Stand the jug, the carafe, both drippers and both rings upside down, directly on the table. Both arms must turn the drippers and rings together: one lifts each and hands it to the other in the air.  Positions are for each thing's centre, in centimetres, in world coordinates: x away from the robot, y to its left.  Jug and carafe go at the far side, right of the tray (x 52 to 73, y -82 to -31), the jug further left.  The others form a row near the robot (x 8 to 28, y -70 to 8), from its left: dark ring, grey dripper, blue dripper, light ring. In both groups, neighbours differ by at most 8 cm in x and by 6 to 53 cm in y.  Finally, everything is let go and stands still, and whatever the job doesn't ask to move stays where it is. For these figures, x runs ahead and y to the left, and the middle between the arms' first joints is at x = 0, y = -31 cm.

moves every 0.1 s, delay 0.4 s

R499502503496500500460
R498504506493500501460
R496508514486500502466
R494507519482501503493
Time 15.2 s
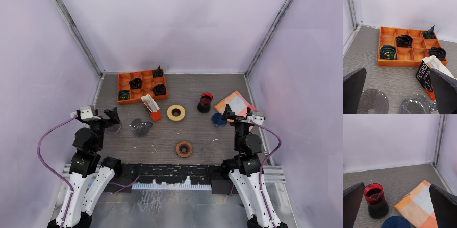C560 R571655349514478597599509488089 L418655347493498600599485507090

R492507525479501505495
R490511529478502505500
R490515533478502505500
R489515534479502505500
R492507523486502505500
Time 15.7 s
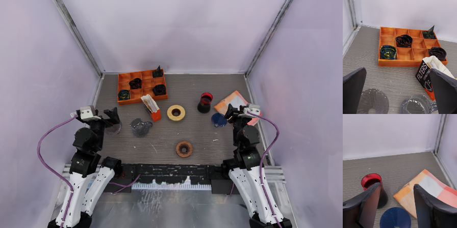C560 R570660355514494599599507487045 L418655347493498600599485507090

R492504523487502505500
R492503524488502506500
R492497524491502505500
R490504528488501505500
R489509527485501505500
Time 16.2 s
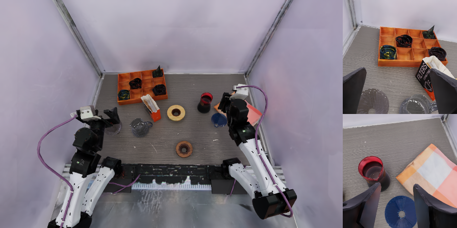C560 R566669369515525596599504484044 L418655347493498600599485507090

R491502524489501505500
R491506527486501506500
R492511525484501506500
R493504521488501505500
R492508519487501505500
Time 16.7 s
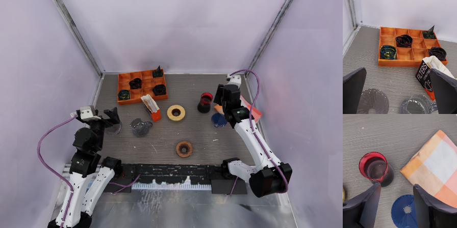C560 R562675380515546587598503481044 L418655347493498600599485507090

R493508512486501504500
R494503515487501504500
R495505513487502504500
R497507507486502504500
R498505503488502504500
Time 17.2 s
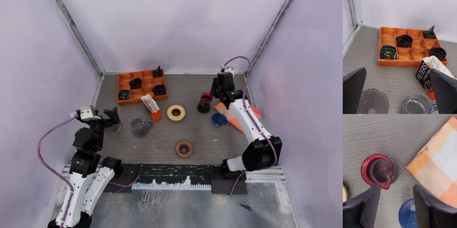C560 R559682390514563576598503480044 L418655347493498600599485507090

R499503502490501503500
R499501500492501503500
R499500500492501503500
R499500501492501503500
R500502500491502503500
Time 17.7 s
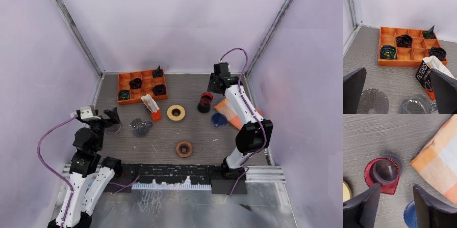C560 R557686396513575565598502479044 L418655347493498600599485507090

R501501499493502502500
R501499497495502502500
R501495497
R501492498
R501491501
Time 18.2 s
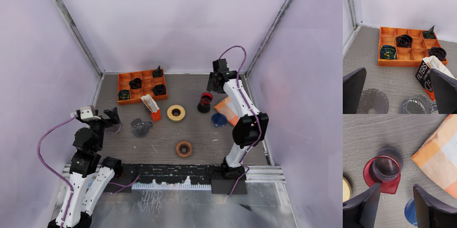C560 R557689397511583555598501479044 L418655347493498600599485507090

R500492501
R500493501
R500496501
hold
hold
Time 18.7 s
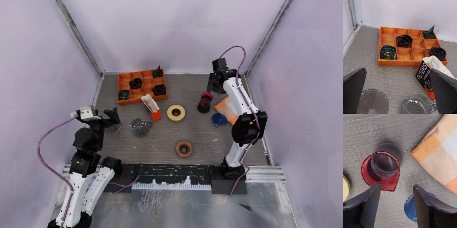C560 R557690396511585552598501478044 L418655347493498600599485507090

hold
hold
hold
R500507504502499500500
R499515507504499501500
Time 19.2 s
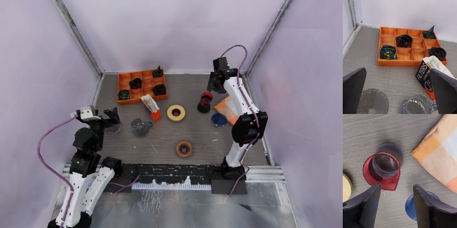C560 R557688396511585552597502477044 L418655347493498600599485507090

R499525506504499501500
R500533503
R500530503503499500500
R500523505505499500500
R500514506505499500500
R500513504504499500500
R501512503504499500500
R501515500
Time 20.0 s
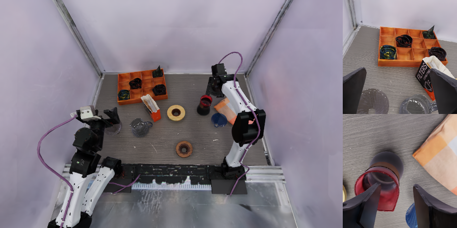C560 R557699396510586550597502477044 L418655347493498600599485507090

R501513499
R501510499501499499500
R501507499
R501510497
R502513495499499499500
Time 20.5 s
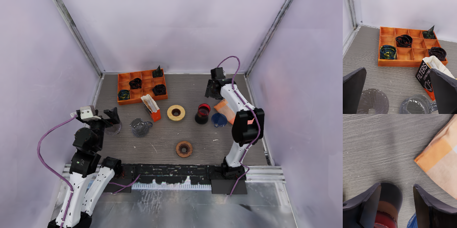C560 R557705397510585552597503477044 L418655347493498600599485507090

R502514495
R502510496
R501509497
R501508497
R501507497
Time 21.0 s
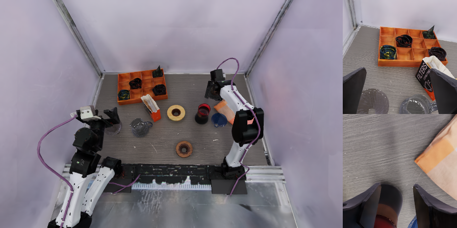C560 R557708397510585552597503477044 L418655347493498600599485507090

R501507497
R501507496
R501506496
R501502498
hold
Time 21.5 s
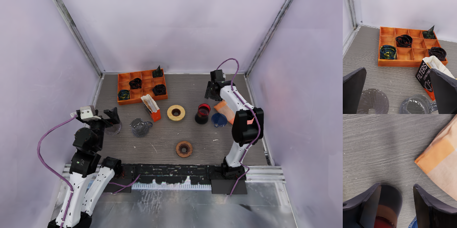C560 R557708397510584553597503477044 L418655347493498600599485507090

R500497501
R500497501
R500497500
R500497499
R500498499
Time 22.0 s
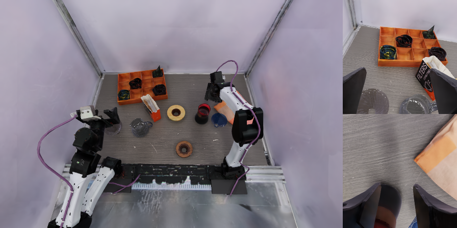C560 R557711396510585552597502477044 L418655347493498600599485507090

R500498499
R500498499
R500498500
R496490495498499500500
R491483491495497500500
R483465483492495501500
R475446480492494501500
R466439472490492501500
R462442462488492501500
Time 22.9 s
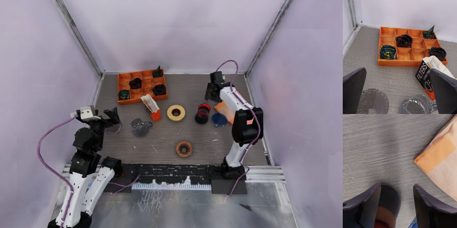C560 R557711396511585551597502477044 L418655347493498600599485507090

R465461455484493500500
R470480454483495499500
R475495458483497499500
R478503464484498499500
R485504477488500499500
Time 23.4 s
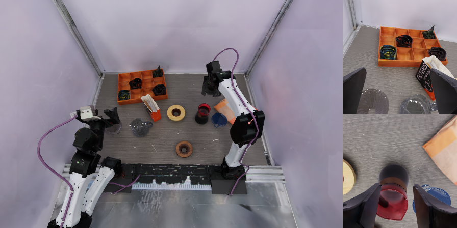C560 R549693393506587549599501485044 L418655347493498600599485507090

R488509485491501499500
R489515490492501499500
R489519491493501500500
R489521491493501499500
R490522492493501499500
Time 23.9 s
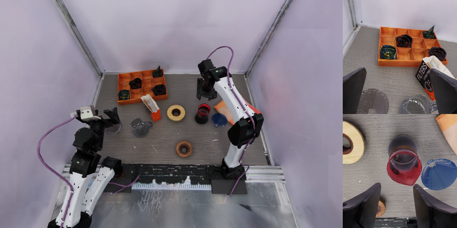C560 R540685380503592538600499493044 L418655347493498600599485507090

R489518494495501500500
R489517496496501500500
R489517495496502500500
R490513497497502500500
R492510498497502500500
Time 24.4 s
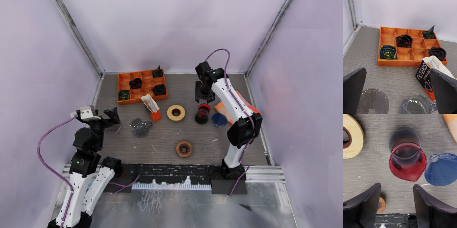C560 R538688377504594534600498494044 L418655347493498600599485507090

R494508499498502500500
R495508499497502500500
R495508499497502500500
R495508499497501500500
R496508498
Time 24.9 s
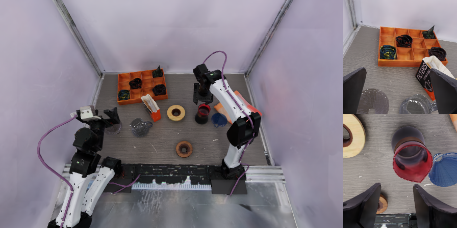C560 R536690376504594533600498494044 L418655347493498600599485507090

R497508499
R498507499
R499505499
R500502499
hold
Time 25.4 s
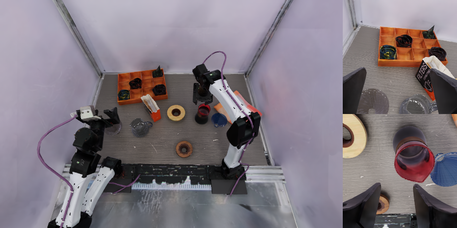C560 R535690376504594533600499493044 L418655347493498600599485507090

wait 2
R499507502501500500500
R497514505503500501500
R497521506503500501500
R496522507504500502500
R496519509505500502500
R496516509506500502500
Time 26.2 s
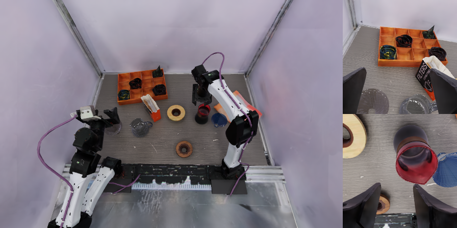C560 R535692376504595531600498493044 L418655347493498600599485507090

R497509509506500502500
R497507509506500502500
R497504508505500502500
R498505507505500502500
R499503505504500502500
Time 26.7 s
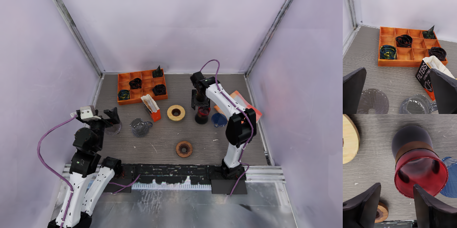C560 R535705375505596528600497493044 L418655347493498600599485507090

R499503504503500501500
R500501504503500501500
R500502503
R501505502502500500500
R501502502
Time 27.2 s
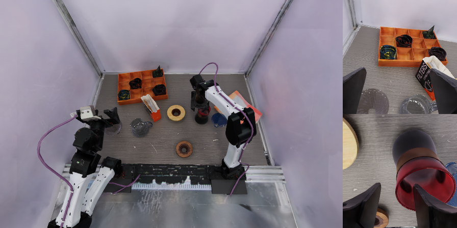C560 R534709376504596529600497493044 L418655347493498600599485507090

R500498504
R500497504503500501500
R500497504
R500497503
R501497503
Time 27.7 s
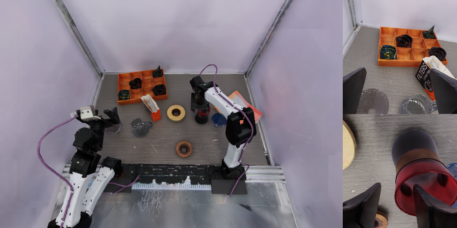C560 R535711375505596528600497493044 L418655347493498600599485507090

R501497502
R501496501
R501496501
R501495501
R501495501
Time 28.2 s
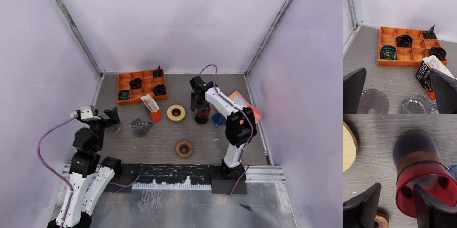C560 R534711376504595529600498493044 L418655347493498600599485507090

R501496501
R501497501
hold
hold
hold
R500500500500500500460 L502501501499501497500
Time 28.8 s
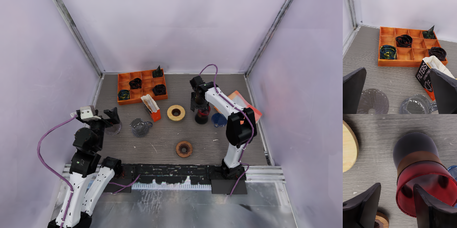C560 R534711376504595531600498493044 L418655347493498600599485507090

R500500500500500500460 L504501502498502495500
R500500500500500500470 L508503504497504491500
R501500500500500499494 L511504506496506489500
R501500500500500499494 L515504507495508485500
R501500500500500499494 L518502508495509483500
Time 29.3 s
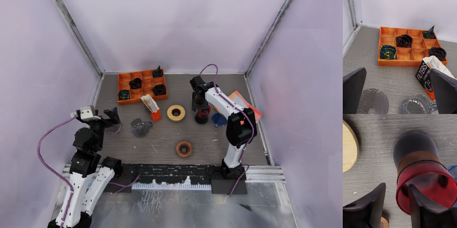C560 R534711376504595531600499493018 L419655347493498600599484506090

L523501508496511481500
L526501509496511481500
R501490500500501500494 L527501509496511480500
R501480500500501501494 L528501511497510480500
R502472504501501509494 L529500512497510480500
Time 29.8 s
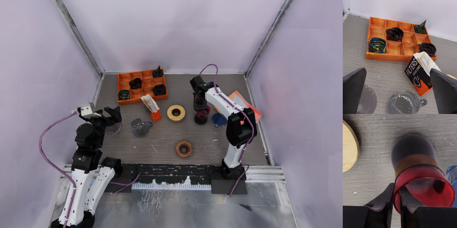C560 R534711376503595531600499493006 L422659350498505600596472503090

R500465510504502517494 L531499513498510479500
R497463517505502525494 L533500514498510479500
R492459522506501528494 L533502514498510479500
R481458530507500531494 L533504515498510480500
R473457535508499532494 L533505515498509480500
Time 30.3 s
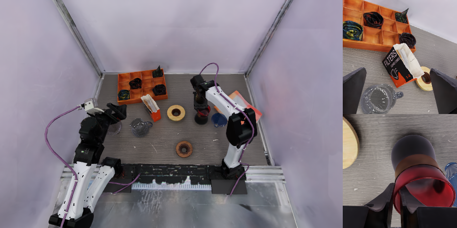C560 R535708376502595530600500492006 L430662354510513599588452497090

R474467528507497525494 L525500511499507484500
R471470530506498525494 L526499510500507484500
R468474532504499526494 L526497511500507483500
R471480528502499523494 L522497508501507486500
R469476530504500526494 L525500510499508485500
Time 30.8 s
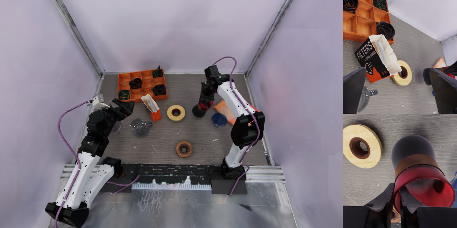C560 R536695383478591536595528487006 L440666360523516596575434493090

R466472529504500528494 L527500511499508484500
R461465527505501532494 L531500513499509482500
R458461527507501535494 L533502514499510481500
R456461518507501536494 L532501513499510480500
R456462509507500536494 L531497512500510479500
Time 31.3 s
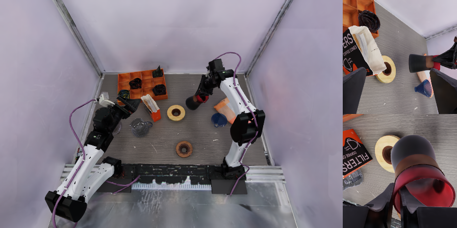C560 R530688391460583540587548488006 L448668364531516594563423493090

R457462496507500536494 L531492510500510478500
R457452489509500537494 L531489510501510478500
R457444484513499538494 L530490509500511478500
R457441483514498537494 L527491507500510479500
R465448488513496530494 L521489503501508484500
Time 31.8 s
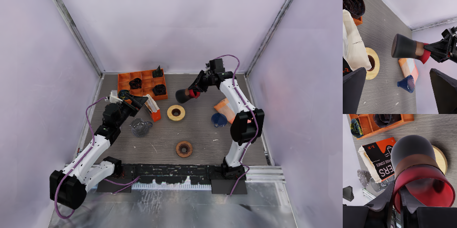C560 R520683396440566545568572485006 L458675371542518589546411496090

R471453490512496527494 L518488501502508485500
R475458491512497525495 L517487501502508485500
R478464487511497524495 L516490502501508486500
R478464486511496524495 L515493501500508487500
R481461489512496523495 L513491500501507488500
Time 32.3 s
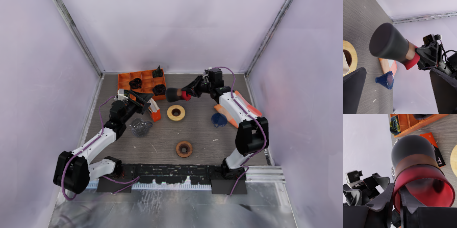C560 R510677390427545552543589485006 L466677375551514585528404499090

R483461490512496522495 L512490499502507488500
R486462491512496519495 L510490499502506490500
R487463490512496518495 L510491499501506490500
R488465491512496518495 L510491499501506490500
R489468491511496517495 L509491499501505491500
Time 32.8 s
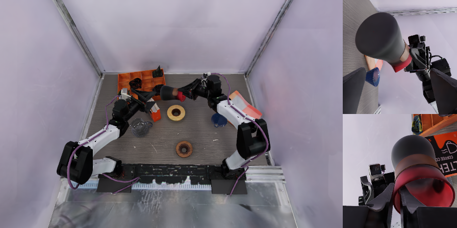C560 R504675388422526556523597487006 L471676378559507581513401500090

R491471493510496514495 L507491498502504493500
R492474494509496510495 L505490496503503495500
R494478495508496508495 L504489496504503497500
R494484495507496506495 L504492496503503498500
R494486494506496505495 L504494496502503499500
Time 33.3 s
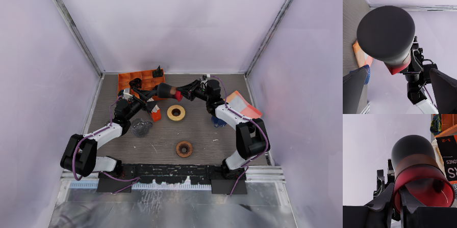C560 R502671387419513558509599491006 L474676379562504578504400502090

R494488495506496504495 L503496496
R495492495505497503495 L503497497
R497495498504498502495 L502498498
hold
R500501502
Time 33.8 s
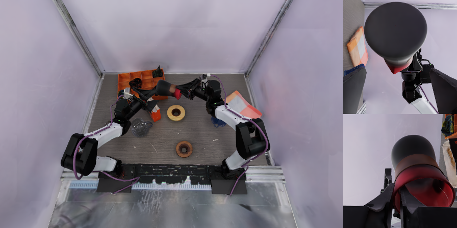C560 R501667387418505558503600495006 L475674379564501577500400501090

R501503502
R501504502
R501503502
R501503502
R501502502
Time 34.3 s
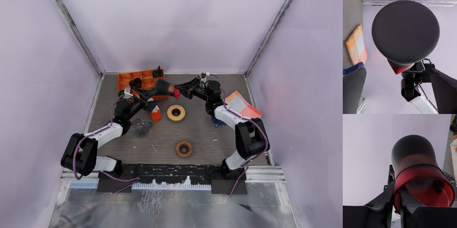C560 R500664385417500555500600500006 L475674378565500576500400500090

R501502501
hold
hold
L510496507501499501500
L520492513502498501500
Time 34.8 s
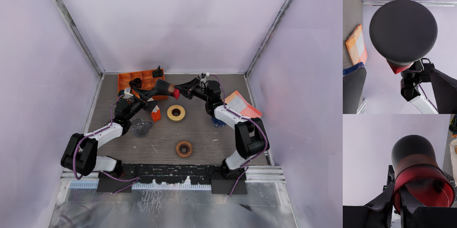C560 R500665386417500555500600500006 L475674378565500576500400500090

L528492520
L528494525501498501500
L519498524500497502500
L514499521501496502500
L511498518501496501500
L511499516501497501500
L509500515
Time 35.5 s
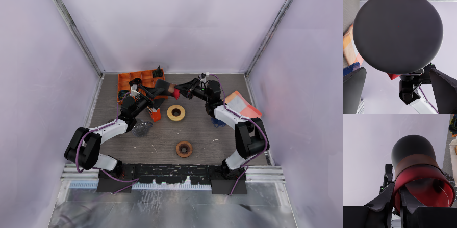C560 R500665386417500555500600500006 L484672381567500574500400500090

L508498514
L508496512
L509496512
L509497512502499501500
L507498511
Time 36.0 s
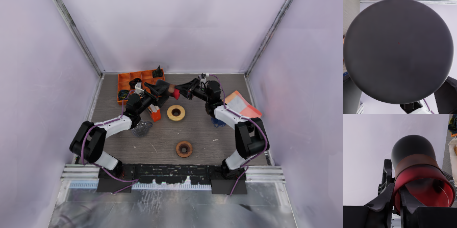C560 R500665386417501555500600499006 L489673385566501575500400501090

L504498510
L502497507
L501496506
L501497506
L501497506
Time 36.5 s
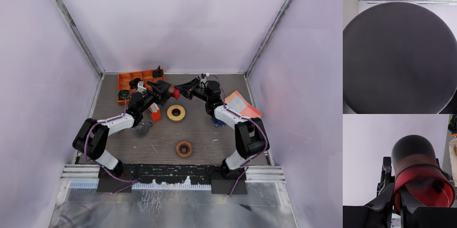C560 R500665386417501555500600499006 L492673387566500575500400501090

L501498506
L501500504
L500501502
hold
hold
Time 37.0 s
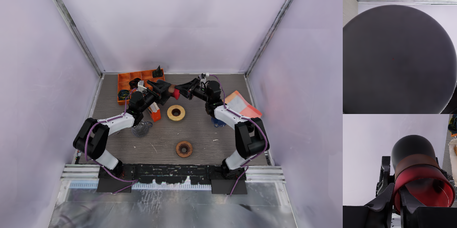C560 R500665386417501555500600499006 L492672387566500575500400500090

hold
L500500500499500500460
L500500500499500500460
L500499500500500500460
L500498500500500500460
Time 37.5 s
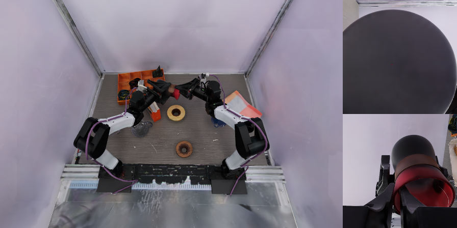C560 R500665386417501555500600499006 L492672388565500576501400499090

L500498500500500500460
L500499499500500500460
R500500500499500500525 L500498499
R500500500500500500525 L500499499
R500500500499500500522 L500498500
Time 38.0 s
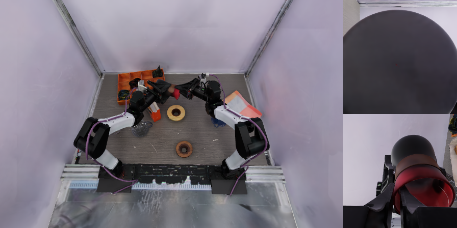C560 R500665386417500555500600499006 L492673388565500576501400499078

L500494500
L500492500503500498490
L500492500503500498490
L500492500503500498490
R510500497 L489492503503500498490
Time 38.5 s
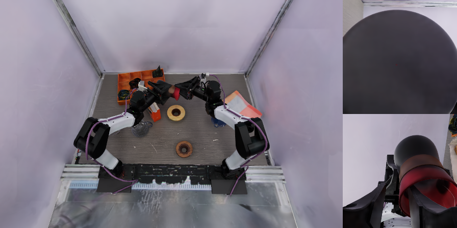C560 R500665386417500555500600499030 L492674388565503576503400502078

R521501494 L479493506503500498490
R525503489500498493500 L475495509505501505490
R527504486501497487500 L474498511507502512490
R520509481502495481500 L486503511509504519490
R514514477502493477500 L498506510510506524490
R511519475502493475500 L510512512510506526490
R511523472502493473500 L516524516509506528490
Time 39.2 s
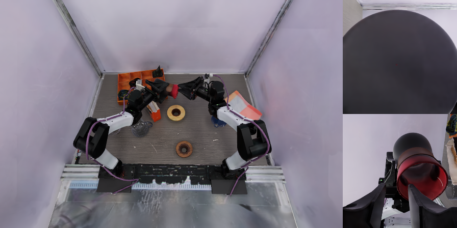C560 R506665385418502557502600499030 L488673391564502577504400499078

R512529468501493473531 L523538521507505529490
R512532465501494473531 L528547522505504530490
R509526475501495479522 L521540514502503523490
R508526476501496480500 L520535515503502522490
R506528474501496480500 L520530518505501521490
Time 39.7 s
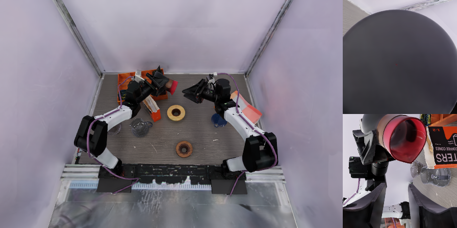C560 R511668377418522553527596503034 L488671398565504575527406481078

R505526474501496482500 L519526520505500519490
R505527471501496481500 L524531519505501519490
R507532470500497480500 L525536518504501520490
R506537470499497480500 L523534519504501520490
R507541469498497480500 L525535520504500520490
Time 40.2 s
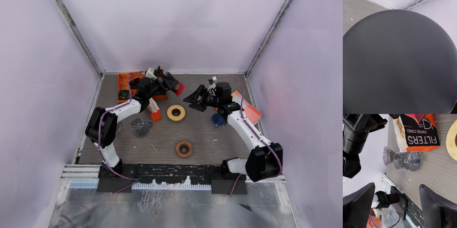C560 R515676368423539551548588505061 L498680404567515573548416473078

R509541469499497479500 L525535520504500521490
R508538471499498480500 L522533519504500520490
R508538470499498479500 L523535519505500521490
R509539470500498478500 L523538518505500522490
R510537473499498480500 L520535517504500520490
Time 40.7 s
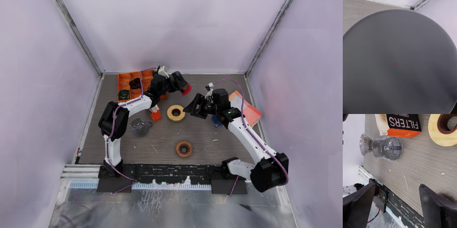C560 R515683357431553549565575511061 L511689412565521573564432464078

R511539472499498478500 L521537516504501522490
R511540472500499477500 L521538516504501524490
R510535476500499480500 L514532514504500521490
R512537476500499478500 L513535512504500523490
R514537478501500476500 L511539510504500525490
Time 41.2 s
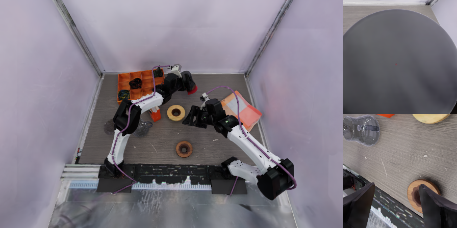C560 R516693346441565547578560516061 L523697419561527575575451456078

R511531482501500480500 L507531509503500520490
R512532482500501479500 L504533506503500521490
R514531487501503479500 L499533502503500522490
R514531488500503479500 L499527504504500520490
R513532487499502479500 L497526503502500516490
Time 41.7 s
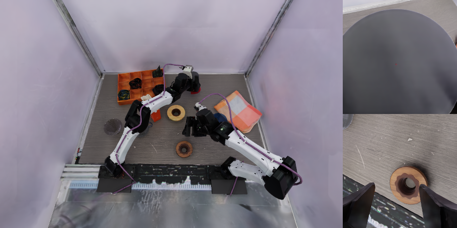C560 R516703336453576546588541522061 L533705425556531577583473451078

R515529492500503480500 L495526500500500513490
R514526493500503481500 L494525500499499510490
R513523494500503483500 L493522500499499508490
R512519496500504486500 L495518500499499506490
R511516497500503487500 L496517500499499504490
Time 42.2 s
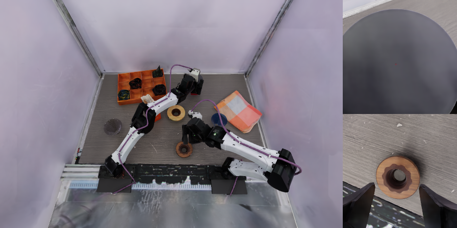C560 R516710330466582547594524526061 L536712427551536578585492448078

R510515498501503487500 L497518499498499503490
R510516498501502486500 L498520499498499503490
R509514498501502487500 L498521499498500502490
R508510500501502490500 L498518499
R508505501501503493500 L498514499
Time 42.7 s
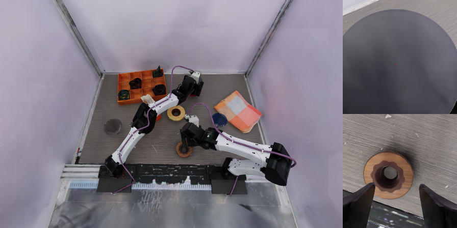C560 R518714328476585547596512526061 L535715427548538579586498448078

R507503501501503494500 L498512499
R506503501500503495500 L498513499
R506503501500502495500 L497514499
R504502501500502496500 L497514499
R502500501 L497514498
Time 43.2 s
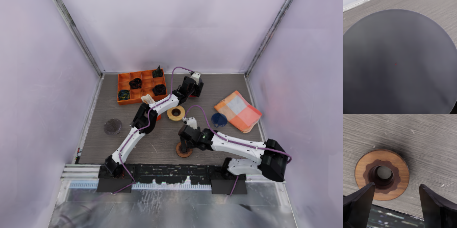C560 R519718327483586548596504527061 L535717427548538579586499449078

L497514498
L498512499
L499506500
hold
L499497500
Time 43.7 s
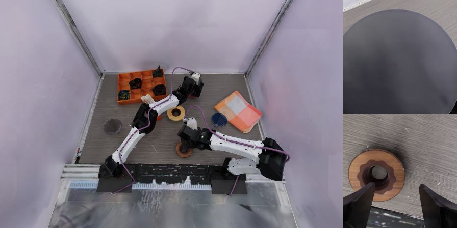C560 R520719327488587548597500525061 L535718427548538579586498449078

L499497500
L499497500
L499497500
L499497500
L500497500
L500497500
L500498500
L500497500
R496507500501499501500 L500497500500499500514
R493514501501499503500 L500497500500499500513
R494522500501500503500 L500497500500499500512
R498528499 L499497500
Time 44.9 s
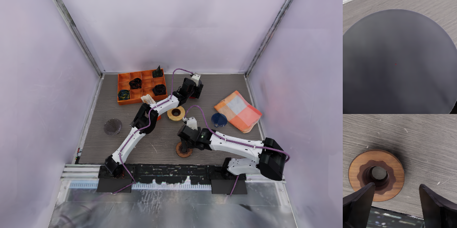C560 R520719328488587548597499524061 L534721427547540578586499449078

R502531497 L496495493
R501529497 L492493487
R503525497500500500500 L487491479
R504521497 L487482477
R505518497500500499500 L492474480504500497500
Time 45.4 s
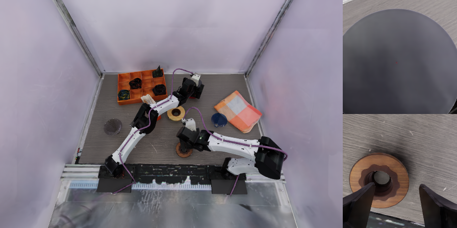C560 R518722328487586549597501525061 L534721427547540578586499449089

R506515496 L497471485505500496500
R506512497 L499477487504500496500
R506509497 L498485488503499498500
R506508498 L496491487
R506508498 L496492488
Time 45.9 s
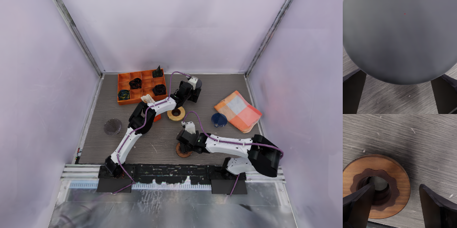C560 R519730327487587548597500525061 L529722420546544577586500449089

R507508497 L497491488
R506507498 L497488489
R504504499 L497488490
L498489492
L500490494
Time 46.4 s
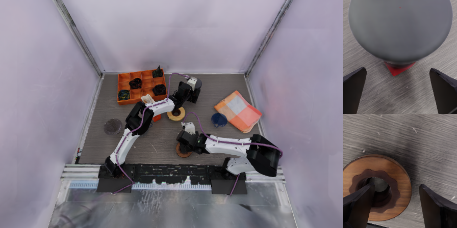C560 R518731327486586548597501526061 L527720417547542578586500449089

L501492495
L501494495
L501494495
L500494495
L501494496
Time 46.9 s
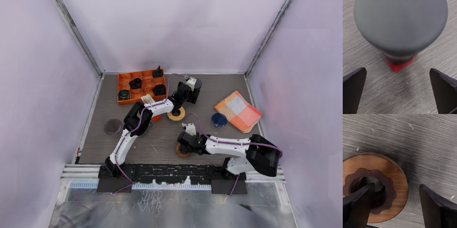C560 R520733326488587548597500525061 L526718415547541578586500449089

L501494498
L500496500
hold
L499503500
L499503500
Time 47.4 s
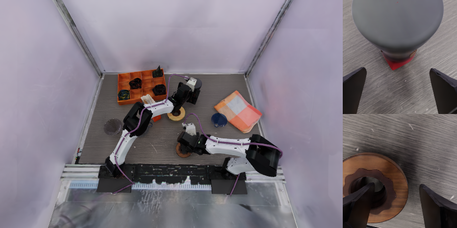C560 R520733326488587548597500525061 L526717414547541578586500449089

L499503500
L499503500
L499502500
L499502500
hold
L499502500
hold
R500500500499500500460 L496498498501502500500
R500499500499500500460 L492493495504504501500
R500499500499500500460 L486486490508507502475
R500500499499500500470 L484474488512510501475
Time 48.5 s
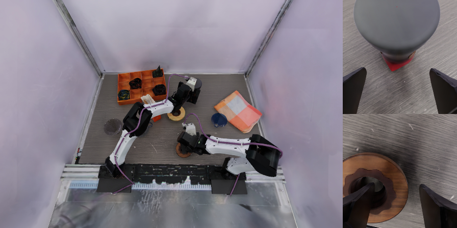C560 R520733326488587548597500525061 L526716413547540579586500449089

R500500499499500499470 L481463488516513501481
R500500499499500500470 L479457490519514501500
R500490499 L476457491521515501500
R500481500 L476459489521516502500
R499477501497500508490 L476463487521517503500
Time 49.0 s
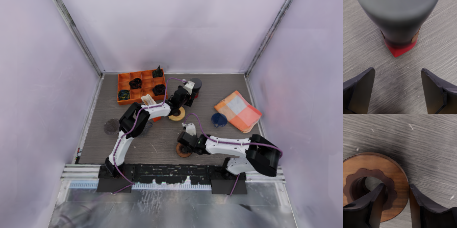C560 R520733326488587548597500525031 L521717408549540578584504445065

R494474504496500517490 L477464486521517504500
R490473509495500525490 L478464485521517504500
R488477510494497527490 L479465484521517504500
R486482511493495527490 L479467484521518504500
R481482514494493529490 L479469483520518504500
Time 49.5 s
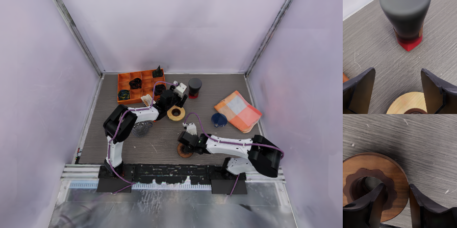C560 R522730326488588547597500524031 L509705402559526576575516436065

R475477519495493531490 L479471483520518505500
R472473522497492532490 L480473482520518505500
R469469527498492533490 L482474482520518505500
R467467530499491533490 L484477482519518506500
R465465535499491534490 L485480482519518506500
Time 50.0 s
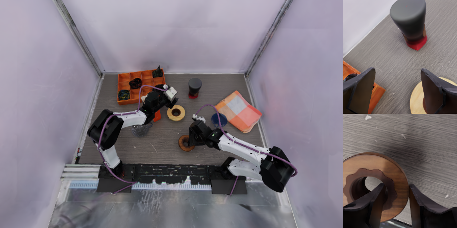C560 R523724332468585541595528515031 L498693395570513570564532430065

R463457540501491535490 L486482482518518506500
R461449545504492536490 L488485482518518506500
R462446547504493536490 L490487483517518506500
R468453535505493529490 L495493487513515506500
R470453534504494528490 L496495488512514506500
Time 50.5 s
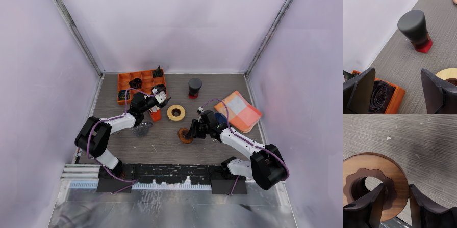C560 R520721340447578534584554508031 L489684390580502560552548429065

R471452535504494528490 L496496488512514506500
R474455533504495526490 L496499490510512505500
R475453537504495527490 L496499491511512505500
R475451536504495527490 L498501491511513505500
R477452533504495525490 L498502493510512505500
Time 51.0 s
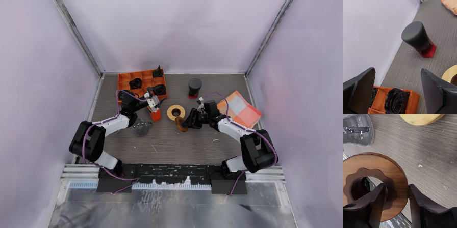C560 R512713354426559531563577505031 L484676386589495546539563433065

R477449535504496526490 L499503494511512505500
R478447535504495526490 L501503495511512505500
R479449533505495525490 L502504497510511504500
R481449533505495524490 L503506500509511504500
R483450528505495523490 L504508503508510504500
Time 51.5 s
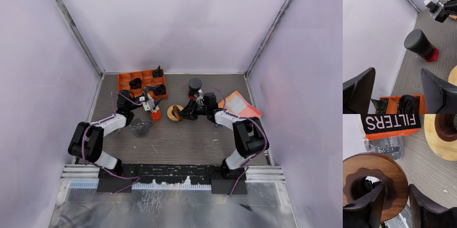C560 R506706366415544530546589500031 L482672383593492536530572438065

R484451525505495521490 L504509505506509504500
R487455521506495519490 L504507506506507504500
R491462512507495514490 L502506506504505503500
R493465509507495512490 L503508507503504503500
R493467507507496511490 L503510509502504503500
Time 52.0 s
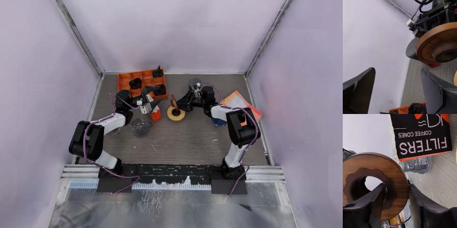C560 R499697379408523531523597495031 L482670380597491522520581446065

R493469508507496510490 L503510510501504503500
R494471508508496510490 L503511510501503503500
R494473507508496509490 L503511509500503502500
R494473506508495508490 L503511509500503502500
R494473505508495508490 L503511510500503502500
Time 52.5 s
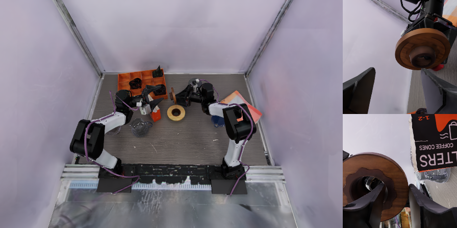C560 R497691385406513531511599493031 L483669379598491517516585451065

R495474504508496507490 L503511510500503502500
R496477501508496506490 L502510509500502502500
R497480499508496505490 L501511509499501502500
R498481499509496504490 L501511509498501502500
R498482499509496504490 L501512509498501502500
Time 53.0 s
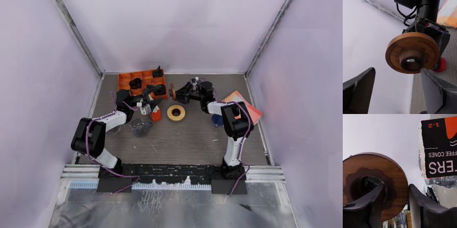C560 R495688389405507531505600492031 L484669379599491514515587453065

R498483499509496504490 L501511508497501502500
R498485499508496503490 L500509505497500502500
R499489498506498502490 L499505502
R499494499503499501490 L500502501
L500501500
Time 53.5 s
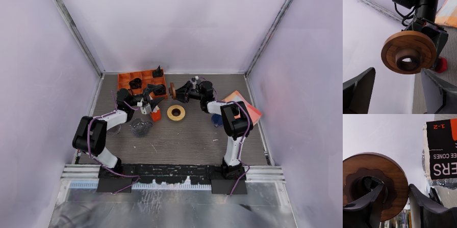C560 R495686389405504531502600493031 L484670380599491512514588454065

hold
hold
hold
L500498499
L500498500
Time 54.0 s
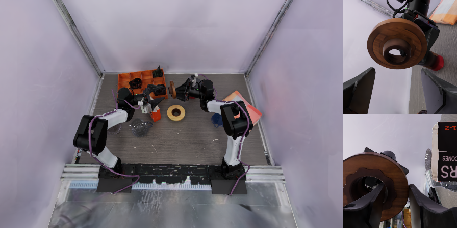C560 R495682389404500528500600499031 L484672381599493512512587452065

L500498499
L500498499
L500498499
L507499505
L513500509500499500500
L516501511
L518506511
L518511509497499501500
L517510508497499501500
L514507508
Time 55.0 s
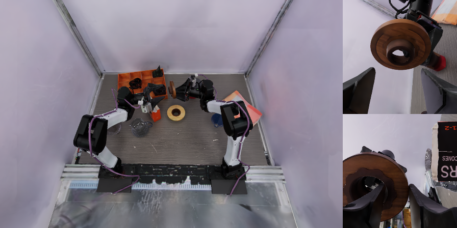C560 R495682389404500528500600499031 L485671382599493513512587453065

L513507506
L513507505
L514508504498500501500
L514508504
L511508504
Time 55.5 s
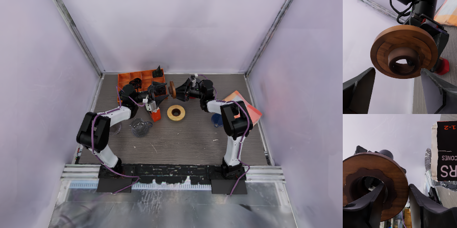C560 R495682389404500528500600499031 L490670385599493513512587453065

L508508503
L506508502
L506507502
L506507502
L506507502
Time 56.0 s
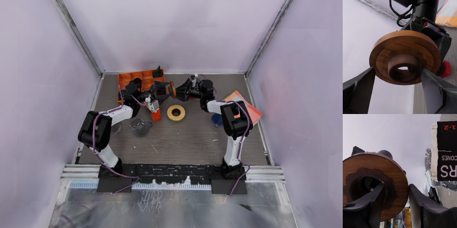C560 R495682389404500528500600499031 L493670385599493512512587453065

L505506501
L502505501
hold
hold
hold
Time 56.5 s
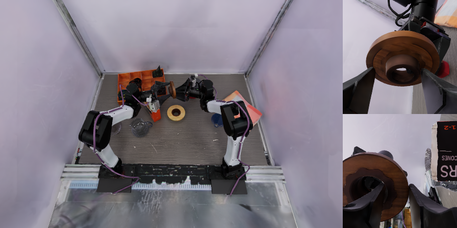C560 R495682389404500528500600499031 L494671386599493512512587452065

hold
L500500500501500500460
L500500500501500500460
L500500500501500500460
L499498500501500499460
L499499500501500499460
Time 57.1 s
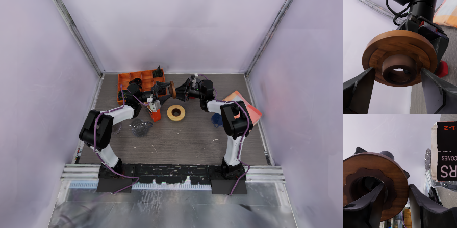C560 R495682389404500528500600499031 L494672386599494513512587451065

L500499500501500499460
R500501498500499500525
R500501498500499500525
R500501498500499500523
L499498499
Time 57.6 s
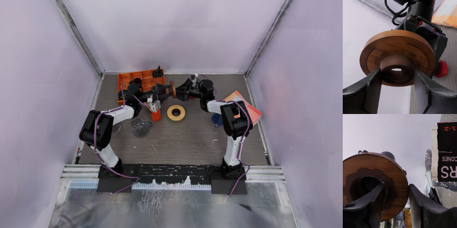C560 R495682389404500529500600499031 L495673386599494513511587451044

hold
hold
hold
R509501502 L490501496
R519501506500500499500 L480501493498500501490
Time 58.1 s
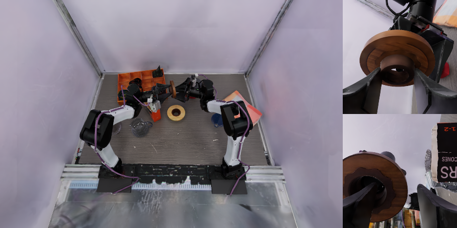C560 R495682389404500529500600499055 L495672386599493512512587453044

R523502505498507495500 L477502485492498504490
R526504505496513490500 L476498479489496507490
R525505499494517485500 L481497468487496510490
R524507494494519481500 L485505462486496512490
R526515493494519478489 L487521459484495514490
R529526493492518476489 L488535458481495516490
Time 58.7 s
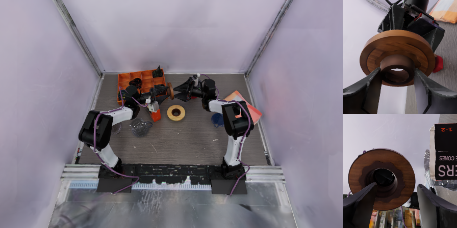C560 R499683391405502531501600497055 L490675385599496516512585448044

R525532496491514479492 L493534466484497514490
R525535494490512479500 L494533464486498514490
R525535490490511478500 L493532462487498515490
R524530489492510479500 L493531462488499514490
R526524486494509478500 L493529459489500516490
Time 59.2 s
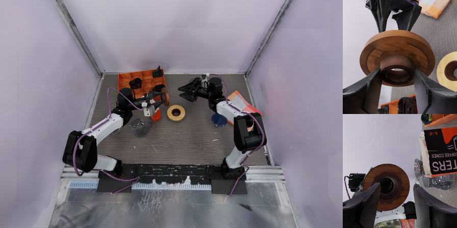C560 R506678388414518547518598494044 L484674372597510522506578438044

R528523485494508477500 L492531459489500517490
R526523487494506478500 L493532462490500516490
R528522486494505476500 L492536460489501518490
R530519486495505474500 L491538461489501520490
R525514489496504478500 L492531469491501516490
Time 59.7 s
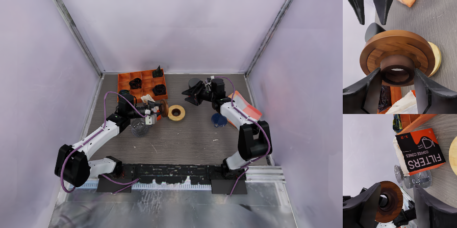C560 R513684385426539554536592483044 L482682361593527524498570429044

R527513486496503477500 L491532471492501518490
R528514484496502475500 L490534473492502520490
R531517481494500471500 L491538473492503523490
R533516479494499469500 L492538475491505524490
R532516477494498468500 L491537483492505524490
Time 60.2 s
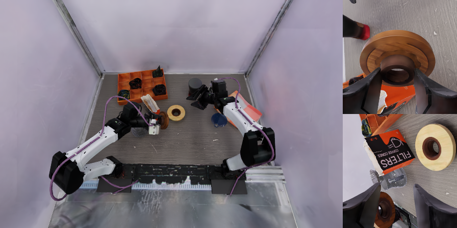C560 R521690380441559555556579475044 L481692348586547520485560422044

R531518475493496467500 L492533490493506524490
R531518475492495467500 L494526495495507523490
R531516477492495467500 L496523498496509523490
R531517479492494467500 L497522499496510522490
R531520479490493467500 L496522500496511523490
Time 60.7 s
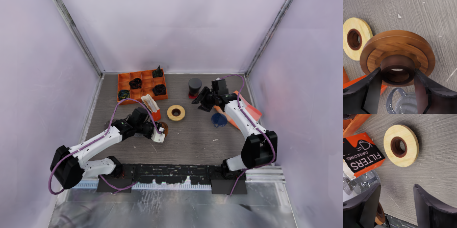C560 R530694375461576552575559470044 L478707340570571512469545417044

R530522480489492466500 L495521499496511523490
R530522482488492466500 L495519499495512523490
R529520483488491466500 L495517498495513522490
R528518484488491467500 L495515497495513523490
R527515486488490467500 L494515495495513522490
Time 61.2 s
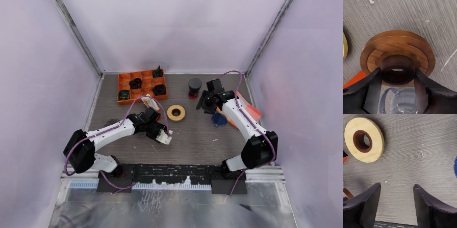C560 R536697369483587547590533472044 L478717341550587505454531417044

R527514486488490467500 L493514493494513521490
R525512488488490468500 L492513492495511516490
R523510489489490471500 L491510492495508512490
R521507491490491474500 L492507491496507508490
R519505492492493479500 L494504492496505506490
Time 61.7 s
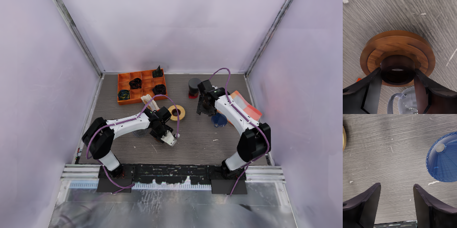C560 R542703365509593536598497481044 L479726344524597497437513423044

R518503494493494481500 L496505492496505505490
R517504494493494482500 L497506492495504504490
R515504495493494482500 L497508492495504503490
R514505495493495484500 L498506492496504502490
R513503495494496486500 L498503492496504502490
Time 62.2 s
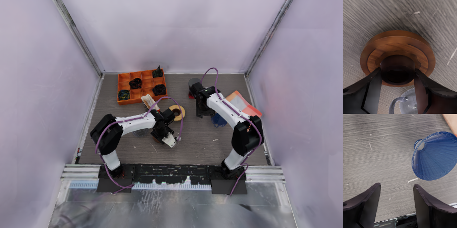C560 R545706363527592530596474491044 L477730344513599496432506427044

R512501495495497489500 L497502491496503502490
R511499495496497490500 L496503490496503502490
R510499495496498491500 L496503490496503503490
R510500495496498491500 L495502490495503503490
R508500496496498492500 L495502490495503503490
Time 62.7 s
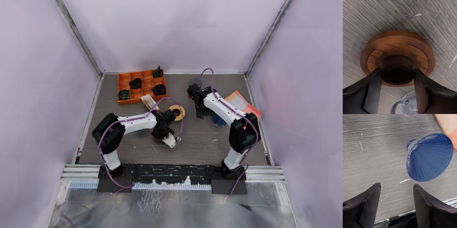C560 R547707363534590528594466496044 L478732344512599495432505427044

R506501496497499494500 L495502491496502503490
R504500498498499497500 L497501493497502501490
R502499499 L499500496
L500500497
hold
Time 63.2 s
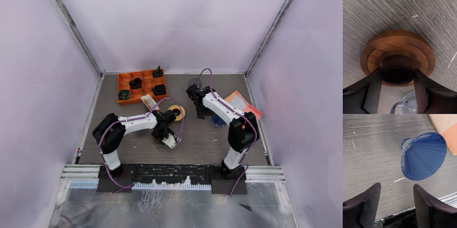C560 R549707363539588526592460498044 L477732343510599494430503428044

hold
hold
hold
hold
R502508505502501502500 L500500500500499500525
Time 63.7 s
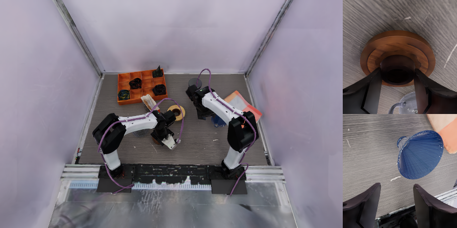C560 R550707362541587525590457500044 L477732342510599492429501430044

R505517509504501502500 L499499500500499500525
R510525509503500502500 L499499500500499500524
R514532506
R515529505 L499489500
R511525505 L500481500
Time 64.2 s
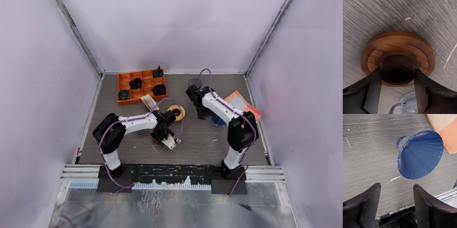C560 R549707362541587526591458500044 L477732342510599492429501430055

R508521504501500501500 L500475501
R505516502 L503473504
R505514500 L506472506502499497500
R506514497498500500500 L505475505502499498500
R508515495 L504478504
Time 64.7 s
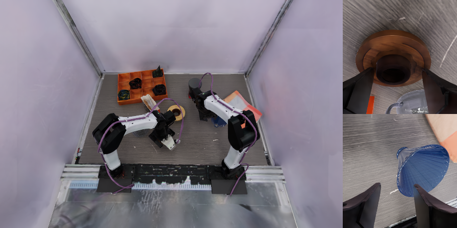C560 R553716364541587527591458499044 L476732341508599491429499430068

R508515494497500499500 L504479504
R507515494497500499500 L504479504502499498500
R507515493497500499500 L505478505503499497500
R507514494497501499500 L505478505503499497500
R507513494497501499500 L505481505503499497500
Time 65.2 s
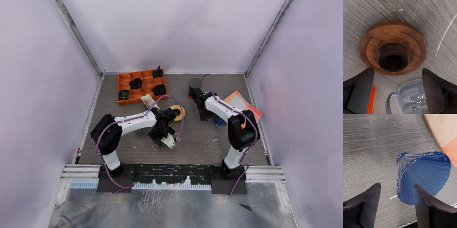C560 R555718365540587528591458499044 L476726341508599490429498430068

R505512495 L506484505503499497500
R505511495 L506487505502499497500
R504511494 L506488505502499497500
R505511494 L506488506503500497500
R504511494 L506489506503499497500
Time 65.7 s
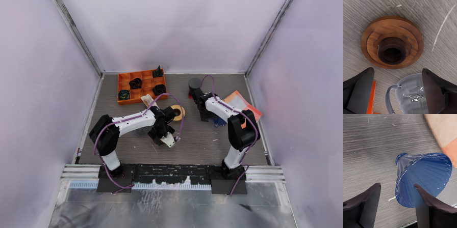C560 R556720365541587528591458500044 L475723341507599490429498430068

R504510495 L505490506503499497500
R502506497 L503493504
R500502499 L501497502
hold
hold
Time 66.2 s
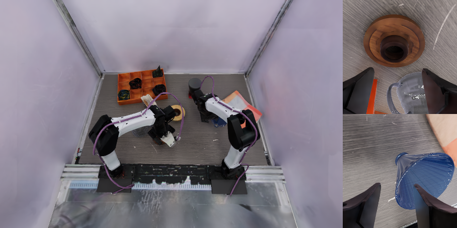C560 R557721364541587526590457500044 L476721341509599490429500430068

hold
R500499500500500501460 L500499503500496499500
R500499500500500501460 L500496505500492497500
R500499500500500501469 L500493508500486494500
L500489511500482491500
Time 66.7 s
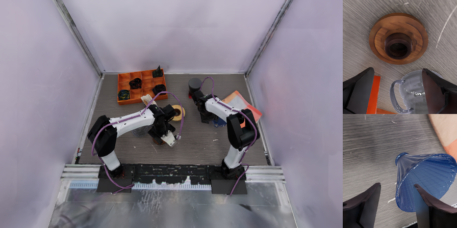C560 R557723364542587525590457500044 L477719342511599492429502429068

L501486514500478488500
L504485515500476486500
R499493500 L505486513499476485500
R499487500 L506487512498476484500
R498480500501500504496 L505488511498476484500
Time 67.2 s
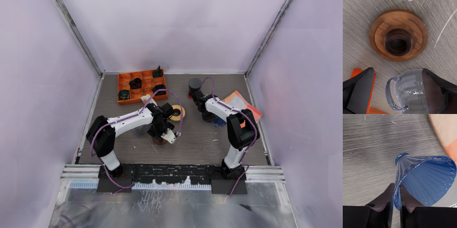C560 R557723364542587525590457500005 L476718343515599493438503421068

R497474501502500507496 L505489509497476483500
R496468503505500512496 L504490507496476483500
R494463506507500515496 L503492506495476483500
R490461508508499518496 L504491506494477483500
R486462508507499518496 L504491506494477483500
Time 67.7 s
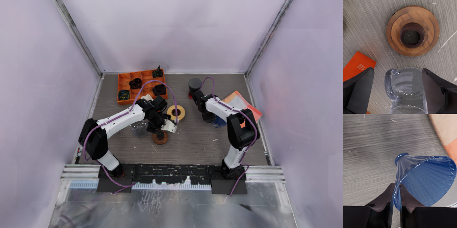C560 R557722363541588524591458500005 L476711348532595499465511407068

R481464509507498519496 L505490507494478482500
R478464509507498519496 L505490506493478481500
R476464509507498520496 L505489507493479480500
R474462509508499520496 L505488507493479480500
R471461511508499520496 L506488508493480479500
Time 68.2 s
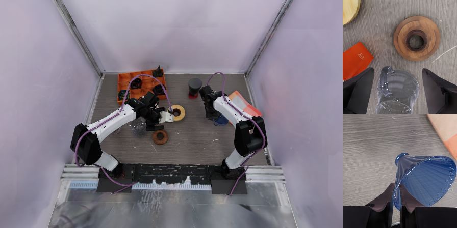C560 R557714363528592527596472497005 L475706350546589505492510401068

R469460511508499521496 L506487509493481479500
R466459512508500521496 L506486510492482478500
R465459512508501522496 L506485512492482478500
R464458512509502522496 L506485513492483477500
R462457513509502523496 L506485513492484477500
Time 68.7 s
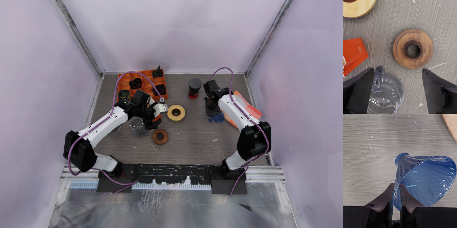C560 R550705366507594532600494497005 L473700351561578514523499403068

R460456513509502523496 L506484515492485476500
R458455515510501523496 L505483517492486476500
R457454515511501524496 L505481519492487475500
R455455516511501524496 L505481520492488475500
R452454516512500525496 L505480522492489474500
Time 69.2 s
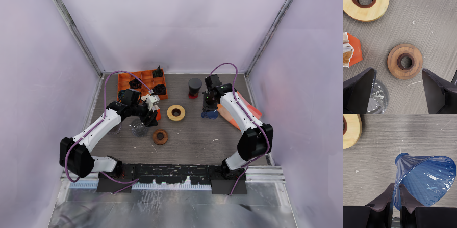C560 R540697369488592536599514496005 L472695354573565522544480412068

R451451518512500525496 L505479524492490474500
R451450519513500526496 L505479527491491474500
R451449519513500526496 L504481530491492474500
R452451518513500526496 L504484533489494474500
R453451517513499526496 L503486534489495473500
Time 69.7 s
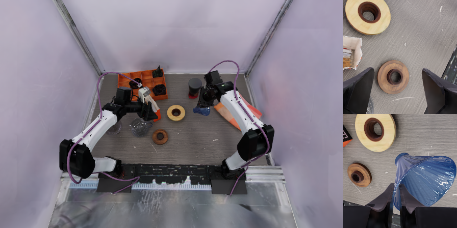C560 R530690372471587541594534494005 L472689360583548530551457426068

R454451516513499526496 L503484536489496473500
R455452515513499527496 L503483536490497473500
R457454513513499527496 L503481537490499474500
R459457510512498526496 L503480537491500474500
R468461506511498521496 L502483527496501481500
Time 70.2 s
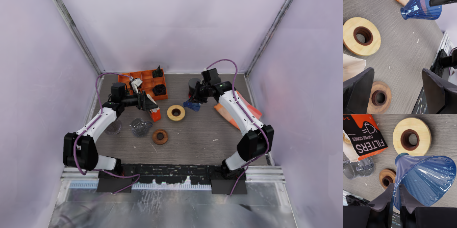C560 R519682377455576547585553495005 L472682371590528535544432441068

R471459505511497521496 L502478526498502482500
R473459504512497520496 L502475524499503483500
R475460503512497520496 L502477525500502484500
R476461502512497519496 L502484522497502485500
R477460501511497518496 L502488517497503487500
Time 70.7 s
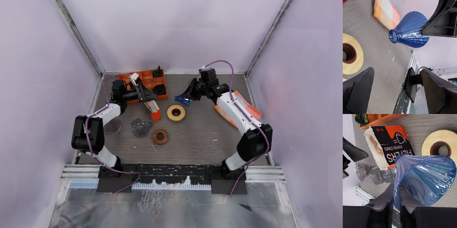C560 R509677381443563553572569497005 L474680383593510535524412460068

R479460500511497517496 L502487515498503488500
R480460499511496516496 L501489513499503489500
R482462498511496514496 L500492509501501492500
R483463498511496514496 L503494506500502493500
R483463497511496515496 L505495505499502493500
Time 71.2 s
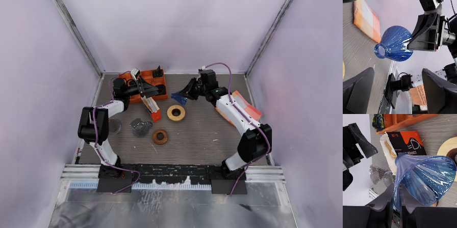C560 R505676383436553556563578498005 L476675390595497531507405468068

R483463497511496516496 L507496505499503492500
R484463496511496514496 L505499505499501494500
R486463497511496512496 L505501503501501496500
R487463496510496510496 L504499501503500498500
R488464495510496509496 L504499502505499498500
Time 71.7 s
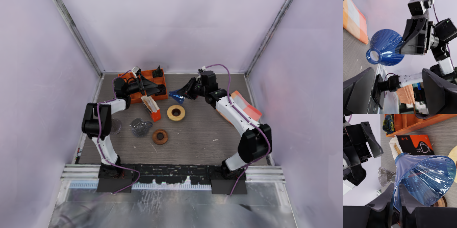C560 R503674384433546557556583500005 L477672392596490528497403475068

R489466494509496508496 L503501502505499499500
R490469495509496507496 L503501502505499499500
R493477497507497505496 L503502503504499499500
R496487501504499503496 L501502503503499499500
R498496503 L500501503
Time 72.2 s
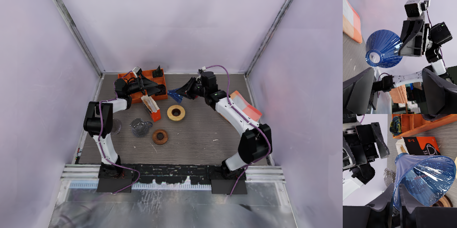C560 R502672384430541558552586502005 L477672392596488527494403479068

R499500503 L499499503
R500501503 L499498502
R500502503 L499499502
R500502503
R500502503
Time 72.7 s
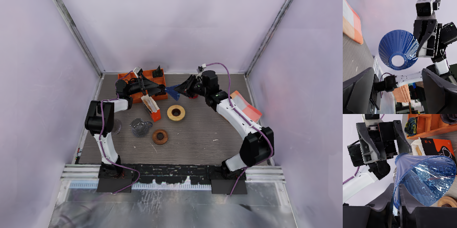C560 R499665383426533559546588510005 L478673392596486526493403475068

R500501503
R500501502
R500501502
R500503502
R500504502
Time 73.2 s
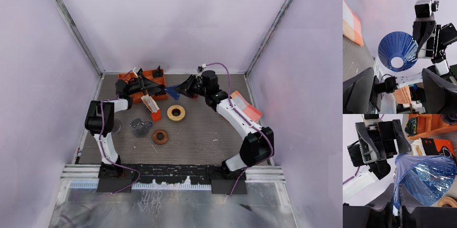C560 R499665382426532559546588510005 L478672393595486526493404474068

R500504502
R500503501
hold
hold
hold
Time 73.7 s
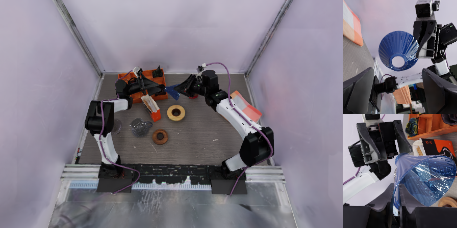C560 R499664383426532559546588510005 L478672393595486526493404474068

L509502500499502500500
L516503499499504500500
L517503499499504500500
L519504498499504500500
L516503498
L514502499
L511502500
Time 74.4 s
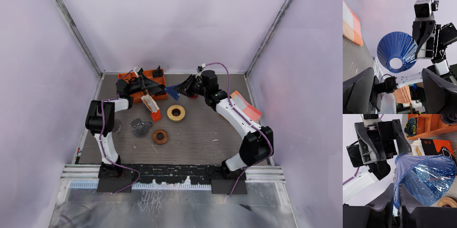C560 R499665383426533559547588509005 L480672393596485525492404474068

L511502499
L510502498501501501500
L511502497
L511501496
L508501497
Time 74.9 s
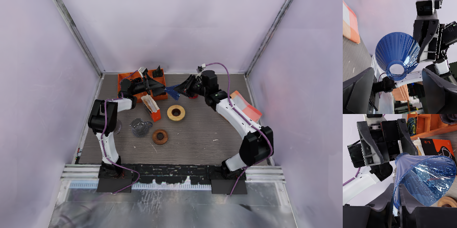C560 R499665383426533559547588509005 L485673392596486522491403476068

L505500498
L503499499503500500500
L502499499503500500500
L502499499503500500500
L502499498503500500500
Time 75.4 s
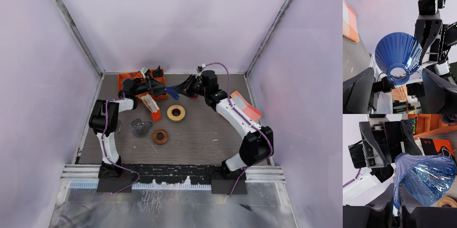C560 R499665383426533559547588509005 L488674391597486521491403478068

L502499498
L502499499
hold
hold
hold
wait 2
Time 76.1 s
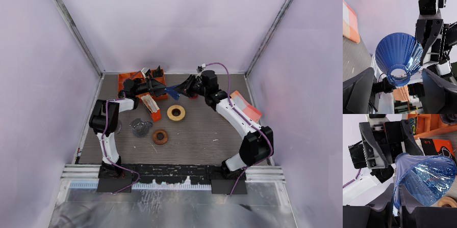C560 R499665383426533559547588509005 L488674391597486521492403476068

hold
hold
L500500500500500500460
L500500500500500500460
L500500500500500500460
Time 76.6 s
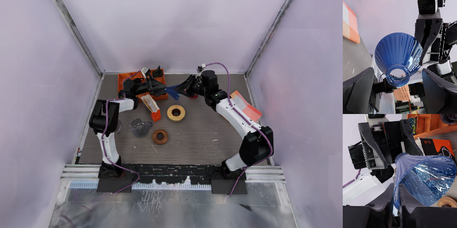C560 R499665383426533559547588509005 L488673391597486521491404475068

L500500500500500500468
L500500500500500500469
L500500500500500500469
R501499500500500500524
R501500500500500500524
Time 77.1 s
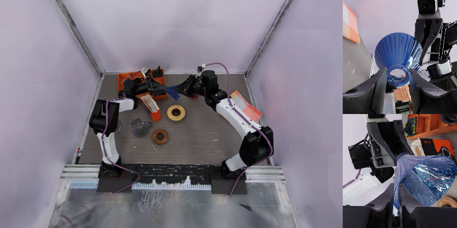C560 R499665383426533559547588509005 L488673391597486521491404475032

R501500500500500500521
hold
hold
hold
hold
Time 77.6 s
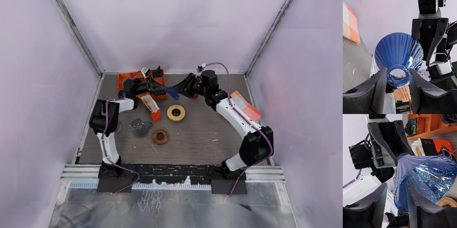C560 R499665383426533559547588509027 L488673391597486521491404474032

R508498496 L490505505
R516494492 L481510511
R524487498499498504500 L482518507501497505490
R530484504496496507500 L485522500502493510490
R524485514495493510500 L500523487503492515490
R514485519494491511500 L515522474503493518490
R503493518493490509500 L519511474505494517490
R501503518492491508500 L527510471507497517490
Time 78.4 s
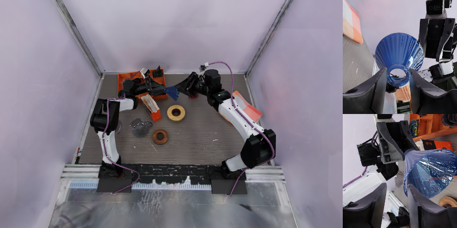C560 R502662382426531560546588510028 L487676392597486522492404475032

R502505517491492508500 L527516471506497518490
R504501519493493508500 L527523471504497519490
R505497520494494508536 L528524469504498520490
R504498519495494507536 L529521469505499520490
R504500517494494507525 L527517470506499520490
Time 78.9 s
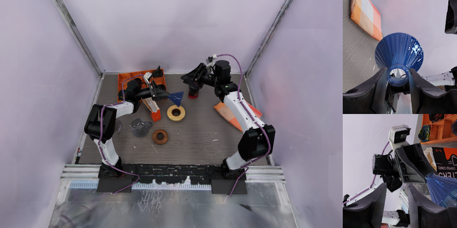C560 R509654390420523556535593510028 L493683385596503528512406469032

R503504512495495505500 L526515471507500520490
R502507507495496503500 L526512473508501520490
R501510503495497502500 L524505478509502517490
R500510503496498501500 L526500480511503516490
R501510504496498501500 L527499480512504517490
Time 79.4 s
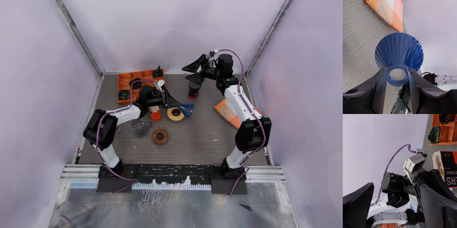C560 R511650397416518552526596509064 L506692374593524529534413465032

R501511504496498500500 L523499483510503515490
R501511504496499500500 L525503481510505516490
R501509503 L525511481509505518490
R501505501 L519513486507504516490
R500502499 L521516484508506518490
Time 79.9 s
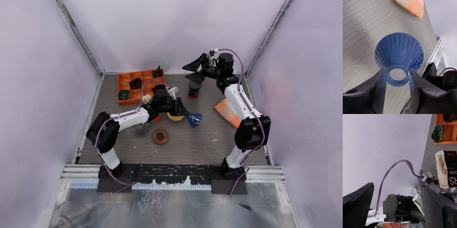C560 R511650398415517550524597509064 L518697363586542528551427455032

L521516483508507520490
L525515483510509522490
L526515480511511523490
L521517480511512524490
L515519483511512524490
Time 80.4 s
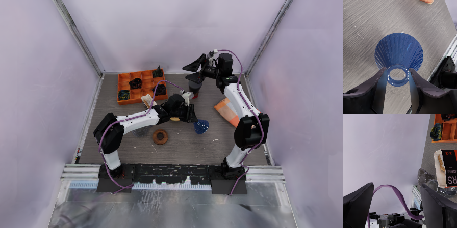C560 R512652399414518549524597507064 L528700356580554527559441444032

L510519487511512524490
L507518489512513525490
L504517490512514525490
L502516491512515525490
L496518493508512520490
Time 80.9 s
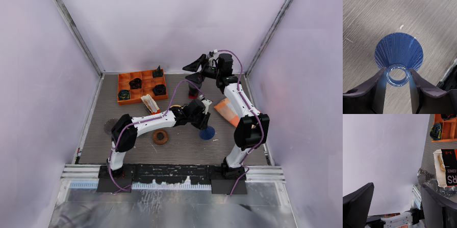C560 R512652398414518549524597506064 L542705348567570526561468428032

L491518496505508515490
L487516499503505511490
L490510501502503507490
L494508501501502504490
L496510500
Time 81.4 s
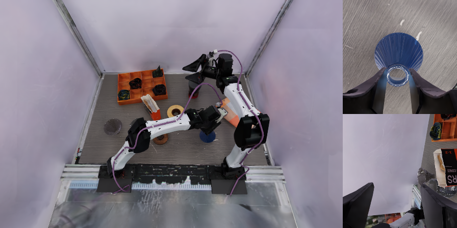C560 R512652398414518549524597506064 L548710344554579528554493416032

L497512499
L497514499
L497513499
L497512499
L498509499
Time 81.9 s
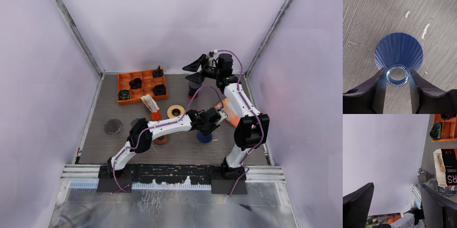C560 R512652398414518549524597506064 L546714344549583528551500414032

L498508499
L498507499
L498504499
hold
hold
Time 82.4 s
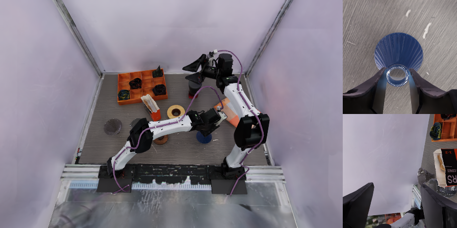C560 R512652398414518549524597506064 L546716344548583528550500414032

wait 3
R509497504502500499500 L500499500500500500533
R518494507503500497500 L500499500500500500533
R526491510504500495500 L500499500500500500531
R529487512505499494500
R527488511506497494500 L499489499
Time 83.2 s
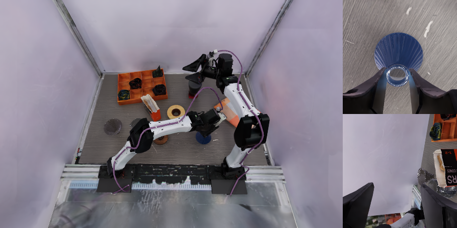C560 R512652399415518549524597506064 L545717344548583528550500413032

R524494508504496494500 L499479499
R515500504502495495500 L491469508
R507503500501495497500 L485462516500498500500
R500503497501495498500 L480468517
R498501497501495499500 L471475525499494502500
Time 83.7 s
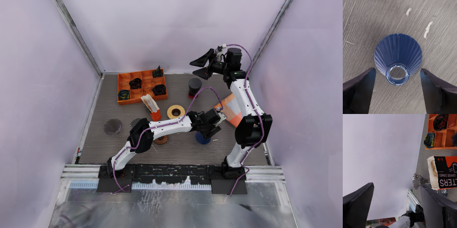C560 R522647403418520553529595509064 L545717344548583528550500413063

R498500498502496500500 L467477531499490501500
R498499498502496500500 L466477533499488500500
R498498499502496500500 L464477534499487499508
R498498500502497500500 L462480534499487498508
R499498500 L463485531499487499506
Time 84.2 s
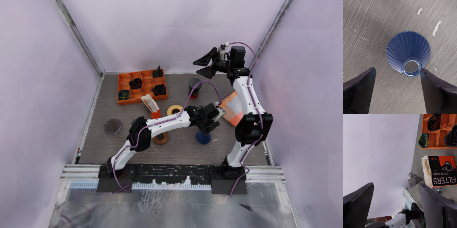C560 R525648404418523553532594508064 L541712349545584529553501415063

L463490531499486499500
L466492532499486498500
L467493531499486498500
L470492530500485497500
L474491528501485497500
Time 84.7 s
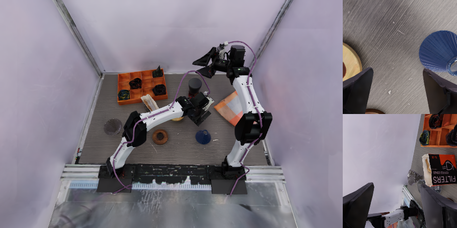C560 R525648404416522550532594511064 L530711364539586534564502423071

L479492522501487497500
L482491518502488497500
L485491516502489497500
L487491513502491498500
L489490512502491498500
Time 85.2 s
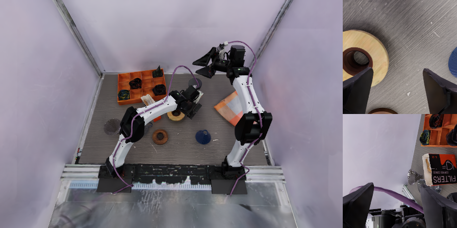C560 R524648404416522550532594512064 L519714375533587537574501433071

L491492510502490498500
L491494508502490498500
L490497508501489499500
L489499508501489499500
L490497509501490499500
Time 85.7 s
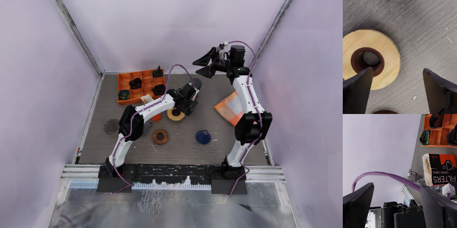C560 R524648404416522550532594512064 L515716379530587539579500438071

L491497507501492499500
L493496506501494499500
L494496504501495500500
L494495504501495500500
L494495504501495500500
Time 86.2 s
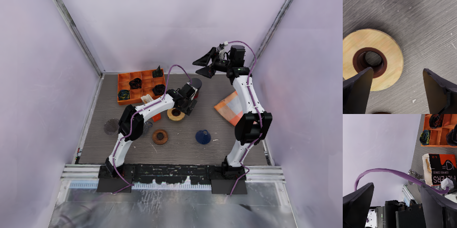C560 R524648404416522550532594512064 L514717380528587541583500444071

L494495503501496500500
L495496503501497500500
L496496501
L498496500
L500495499
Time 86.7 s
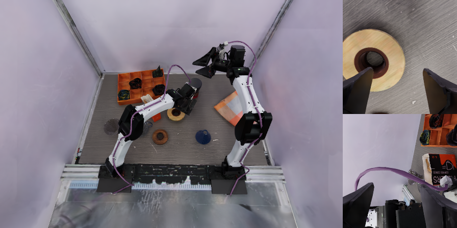C560 R524648404416522550532594512064 L513717381527586542584499447071

L501494499
L501494499
L501495499
L500497499
hold
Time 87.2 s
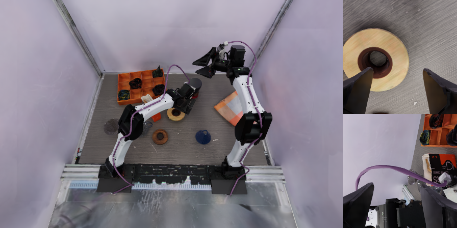C560 R524648404416522550532594512064 L512717382525586543586500449071

L500502499
L500502499
L500502499
L500502499
L500502499
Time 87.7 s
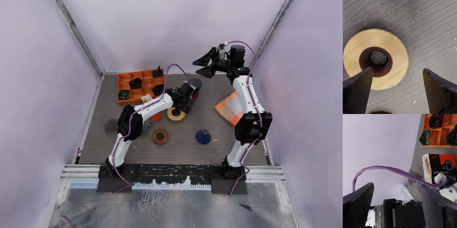C560 R525648404416522550532594512064 L512715382526586544586500449071

L500502499
L500502499
L500502499
L502510501500500499500
L503517502501500498500
L503526502
L503526503502500497500
L506517505503500496500
L507514506503500496500
L507511507503500496500
L506512506502500497500
L505512505502500498500
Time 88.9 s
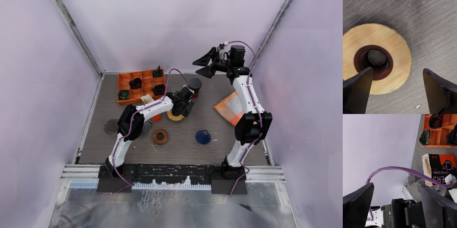C560 R525648404416522550532594512064 L510724380524587543586501449071

L504511504
L503513503501500498500
L502515502500500499500
L502514502
L503513502500500499500
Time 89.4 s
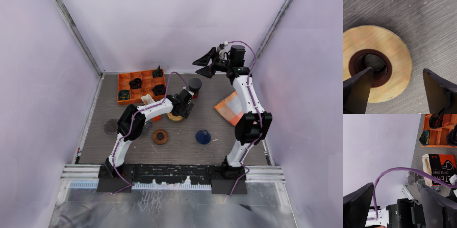C560 R525648404416522550532594512064 L511727381526586544586500449071

L502512502
L503510502
L503509503
L503509503
L503509503
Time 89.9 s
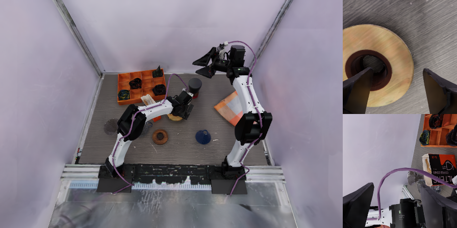C560 R525648404416522550532594512064 L510730380526586544586500449071

L503509503
L502509502
L501510501
L500510500
L499508499
L499504499
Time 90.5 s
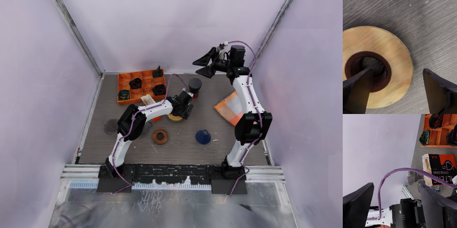C560 R525648404416522550532594512064 L511730381527585545586500449071

hold
hold
hold
L500499500500500500460
L500499500500500500460
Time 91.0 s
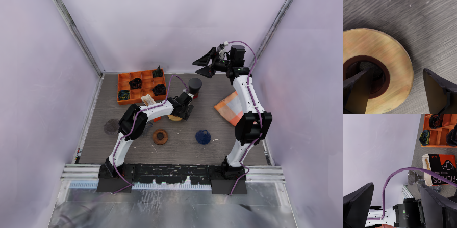C560 R525648404416522550532594512064 L511732381527586544586499449071

L500499500500500500460
L499499499500500501460
L499499499500500501460
L499499499499500501460
hold
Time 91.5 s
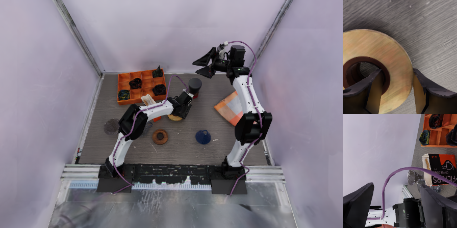C560 R525648404416522550532594511064 L511732381527586544586499449041

hold
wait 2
L500489500
L501479500500500499490
L502465502499500490490
L503453504498500482490
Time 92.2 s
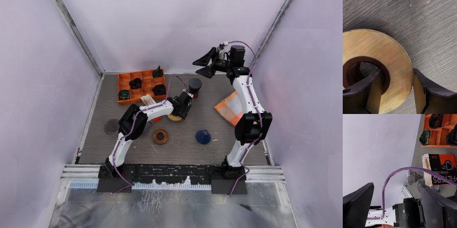C560 R525648404416522550532594511064 L511732381526586544586500449041

L502441505498500475490
L502430506498499471490
L505428504499500468490
L510432503499501467490
R500502498499500501500 L512441500498502467490
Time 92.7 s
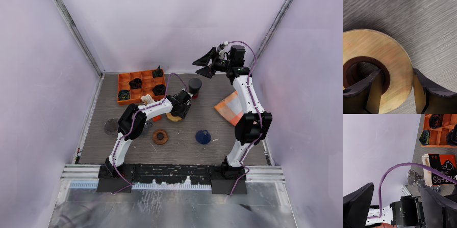C560 R525648404416522550532594511064 L509730380529588538586494449041

R499504496499500503500 L512444500498502467490
R499508493499500505500 L511444502498502466490
R498508491500499506500 L511441503499503466490
R497507489501498507500 L511437504500503465490
R497507486502497508500 L511435503501503464490
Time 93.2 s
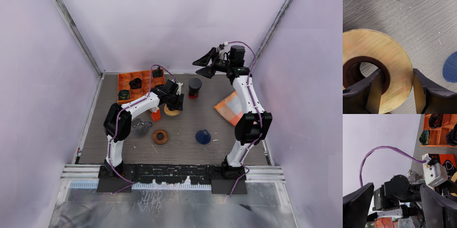C560 R525649403416523550531594510064 L506712382552579533582465455041

R496509482502497509500 L511436501501503464490
R496512480502496510500 L510436500502503464490
R495511480503496510500 L509434501502503464490
R495511480503495510500 L508433501503504464490
R494511480503495509500 L506431501503504464490
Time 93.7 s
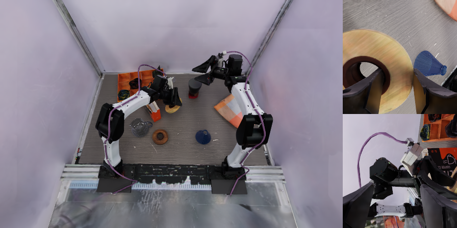C560 R524657399415521549526597504064 L506702383573563528568437463041

R494511480503495509500 L504429500504504465490
R493510481503495509500 L503428498504504465490
R492509482503494509500 L502426497505504465490
R492501487504495507500 L502435494507504472490
R491498490504495506500 L500438493508504475490
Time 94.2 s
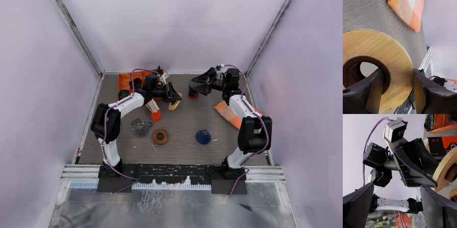C560 R523667392413515547516599500064 L506693385587541526548417471041

R490498492503495505500 L499444493507504478490
R490502492502495505500 L497449493507503479490
R491505493500495504500 L496456493507502482490
R491505496499495503500 L496463493506502485490
R491506498499496503500 L497468493506502487490
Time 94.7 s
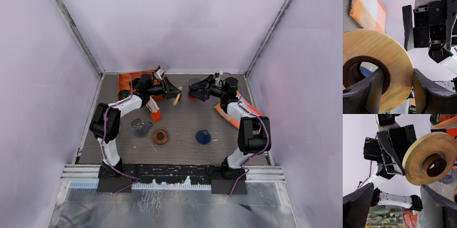C560 R522672387411507546508600499064 L507681387595514526521405478041

R491509499498496503500 L497471494506502488490
R491512499497496503500 L496475495505501489490
R491514500496496502500 L496478496505501489490
R492513501496496502500 L497484496504501491490
R493512501497497501500 L497488496504501493490
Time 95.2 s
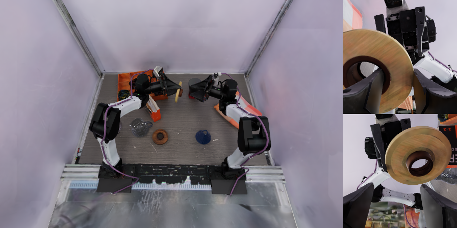C560 R520670385410501543503600502064 L507669387597497526503402479041

R495512501497497500500 L497491496505501495490
R495512501498497500500 L497492495505500496490
R495512501497497500500 L497493495506500497490
R495512501497498500500 L497494496505500498490
R496511501497498500500 L498493496505500498490
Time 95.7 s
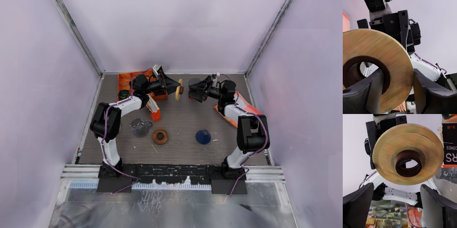C560 R519671384409500542500600501064 L506665387596490525495402480041

R498506501 L498492497505500498490
L499493498504500498490
L499494498503500499490
L500496499
L500497499
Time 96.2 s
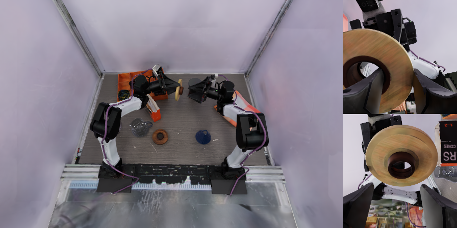C560 R518673385408500540500600499064 L506665387596488525493402479041

L500498499
hold
L500498500
hold
L500498499
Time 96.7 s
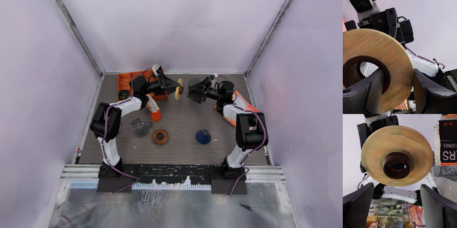C560 R517674384408500539500600499064 L506663386596486524492403475041

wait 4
R491499503500500499500
R484499504499500499500 L500498500
R481499505 L500498500
R482498508
R486497510500502498500
R488496511501503498500
R490496510501503498500
R490498508502503499500
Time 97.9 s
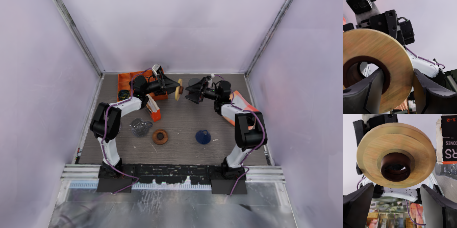C560 R513674383407501536500600498064 L506663386596486524492403476041

R491500508502502499500
R490500508
R491498507502502499500
R493495507503502499500
R496495507503502499500
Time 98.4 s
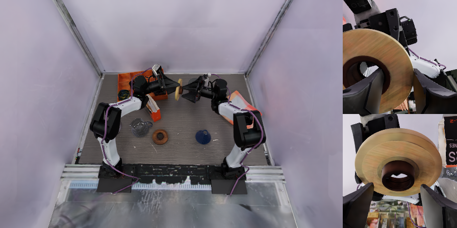C560 R509673385407502536501600497064 L506663386596486524492403476041

R498496507503503499500
R499498506502503499500
R499499506502503499500
R499499505502502499500
R499498505
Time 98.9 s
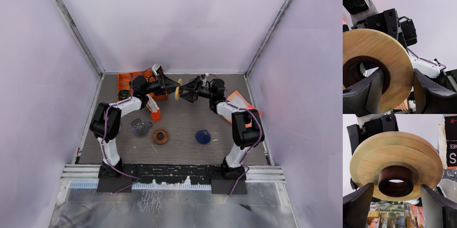C560 R506673385406502535501600497064 L506663386596486524492403476041

R499498504
R500499502
hold
hold
hold
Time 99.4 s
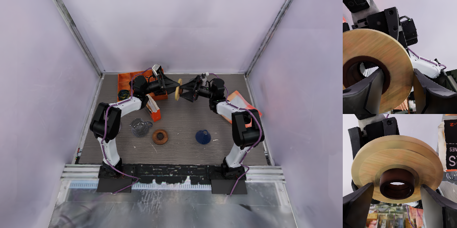C560 R506673386407502536501600498064 L506663386596486524492403475041

R500500500500500500460
R500500500500500500460
R500500500500500500460
R500499499500500501460
R500499499500500501460
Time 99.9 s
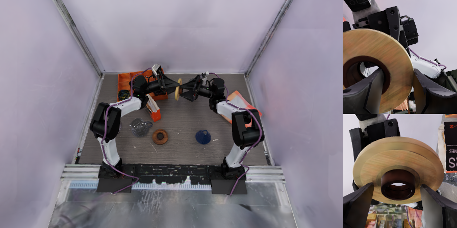C560 R506673387407502537502600499058 L505663386596486524492403475041

R500499499500500500460
L500500500500500500526
L500500500500500500526
L500500500500500500525
hold
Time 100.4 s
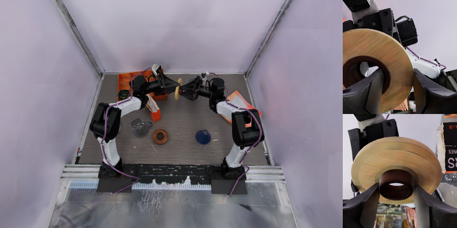C560 R506673387407502537502600499044 L505663386596486524492403475041

hold
hold
hold
R510500496 L490501503
R519500493 L481501506
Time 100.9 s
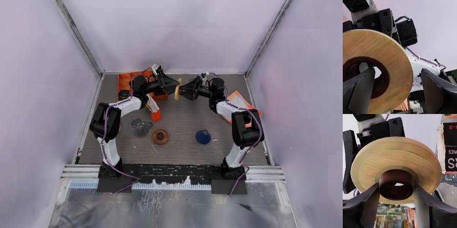C560 R506673387407502537502600499044 L505663386596486524492404475066

R528502492499507496490 L477502506504495506500
R534502491499513491490 L475503505509491511500
R536500492501516487490 L476507500512489517500
R536500495503516484490 L478515496512489521500
R538512500501516482490 L475529499509488524478
R540526502497516480490 L473542502506487527478
R542534501494515479490 L470550501504488528484
R543534498494514478490 L469552498504490530500
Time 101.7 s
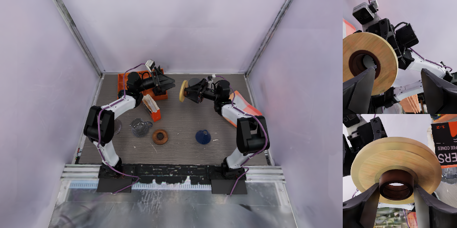C560 R514674384412509546509600496044 L498657387595488529500407462066

R544532494495511478490 L467551494504493530500
R545529492496510477490 L466550492505495531500
R545528489496508477490 L465550489504497531500
R544527486495506477490 L465548488504499531500
R532516488498503483490 L474540490501500524500
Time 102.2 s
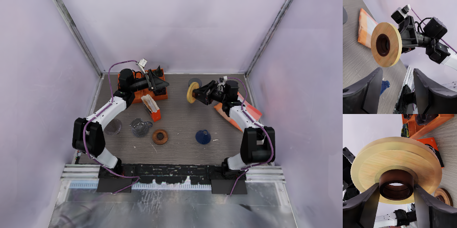C560 R526680386425528560527596489044 L490658386592504540526418449044

R530514485498502483490 L474536490501502523500
R531513483498501482490 L474533490502503523500
R527508485499501485490 L477527491502502519500
R530511482498500484490 L475526489502504520500
R530514478496499483490 L474526488503505521500
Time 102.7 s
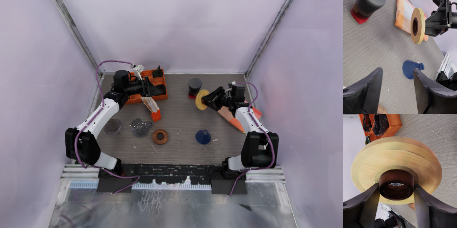C560 R542694382443552564549584475044 L478669382584529546553439442044

R526512479497499485490 L477525490501505519500
R528514475496499485490 L476526488501506520500
R528517471495498484490 L475527487500507521500
R525517472494498486490 L478524488500507518500
R525523466492497485490 L476525487500508519500
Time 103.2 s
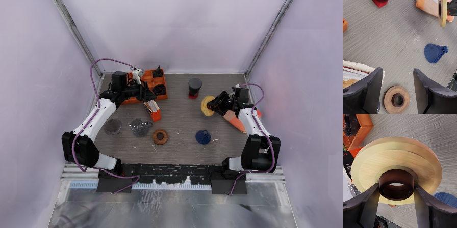C560 R552700376456566561563571469044 L470674379577543546563456435044

R524526462490496485490 L476526485500510520500
R521523465491497487490 L479523487499509518500
R522523463490496486490 L478524486499511519500
R523524462489495485490 L476525485498512520500
R519520467490496488490 L480523487497510516500
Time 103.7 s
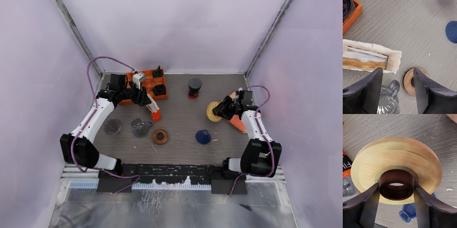C560 R561705369468576556574557466044 L463680375570557543565474429044

R519522465488495487490 L479525486496512518500
R519523463487494486490 L479528485496514519500
R520526461485493484490 L478530485495517521500
R520528460483492483490 L478533484494519522500
R517526465482491484490 L479534484492521522500
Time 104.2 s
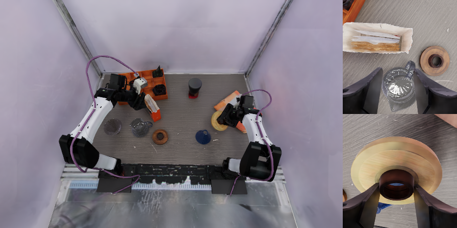C560 R568713358479586546584540463044 L457683372562568539559491420044

R515526468481490484490 L481535483491522522500
R510527473480489486490 L484533483490523521500
R507526475481490488490 L486532484490523520500
R506519480485493491490 L491526485490518515500
R505516484489496494490 L493524486490517513500
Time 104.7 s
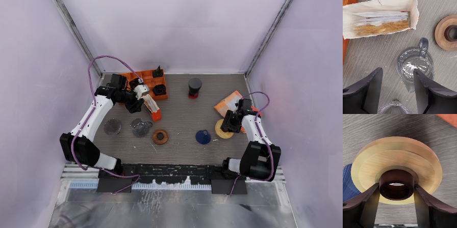C560 R574720349493594532592519465044 L450688369552580531544506410044

R504514486492497496490 L494522486489516511500
R503514487493498497490 L495522487489516511500
R501514488494498498490 L497522487489513509500
R501514489494498499490 L498522487489512508500
R501515489495498499490 L498521487489511508500
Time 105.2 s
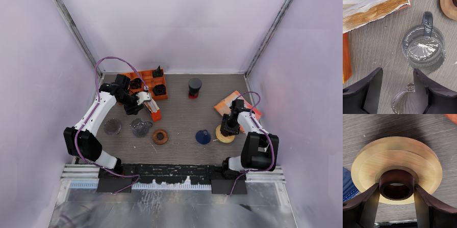C560 R576727345502598518596503471044 L445693368541589520522512403044

R501515489495498499490 L499521488488512508500
R501513489495499499490 L499520488489509506500
R500509490496499499490 L499518488489506505500
R500507491496499500490 L499516487490504503500
R500506489496499500490 L499515487490502503500
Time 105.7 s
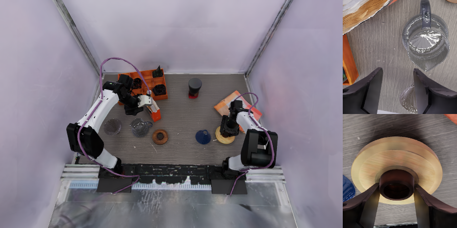C560 R576730345503599516596501472044 L444695367535593513507511401044

R500506489495499500490 L500515487490502503500
R500506488495499500490 L500515487490501502500
R500505490495499500490 L500513489490501502500
R500504491496499500490 L500510492493501501500
R501502494 L500505494496500501500
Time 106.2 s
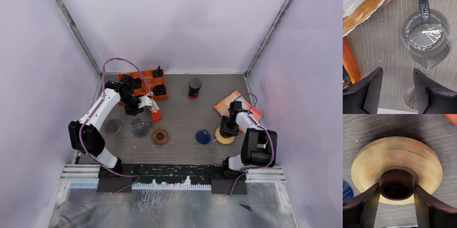C560 R576732345504599516596501472044 L444697367533594510501511401044

R501501495 L501500497
R500500497 L501498499
R500500498
hold
hold
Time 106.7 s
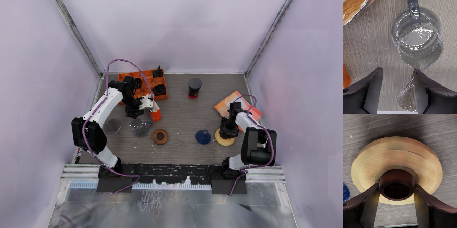C560 R576733343504599513596500474044 L444701364530595502500502400044

hold
hold
R500500500500501500525 L502509505502501499500
R500499500500501500525 L504520509504502498500
R500499500500500500523 L505530509504503498500
L505536507503504499500
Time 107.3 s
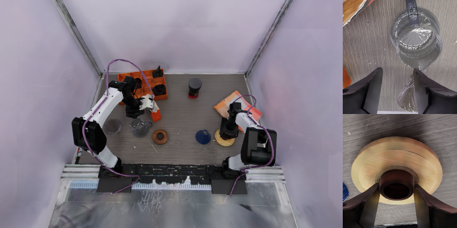C560 R576733342504599512597500474044 L444701364530595501499501400044

R500489501 L505532506503503499500
R500481502 L505528506503503499500
R501475503 L504525505502502499500
R501474507503501500500 L503520504
R501475508505501499500 L503517503
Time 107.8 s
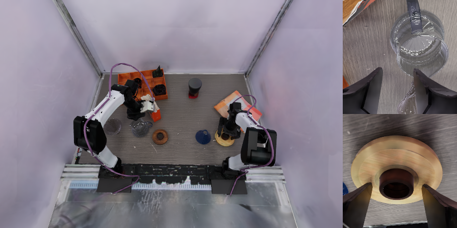C560 R576733342503599511597500474068 L445708365530595502499502400044

R501477506504500500500 L502516501499502500500
R501478506504500500500 L502516499
R501479507504500500500 L502516498498502500500
R500479508504500500500 L501516497498502500500
R500480507504500500500 L501516496497502500500
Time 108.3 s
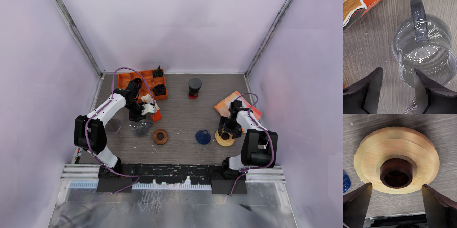C560 R576728341503600509597499474068 L445713365531595504498505400044

R500480508505500500500 L501516497497502500500
R500483507505500500500 L501514497498502500500
R500485507505500500500 L501513497
R500487508505500500500 L501511498
R501488508505500500500 L502510498
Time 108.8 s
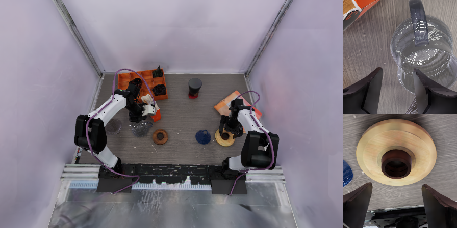C560 R576724341503600508597499474068 L445715365531595503498504400044

R501489509505500500500 L502509499
R501489510505500500500 L501509498
R500490509505500500500 L501508498
R500494506503500500500 L501506499
R499498502 L502503500
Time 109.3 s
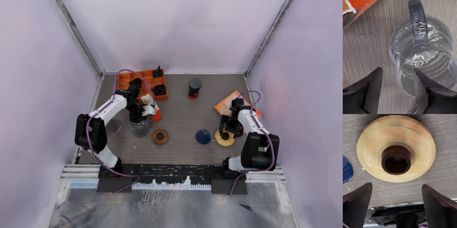C560 R576723340503600508597499474068 L445716365530595503498503400044

hold
hold
hold
hold
hold
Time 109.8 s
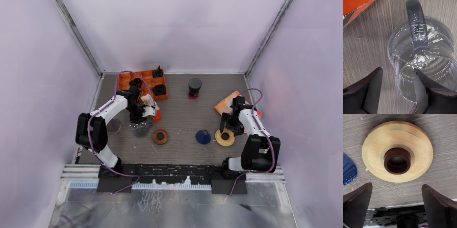C560 R576720342504599512597500474068 L445719364530595501496502400044

R495496503501502502500 L500499499499500500460
R490490506502503504500 L500499499499500500460
R483483510503505508488 L500499500500500500468
R477478512504506510488 L499500500500500500495
R470473513504507513491 L499500500500499500495
R466470514504508515500 L499500500500499500495
R472477509502507513500
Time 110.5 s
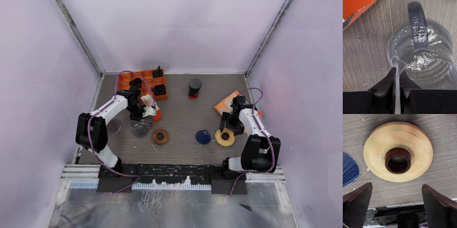C560 R576718343503599513596501473066 L446719364531595501496502400006

R472476509502508514500
R470475508501508515500
R474480507500506512500
R472476511500506514500 L499489500
R470475511499507515500 L499479499500500499495
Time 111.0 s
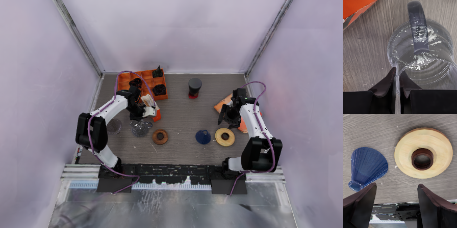C560 R569709350494598521594513467056 L446719364531595501496502400006

R466470514499507518500 L501460497506502494495
R463467516499507519500 L503442496512504489495
R463466516498507521500 L508428492518506484495
R463467516497507521500 L511419489521506481495
R463467515495507522500 L517420487522507479495
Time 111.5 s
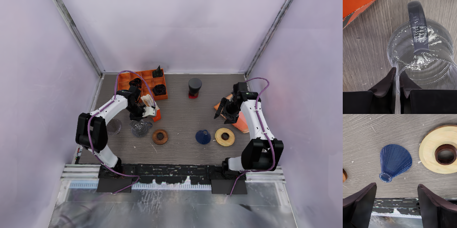C560 R560698355482595526588528461056 L445718364531595500496501400006

R462467514495506522500 L521425485520508479495
R462467514494505523500 L526431486520508479495
R463467514494505523500 L529433488520508479495
R464468514493504523500 L533436493522508478495
R464469513492503523500 L537437497523509478495
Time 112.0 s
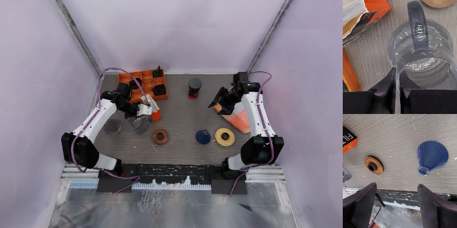C560 R550684363465588531576546455056 L448696359547587515492521402006

R465470512491502523500 L541441507524508476495
R465471511491502523500 L543446514524508476495
R466473510490501523500 L543454524524507475495
R467473509490500523500 L543460531525507476495
R467475509490499522500 L541464537526507476495
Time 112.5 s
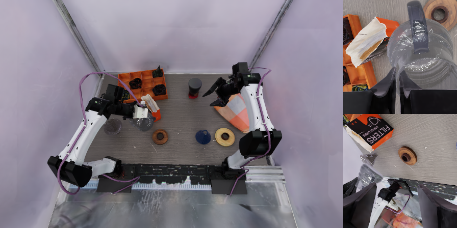C560 R540671370448579531561561449056 L456678353565572525491541409006

R467477509489499521500 L540463542527507476495
R465480507490498518500 L538464545527507476495
R464483507492498516500 L536465546527507477495
R462487506494498512500 L533466543527507478495
R461491507497499509500 L530464541527506478495
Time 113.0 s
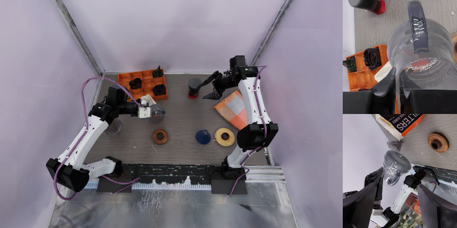C560 R532662374433569528547568444056 L467672358579553531494556417006

R471493507499499506500 L527462538528506478495
R482495507500500505500 L523461534527506479495
R492498508500500504500 L517460525524504483495
R495499508500500503500 L514459520524504484495
R495500507500500503500 L511459516523503485495
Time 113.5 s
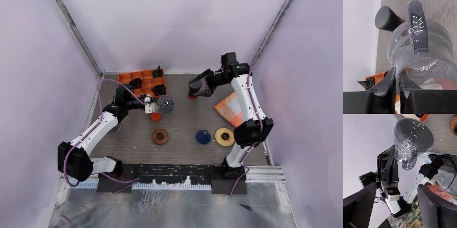C560 R520658376424562522538568438056 L478674372589531533502569427006

R495500506 L509463516522503485495
R496500504 L507468512518502488495
R496500502 L505467510518502488495
R497501500 L504465509518501488495
R498501499 L503466510519501487495
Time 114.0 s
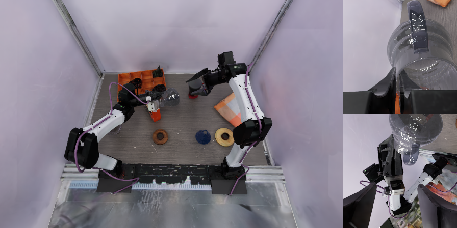C560 R517656377423560522537569438056 L485673380594513531510577437006

R499501498 L502470509517500488495
R499502498 L501470508518501488495
R499502498 L500468507519500487495
R499502498 L499466505518500489495
R500502499 L496468503515498491495
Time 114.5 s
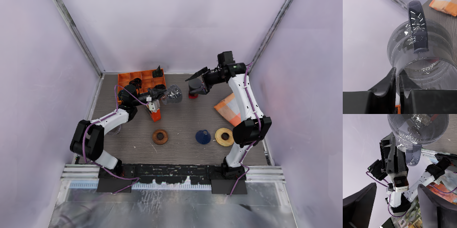C560 R516656379422558522535570438056 L489672384596500527515582444006

R501502499 L495468502513498492495
R501502499 L494469502512497493495
R501503499 L494472502510497494495
R501502499 L494476503509496495495
L494479504508496496495
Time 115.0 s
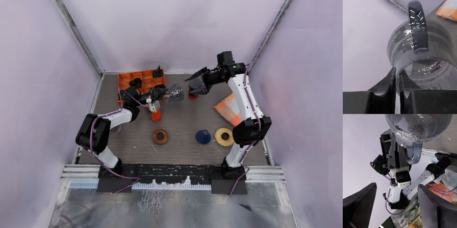C560 R515656378422558522535571438056 L491672386597492524519584449006

L494481504507496496495
L495484503506497497495
L496487502504497498495
L498491501502498499495
L499494500
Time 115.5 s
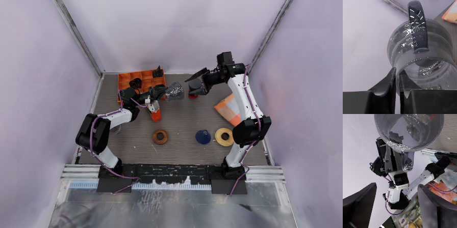C560 R515657378422558521535570438056 L490668385597488522522586454006

L500495499
L500495499
L501497499
hold
hold
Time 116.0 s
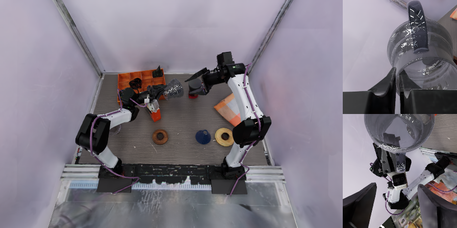C560 R515657378422558521535570438056 L489666386596485525525587457006

L501502500
hold
hold
hold
hold
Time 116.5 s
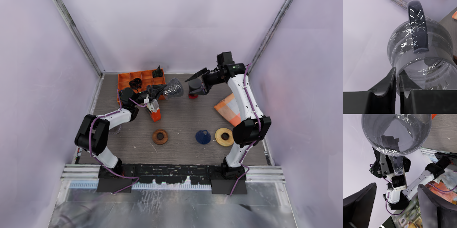C560 R515657378422558521535570438056 L489664386596484525525587458006

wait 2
R495500501502499502500
R490501502504499503500
R486504502504498504500
R481502500505498505500
R478498499506498505500
R477497499506499504500
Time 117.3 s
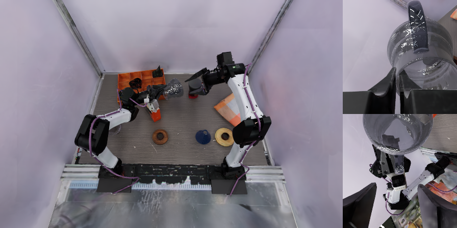C560 R515657378422559521535570438056 L489665386596485525525587457006

R477495499506499504500
R480496500505500503500
R483497501504501502500
R488496502504501501500
R490497502504502500500
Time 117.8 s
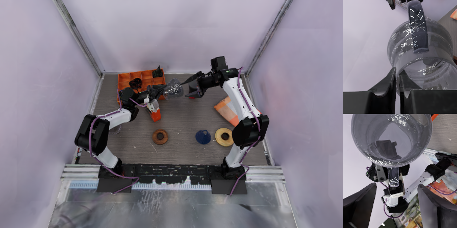C560 R509662378420557519535570438056 L489665386596485525525587457006

R491497501503501500500
R490499499
R490499498
R491499499
R494497501503501500500
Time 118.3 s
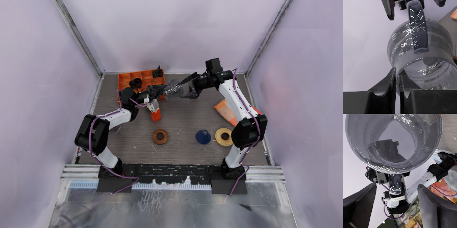C560 R504663377419555519534571438056 L489665386596485525525587457006

R497494502504501500500
R498494502504501500500
R498494502504501500500
R498494502504501500500
R498494502503501500500
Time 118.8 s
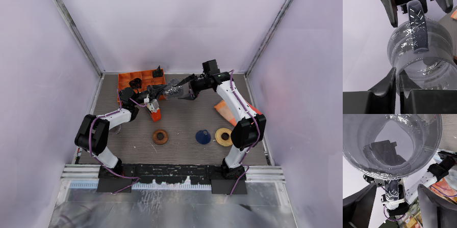C560 R501665376419555518534570437056 L489665386596485525525587457006

R499495500
R499496500
R500498501
hold
hold
hold
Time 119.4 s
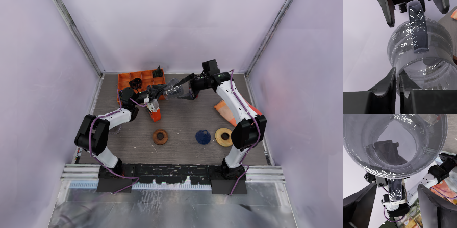C560 R501664377419555519534571438056 L489665386596485525525587457006

R500500500500500500460
R500500500500500500460
R500500500500500500460
R500500500500500500482
R500500500500500500486
R500500500500500500486
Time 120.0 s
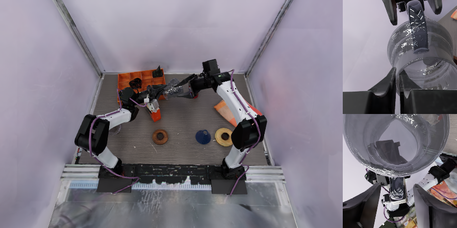C560 R501663377419555520533572439031 L489665386596485525525587457006

R500500500500500500486
L500500500501500500525
L501500500501500500525
L501501500500500500523
L501508500497501501500
L500510501496500501500
L500509501496500501500
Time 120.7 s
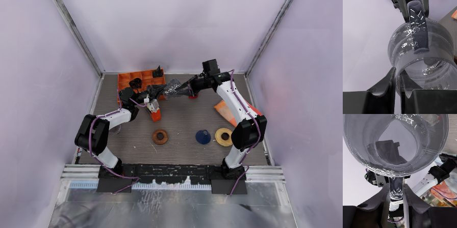C560 R501664377419555520533572439015 L489663386595484525526587459017

L501509500496501501500
R509499505 L491510495496501501500
R519499511 L481510490497500501500
R527499517505499496490 L477510487492495501500
R532499522512498491490 L475509487488488501500
R527502522516497487490 L479509489484483501500
R521507520517496484490 L480515494480478502500
R517513521516497482490 L480527499476476503514
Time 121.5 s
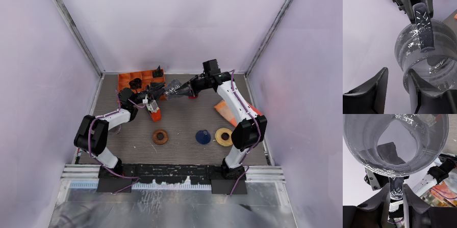C560 R503664377420556521534571438015 L487663385595483525526588461030

R515516525516497481490 L481537501473475504514
R512519527517498480490 L478543501472473505511
R511519530517498479490 L475545500472472505500
R507519531518498479490 L472546497472472505500
R503518532518497479490 L469547495472472505500
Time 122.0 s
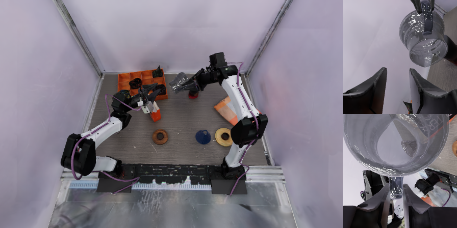C560 R511662384428562529545575451015 L479657378589485542534584458038

R500519532519497479490 L468549493472472504500
R499519535519498479490 L467550491472472504500
R498520537520499479490 L466550489472472504500
R496518541521499479490 L465550488473472505500
R495519543522499479490 L464547487474472505500
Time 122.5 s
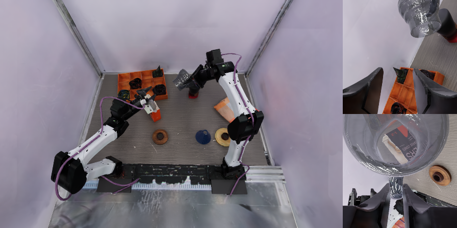C560 R513668392442571539562570464015 L472661375574498567545575452043

R494518544522499479490 L464543486475472504500
R494519544522500479490 L464537485477472504500
R493519545523500479490 L464531485479472503500
R493519544523500479490 L464528484480472503500
R493520544523501478490 L464528483480472503500
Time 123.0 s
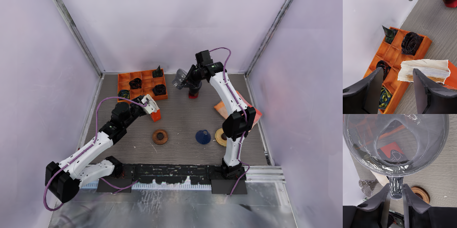C560 R511675398456576547576560475015 L463670371554518582555566449043

R494525542522502478490 L464529482480472503500
R495530540521503477490 L465530481480472503500
R497535537520503476490 L466532481480473504500
R499537535519504476490 L467532481480473504500
R501539533519505476490 L468530481480473505500
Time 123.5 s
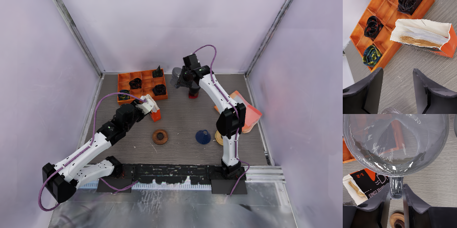C560 R505685408472575560590543490015 L451680365526541587569556453043

R503538531520505476490 L468528481481473505500
R506539527519506478490 L468527481481472505500
R508538524517506481490 L468526481481472505500
R509535522515506486490 L468525482481471505500
R510531521513506489490 L469523483482472506500
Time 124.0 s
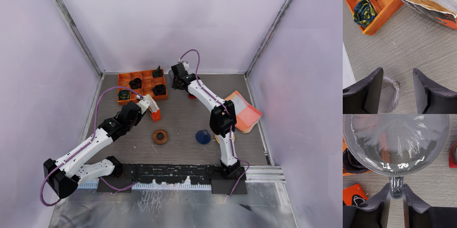C560 R500699414488569571598521497015 L442688359501560580579548462043

R510519519512506493490 L475517486486479506500
R509516517510506495490 L477515486487480506500
R508514515509505496490 L479513488488481506500
R507513514508505496490 L480512490488482506500
R508517511507505496490 L481513490488482506500
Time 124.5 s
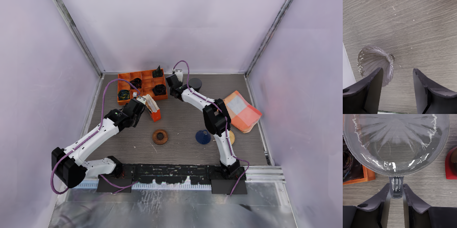C560 R500715417499564577600504498014 L434696355480575563587544476043

R509517510506505495490 L482512489488483506500
R509516509505505495490 L484510490488484506500
R509513510505504496490 L486509491489486505500
R509512509505504496490 L487509490489487505500
R509512509505504496490 L487509490489488505500
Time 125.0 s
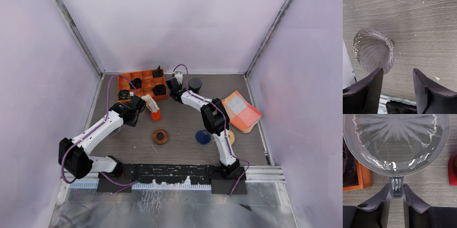C560 R500720418499561579600504497014 L430700353468581548589543487043

R509513509505504496490 L488510490489488505500
R509512509505504496490 L490509491490490504500
R510510508505505496490 L491507490492493504500
R510507508504505496490 L493504490494495503500
R509505509505505496490 L493503491494497503500
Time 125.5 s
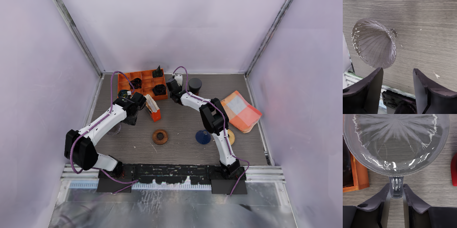C560 R500723419499561580600504498014 L427702353460584536589545496043

R509505508504505496490 L493502492495497503500
R510505508504505496490 L493502492495497503500
R509505507504504496490 L494502493495498503500
R508503505503503496490 L496502495496499503500
R507503503501502497490 L497501498498499502500
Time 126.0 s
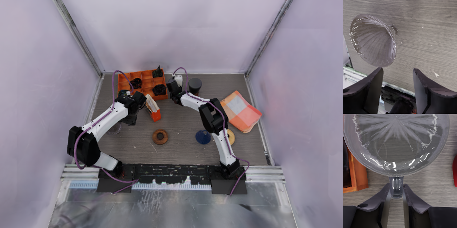C560 R500725419500560580600504497014 L427703353458585531589545499043

R505502501 L499500499
R503501500
R502501499
R501501499
hold
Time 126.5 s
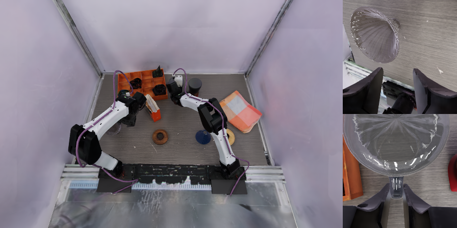C560 R502725421504557582600501494014 L425704351455585526588547498043

hold
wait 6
R500501499499500500530 L498507505502501499500
R500501499499500500530 L495514509503500499500
R500500499499500500527 L492521510503501499500
L487526506
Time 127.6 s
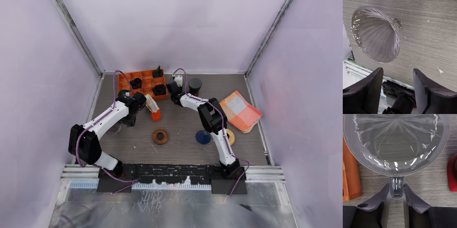C560 R502725421505557582600501494014 L425704351454585526588548499043

L486527504
L486526504
R499490494 L488524504
R499483490 L490521503
R500478487 L492518503
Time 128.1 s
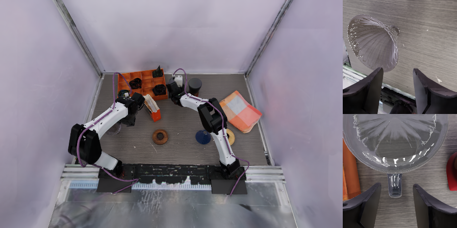C560 R502726420505557582600500494043 L423709353455585528588547502043

R500476487 L494514502
R499472486502500502500 L494513499498502500500
R498473486503500502500 L494512497497502501500
R498477486 L494513495496502501500
R499480486 L494513494495502501500
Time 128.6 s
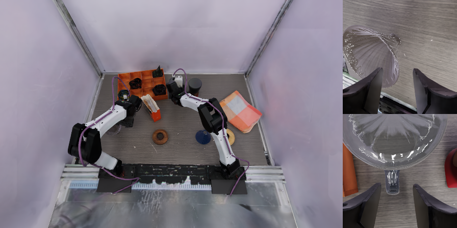C560 R503726419506559580600498494043 L419715355455584529588547502043

R499481487 L493513493495502501500
R500481487 L493513493495501501500
R500480487 L493513492495501501500
R500482489 L495512493496502501500
R500485491 L496511494496502501500
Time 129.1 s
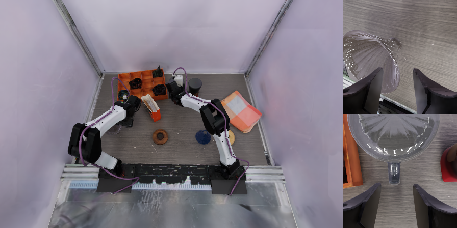C560 R503721416505558581600499495043 L418716355455584529588547502043

R500487492 L497510494496502500500
R500489493 L497509495497502500500
R500489493 L497509495496501500500
R500489493 L497509494496501500500
R499489494 L498507495497501500500
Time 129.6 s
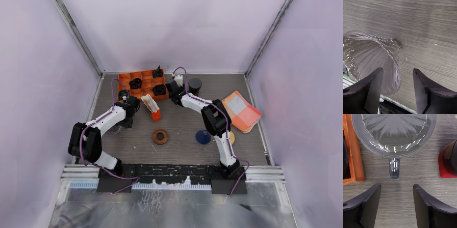C560 R503719415505558581600499495043 L417718355454584528588547501043

R498490497 L499505496
R499495499 L501503498
hold
R501504500
R501504501
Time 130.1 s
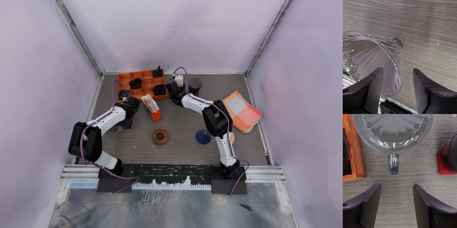C560 R503717413505558581600499494043 L416719354454584527588548500043

R501503501
R500503501
R500503501
R500503501
R500503501
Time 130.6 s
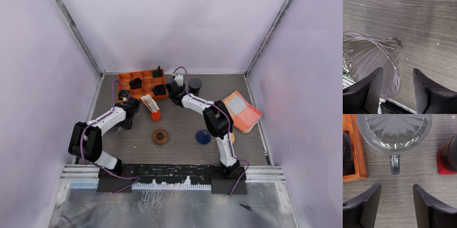C560 R502715413505557582600500494043 L416720354454585526588548499043

R500503501
R500503501
R500501500498499503500 L500499500500500500460
R500500499497498506500 L500499500500500500460
R499496496495495511522 L500499500500500500469
R498493493494493515522
R499485491493492519516
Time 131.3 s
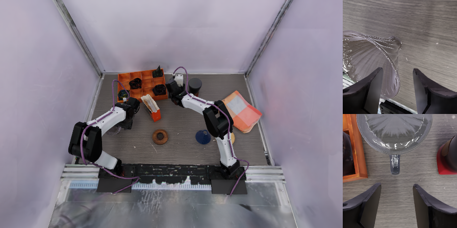C560 R502715413505557582600500494043 L416720353454585526588548499043

R497474491494491523500
R493468489494490525500 L500490500
R491469486494489526500 L500480500
R491471484493488525500 L501470502500500492497
R491472482492487525500 L502461505501500484497
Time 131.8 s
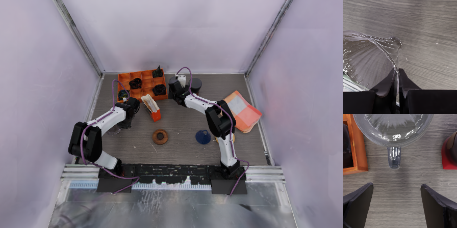C560 R504717411496562578599510497065 L416720353454585526588548499004

R491470482492487525500 L507455510503500478497
R491468480492487526500 L512454511502501476497
R491467478492487525500 L523457512500504474497
R491467476492487525500 L529460513499505473497
R491467476493487524500 L533462513499504474497
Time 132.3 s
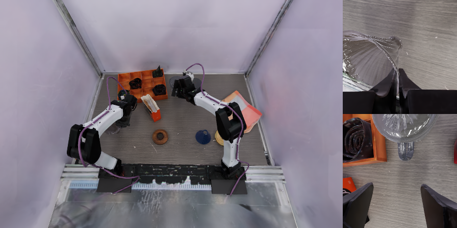C560 R504709408476563573594533503065 L417716353459588524591542499004

R492468476492487524500 L536466514498504474497
R492472480494489520500 L531476511497504480497
R492471482495489519500 L532477512497503480497
R492471481495489519500 L534475513498502480497
R492472482496490518500 L532474515499501481497
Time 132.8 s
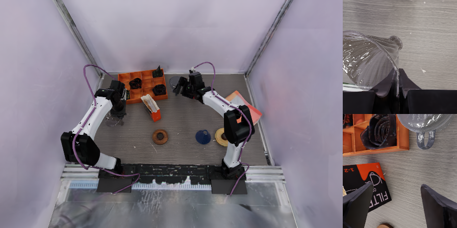C560 R504699403451559564581558507065 L423698360490595528599510501004

R494470483497490519500 L535472518501500479497
R493468483497490520500 L537472518500500478497
R493469484498490519500 L536474517500499479497
R494468484498489519500 L539472519500499478497
R494467483498489520500 L541472519500500477497
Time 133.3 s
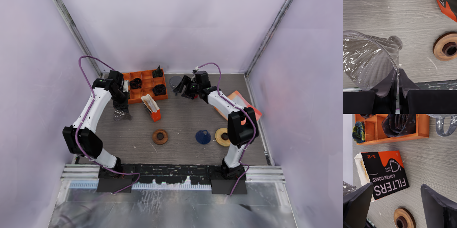C560 R504694398438554557569572507065 L432691364509596526600491498004

R494469484498489518500 L539473517500500479497
R494469484498489519500 L542472519501501477497
R494468483498489520500 L544471519500501476497
R495471484499489518500 L542473517501501478497
R495471484498489520500 L545471518501502475497
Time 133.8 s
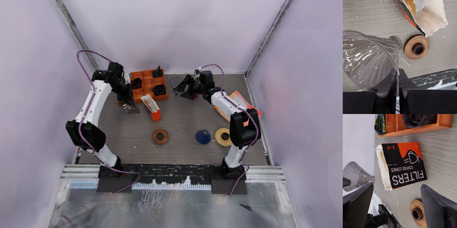C560 R503688395425544549554584506065 L444682372530592526595469499004

R494469484498488521500 L546470518501502474497
R495473485499489518500 L541471518503502476497
R495475486499489518500 L540471520504502476497
R495478488499490517500 L538472518504502476497
R496482489499490516500 L537472518504503476497
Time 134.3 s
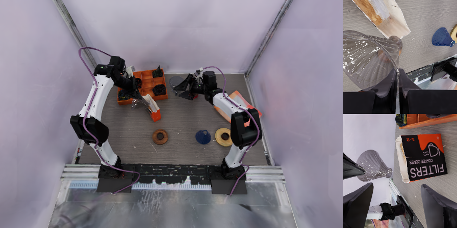C560 R502683392415532542537593503065 L454676377548584524586450502004

R498487491499491512500 L531475515505503481497
R498492493499491510500 L528475514505504481497
R498497494498492509500 L526475512506503481497
R498502494497492508500 L526475512506504481497
R498505494496493508500 L524478511505504482497
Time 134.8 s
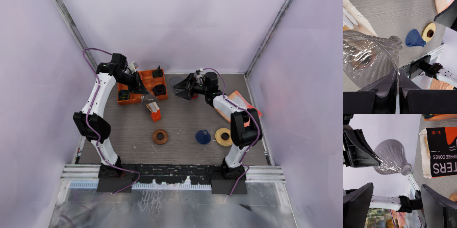C560 R500676389408517537519598503065 L463672382564573524575433505004

R498504494497493507500 L522481508504504483497
R497503494497493507500 L521483508503504482497
R496503494498492508500 L520485507503504481497
R495504494498492507500 L518482507504504481497
R497506494498493505500 L515481505505504484497
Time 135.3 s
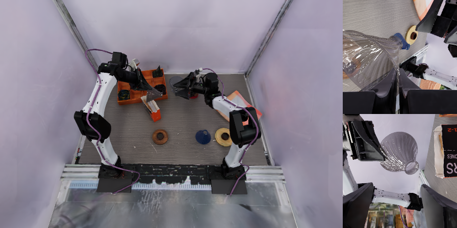C560 R499673389406508533509600502065 L468668386573563527565424503004

R499506494498494503500 L513478502506504488497
R499505494499495502500 L510477501507504490497
R499506494500495501500 L509479499506504492497
R500508495500495500500 L508480498505504492497
R500508496499496500500 L508481497505504493497
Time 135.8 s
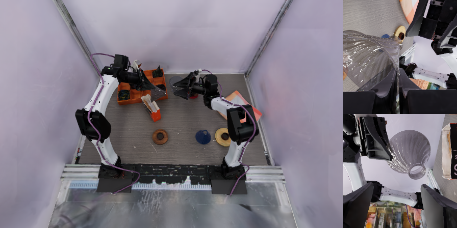C560 R498672389405502531502600499065 L472669388580555525555417506004

R500507497499497500500 L507482497505504493497
R500503498 L505485497504503495497
L503489497503502497497
L501492497
L500495498
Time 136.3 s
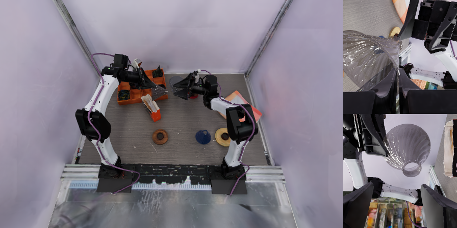C560 R498673388404500527500600499065 L473667389582550526551414503004

L499498499
hold
hold
hold
R493500504500499500500
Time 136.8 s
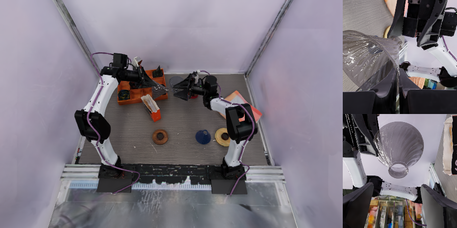C560 R498674387403500526500600499065 L474663388585546525548412499004

R487500506500498501500
R486500508
R483497506
R483493504502498501500
R484490504503499502500
R486490505503500501500
R487492504
R487492503502501501500
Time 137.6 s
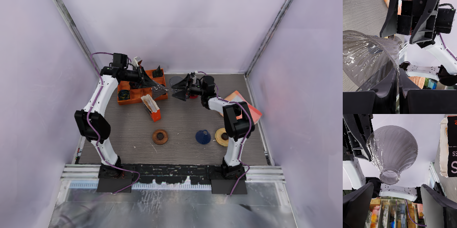C560 R495677388403501524500600496065 L474663388585546525548412499004

R487492503
R488494503502500501500
R491493505
R493493506
R495492505
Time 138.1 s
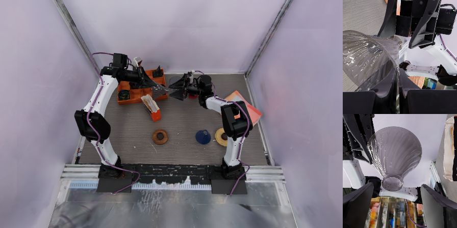C560 R491676388402500522500600498065 L474664388585546525548412500004

R495492504
R495492504
R495492504
R496493503
R497496502
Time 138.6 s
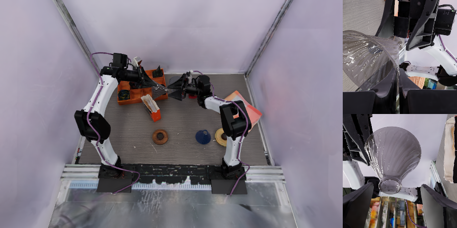C560 R490676388402500521500600497065 L474663388585547525548412500004

R499499501
hold
hold
hold
hold
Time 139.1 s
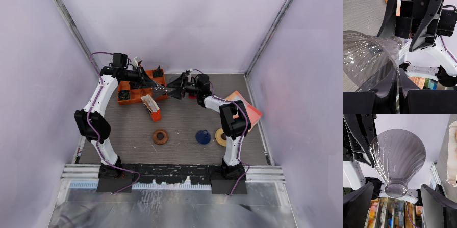C560 R488674389402499521499600500065 L474663388585547525548412500004

R500500500500500500460
R500500500500500500460
R500500500500500500460
R500500500500500500469
R500500500500500500470
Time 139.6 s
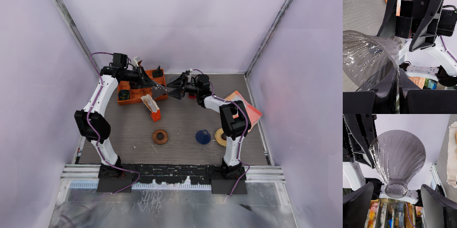C560 R488674389402499522499600499059 L474663388585547525548412500004

R500500500500500500470
L500501500500500500525
L500500500500500500525
L500501500500500500522
hold
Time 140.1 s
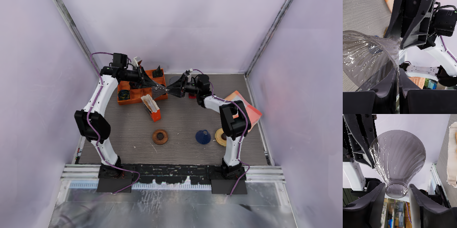C560 R488674389402499522499600499031 L474663388585547525548412500004

R500497499
R500497499
R500497499
R510503501 L491497499
R520508502 L481491497
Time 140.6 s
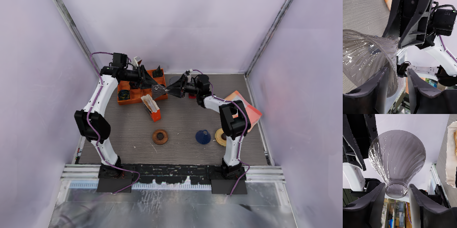C560 R488675389402499522499600499031 L474663388585546526548412500028

R528514499496504496490 L475487495
R533519494492508491490 L470484494
R534523482489511485490 L479492493
R530514472491511481490 L490499492497503500500
R527509465495510478490 L498506492496504499500
R526515462495509476490 L500507494496503499500
R526528459493508473490 L500506496497503499500
R525539457491506471490 L500506497497502499500
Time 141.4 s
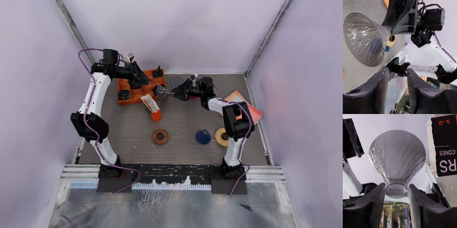C560 R496683388405510529507599487031 L466657389584546529549413498028

R523542455491504469490 L500506498497502499500
R520540452492502469490 L500505500497501500500
R518538451493499469490 L499505501
R519536452494498469490 L499504502
R519535455495497469490 L499502502
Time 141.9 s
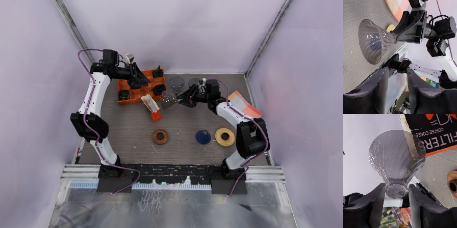C560 R504684377416537539532593481031 L466657387585546527548412498028

R518533457496496469490 L499499501
R516528461497495469490 L499498501
R515523465499494470490 L499498501
R514518471500493471490 L500498501
R513515475501493472490
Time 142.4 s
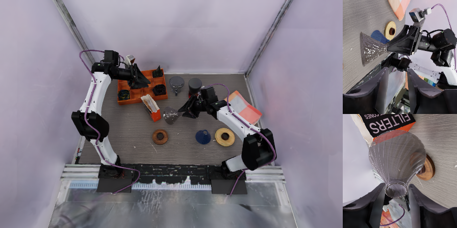C560 R507696362435567535562574474031 L466659387585547524548412500028

R512516479501492471490
R510519480500492471490
R510523483499491470490
R511523485499491469490
R511520489500490469490
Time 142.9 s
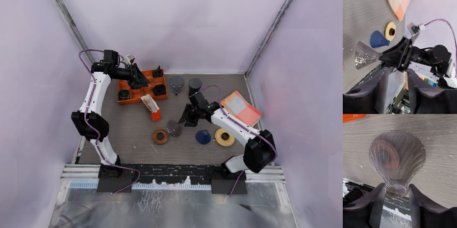C560 R508703350458586530585548480031 L466659387585547525548412500028

R510517491500489470490
R512517494500491475490
R515517495499494481490
R518516496499497486490
R516511497499498489490
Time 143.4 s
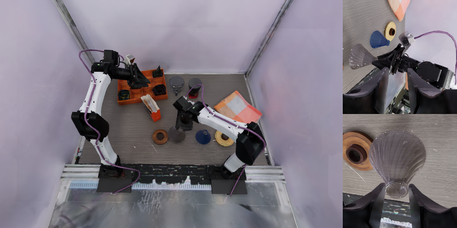C560 R506709345481594527597522490031 L466659387585547525548412500028

R514512496499498491490
R512514495498498492490
R512516495498498493490
R512516495498498494490
R512515495498498494490
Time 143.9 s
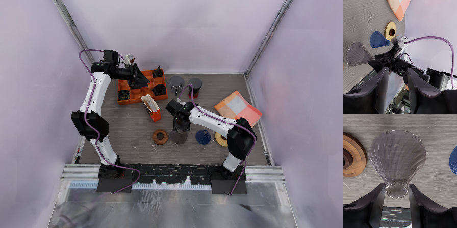C560 R506713345496596528600505497031 L466659387585547525548412500028

R513514494497498494490
R513512494497498494490
R514512494497499493490
R514512493497499493490
R513511494497499494490
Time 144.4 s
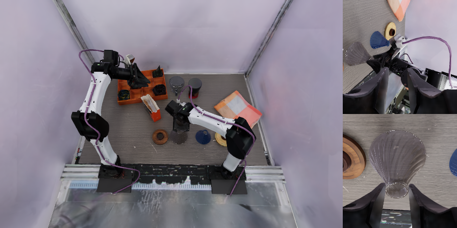C560 R506715345496596528600505498031 L466659387585547525548412499028

R510507495498499495490
R509505496498499496490
R508505496498500496490
R508505496498500496490
R507504497498500497490
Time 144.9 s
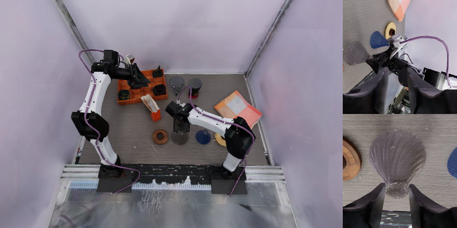C560 R507716344498596527600502499031 L466659387585547525548412500028

R505504497
R502502498
hold
hold
R500501499499501500534
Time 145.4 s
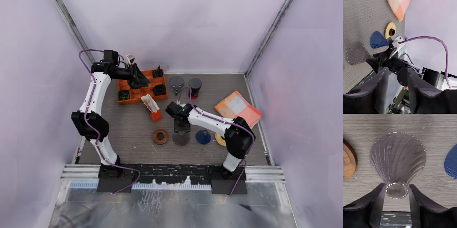C560 R508717344500596527600500500031 L466659387585547525548412500028

R500501499499501500534
R500500499499501500532
R496495502
R493481505503500504500
R492470505503500504500
R505456507506500505500
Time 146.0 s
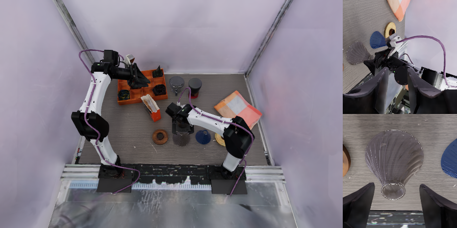C560 R510719342504597524600496500062 L466659387585547525548412500028

R517446509509499506500
R532450509510499506500
R538456509510499505500
R537470508509498502500
R532483504506497500500
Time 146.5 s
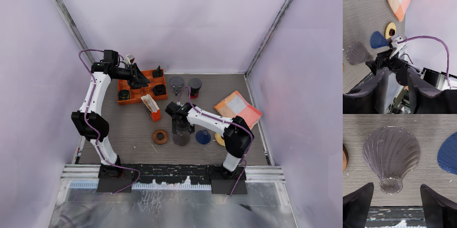C560 R511715342504597524600495500064 L466659387585547525548412500028

R519491503504496499500
R515491504505497500500
R512489504505497502500
R514488505506498502500
R512486506507499503500
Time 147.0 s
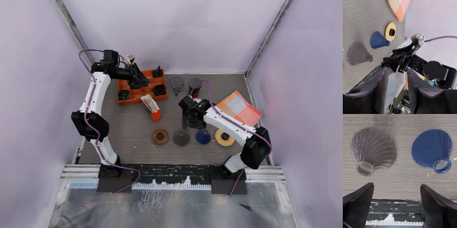C560 R524704344501595531600499499064 L466659387585547525548412500028

R509487506507498503500
R508489505506498503500
R508490506506498502500
R508489506506499503500
R504490506506499503500
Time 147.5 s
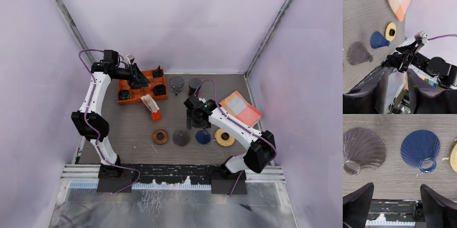C560 R529702344502595532600498501064 L466659387585547525548412500028

R502491506505499503500
R499492506505499503500
R498492506505499503500
R498492506505499503500
R498492505505499503500
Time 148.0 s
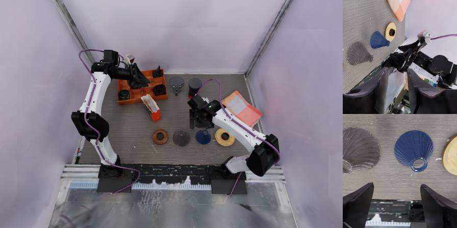C560 R533701344502594534600498501064 L466659387585547525548412500028

R498493505504500503500
R498495505503500502500
R498498504
R499500502
R499500502
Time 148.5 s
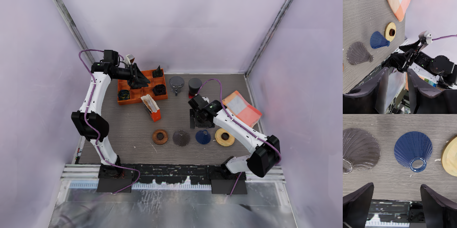C560 R533700344501594535600498502064 L466659387585547525548412500028

hold
hold
hold
hold
hold
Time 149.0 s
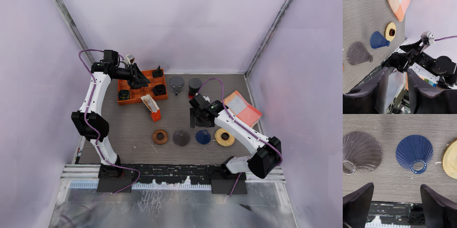C560 R533699345499593537600500502064 L466659387585547525548412500028

hold
hold
hold
hold
hold
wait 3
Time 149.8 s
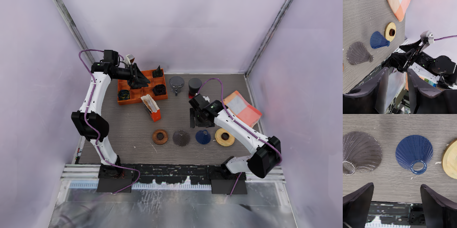C560 R533700345500593537600500502064 L466659387585547525548412500028

done
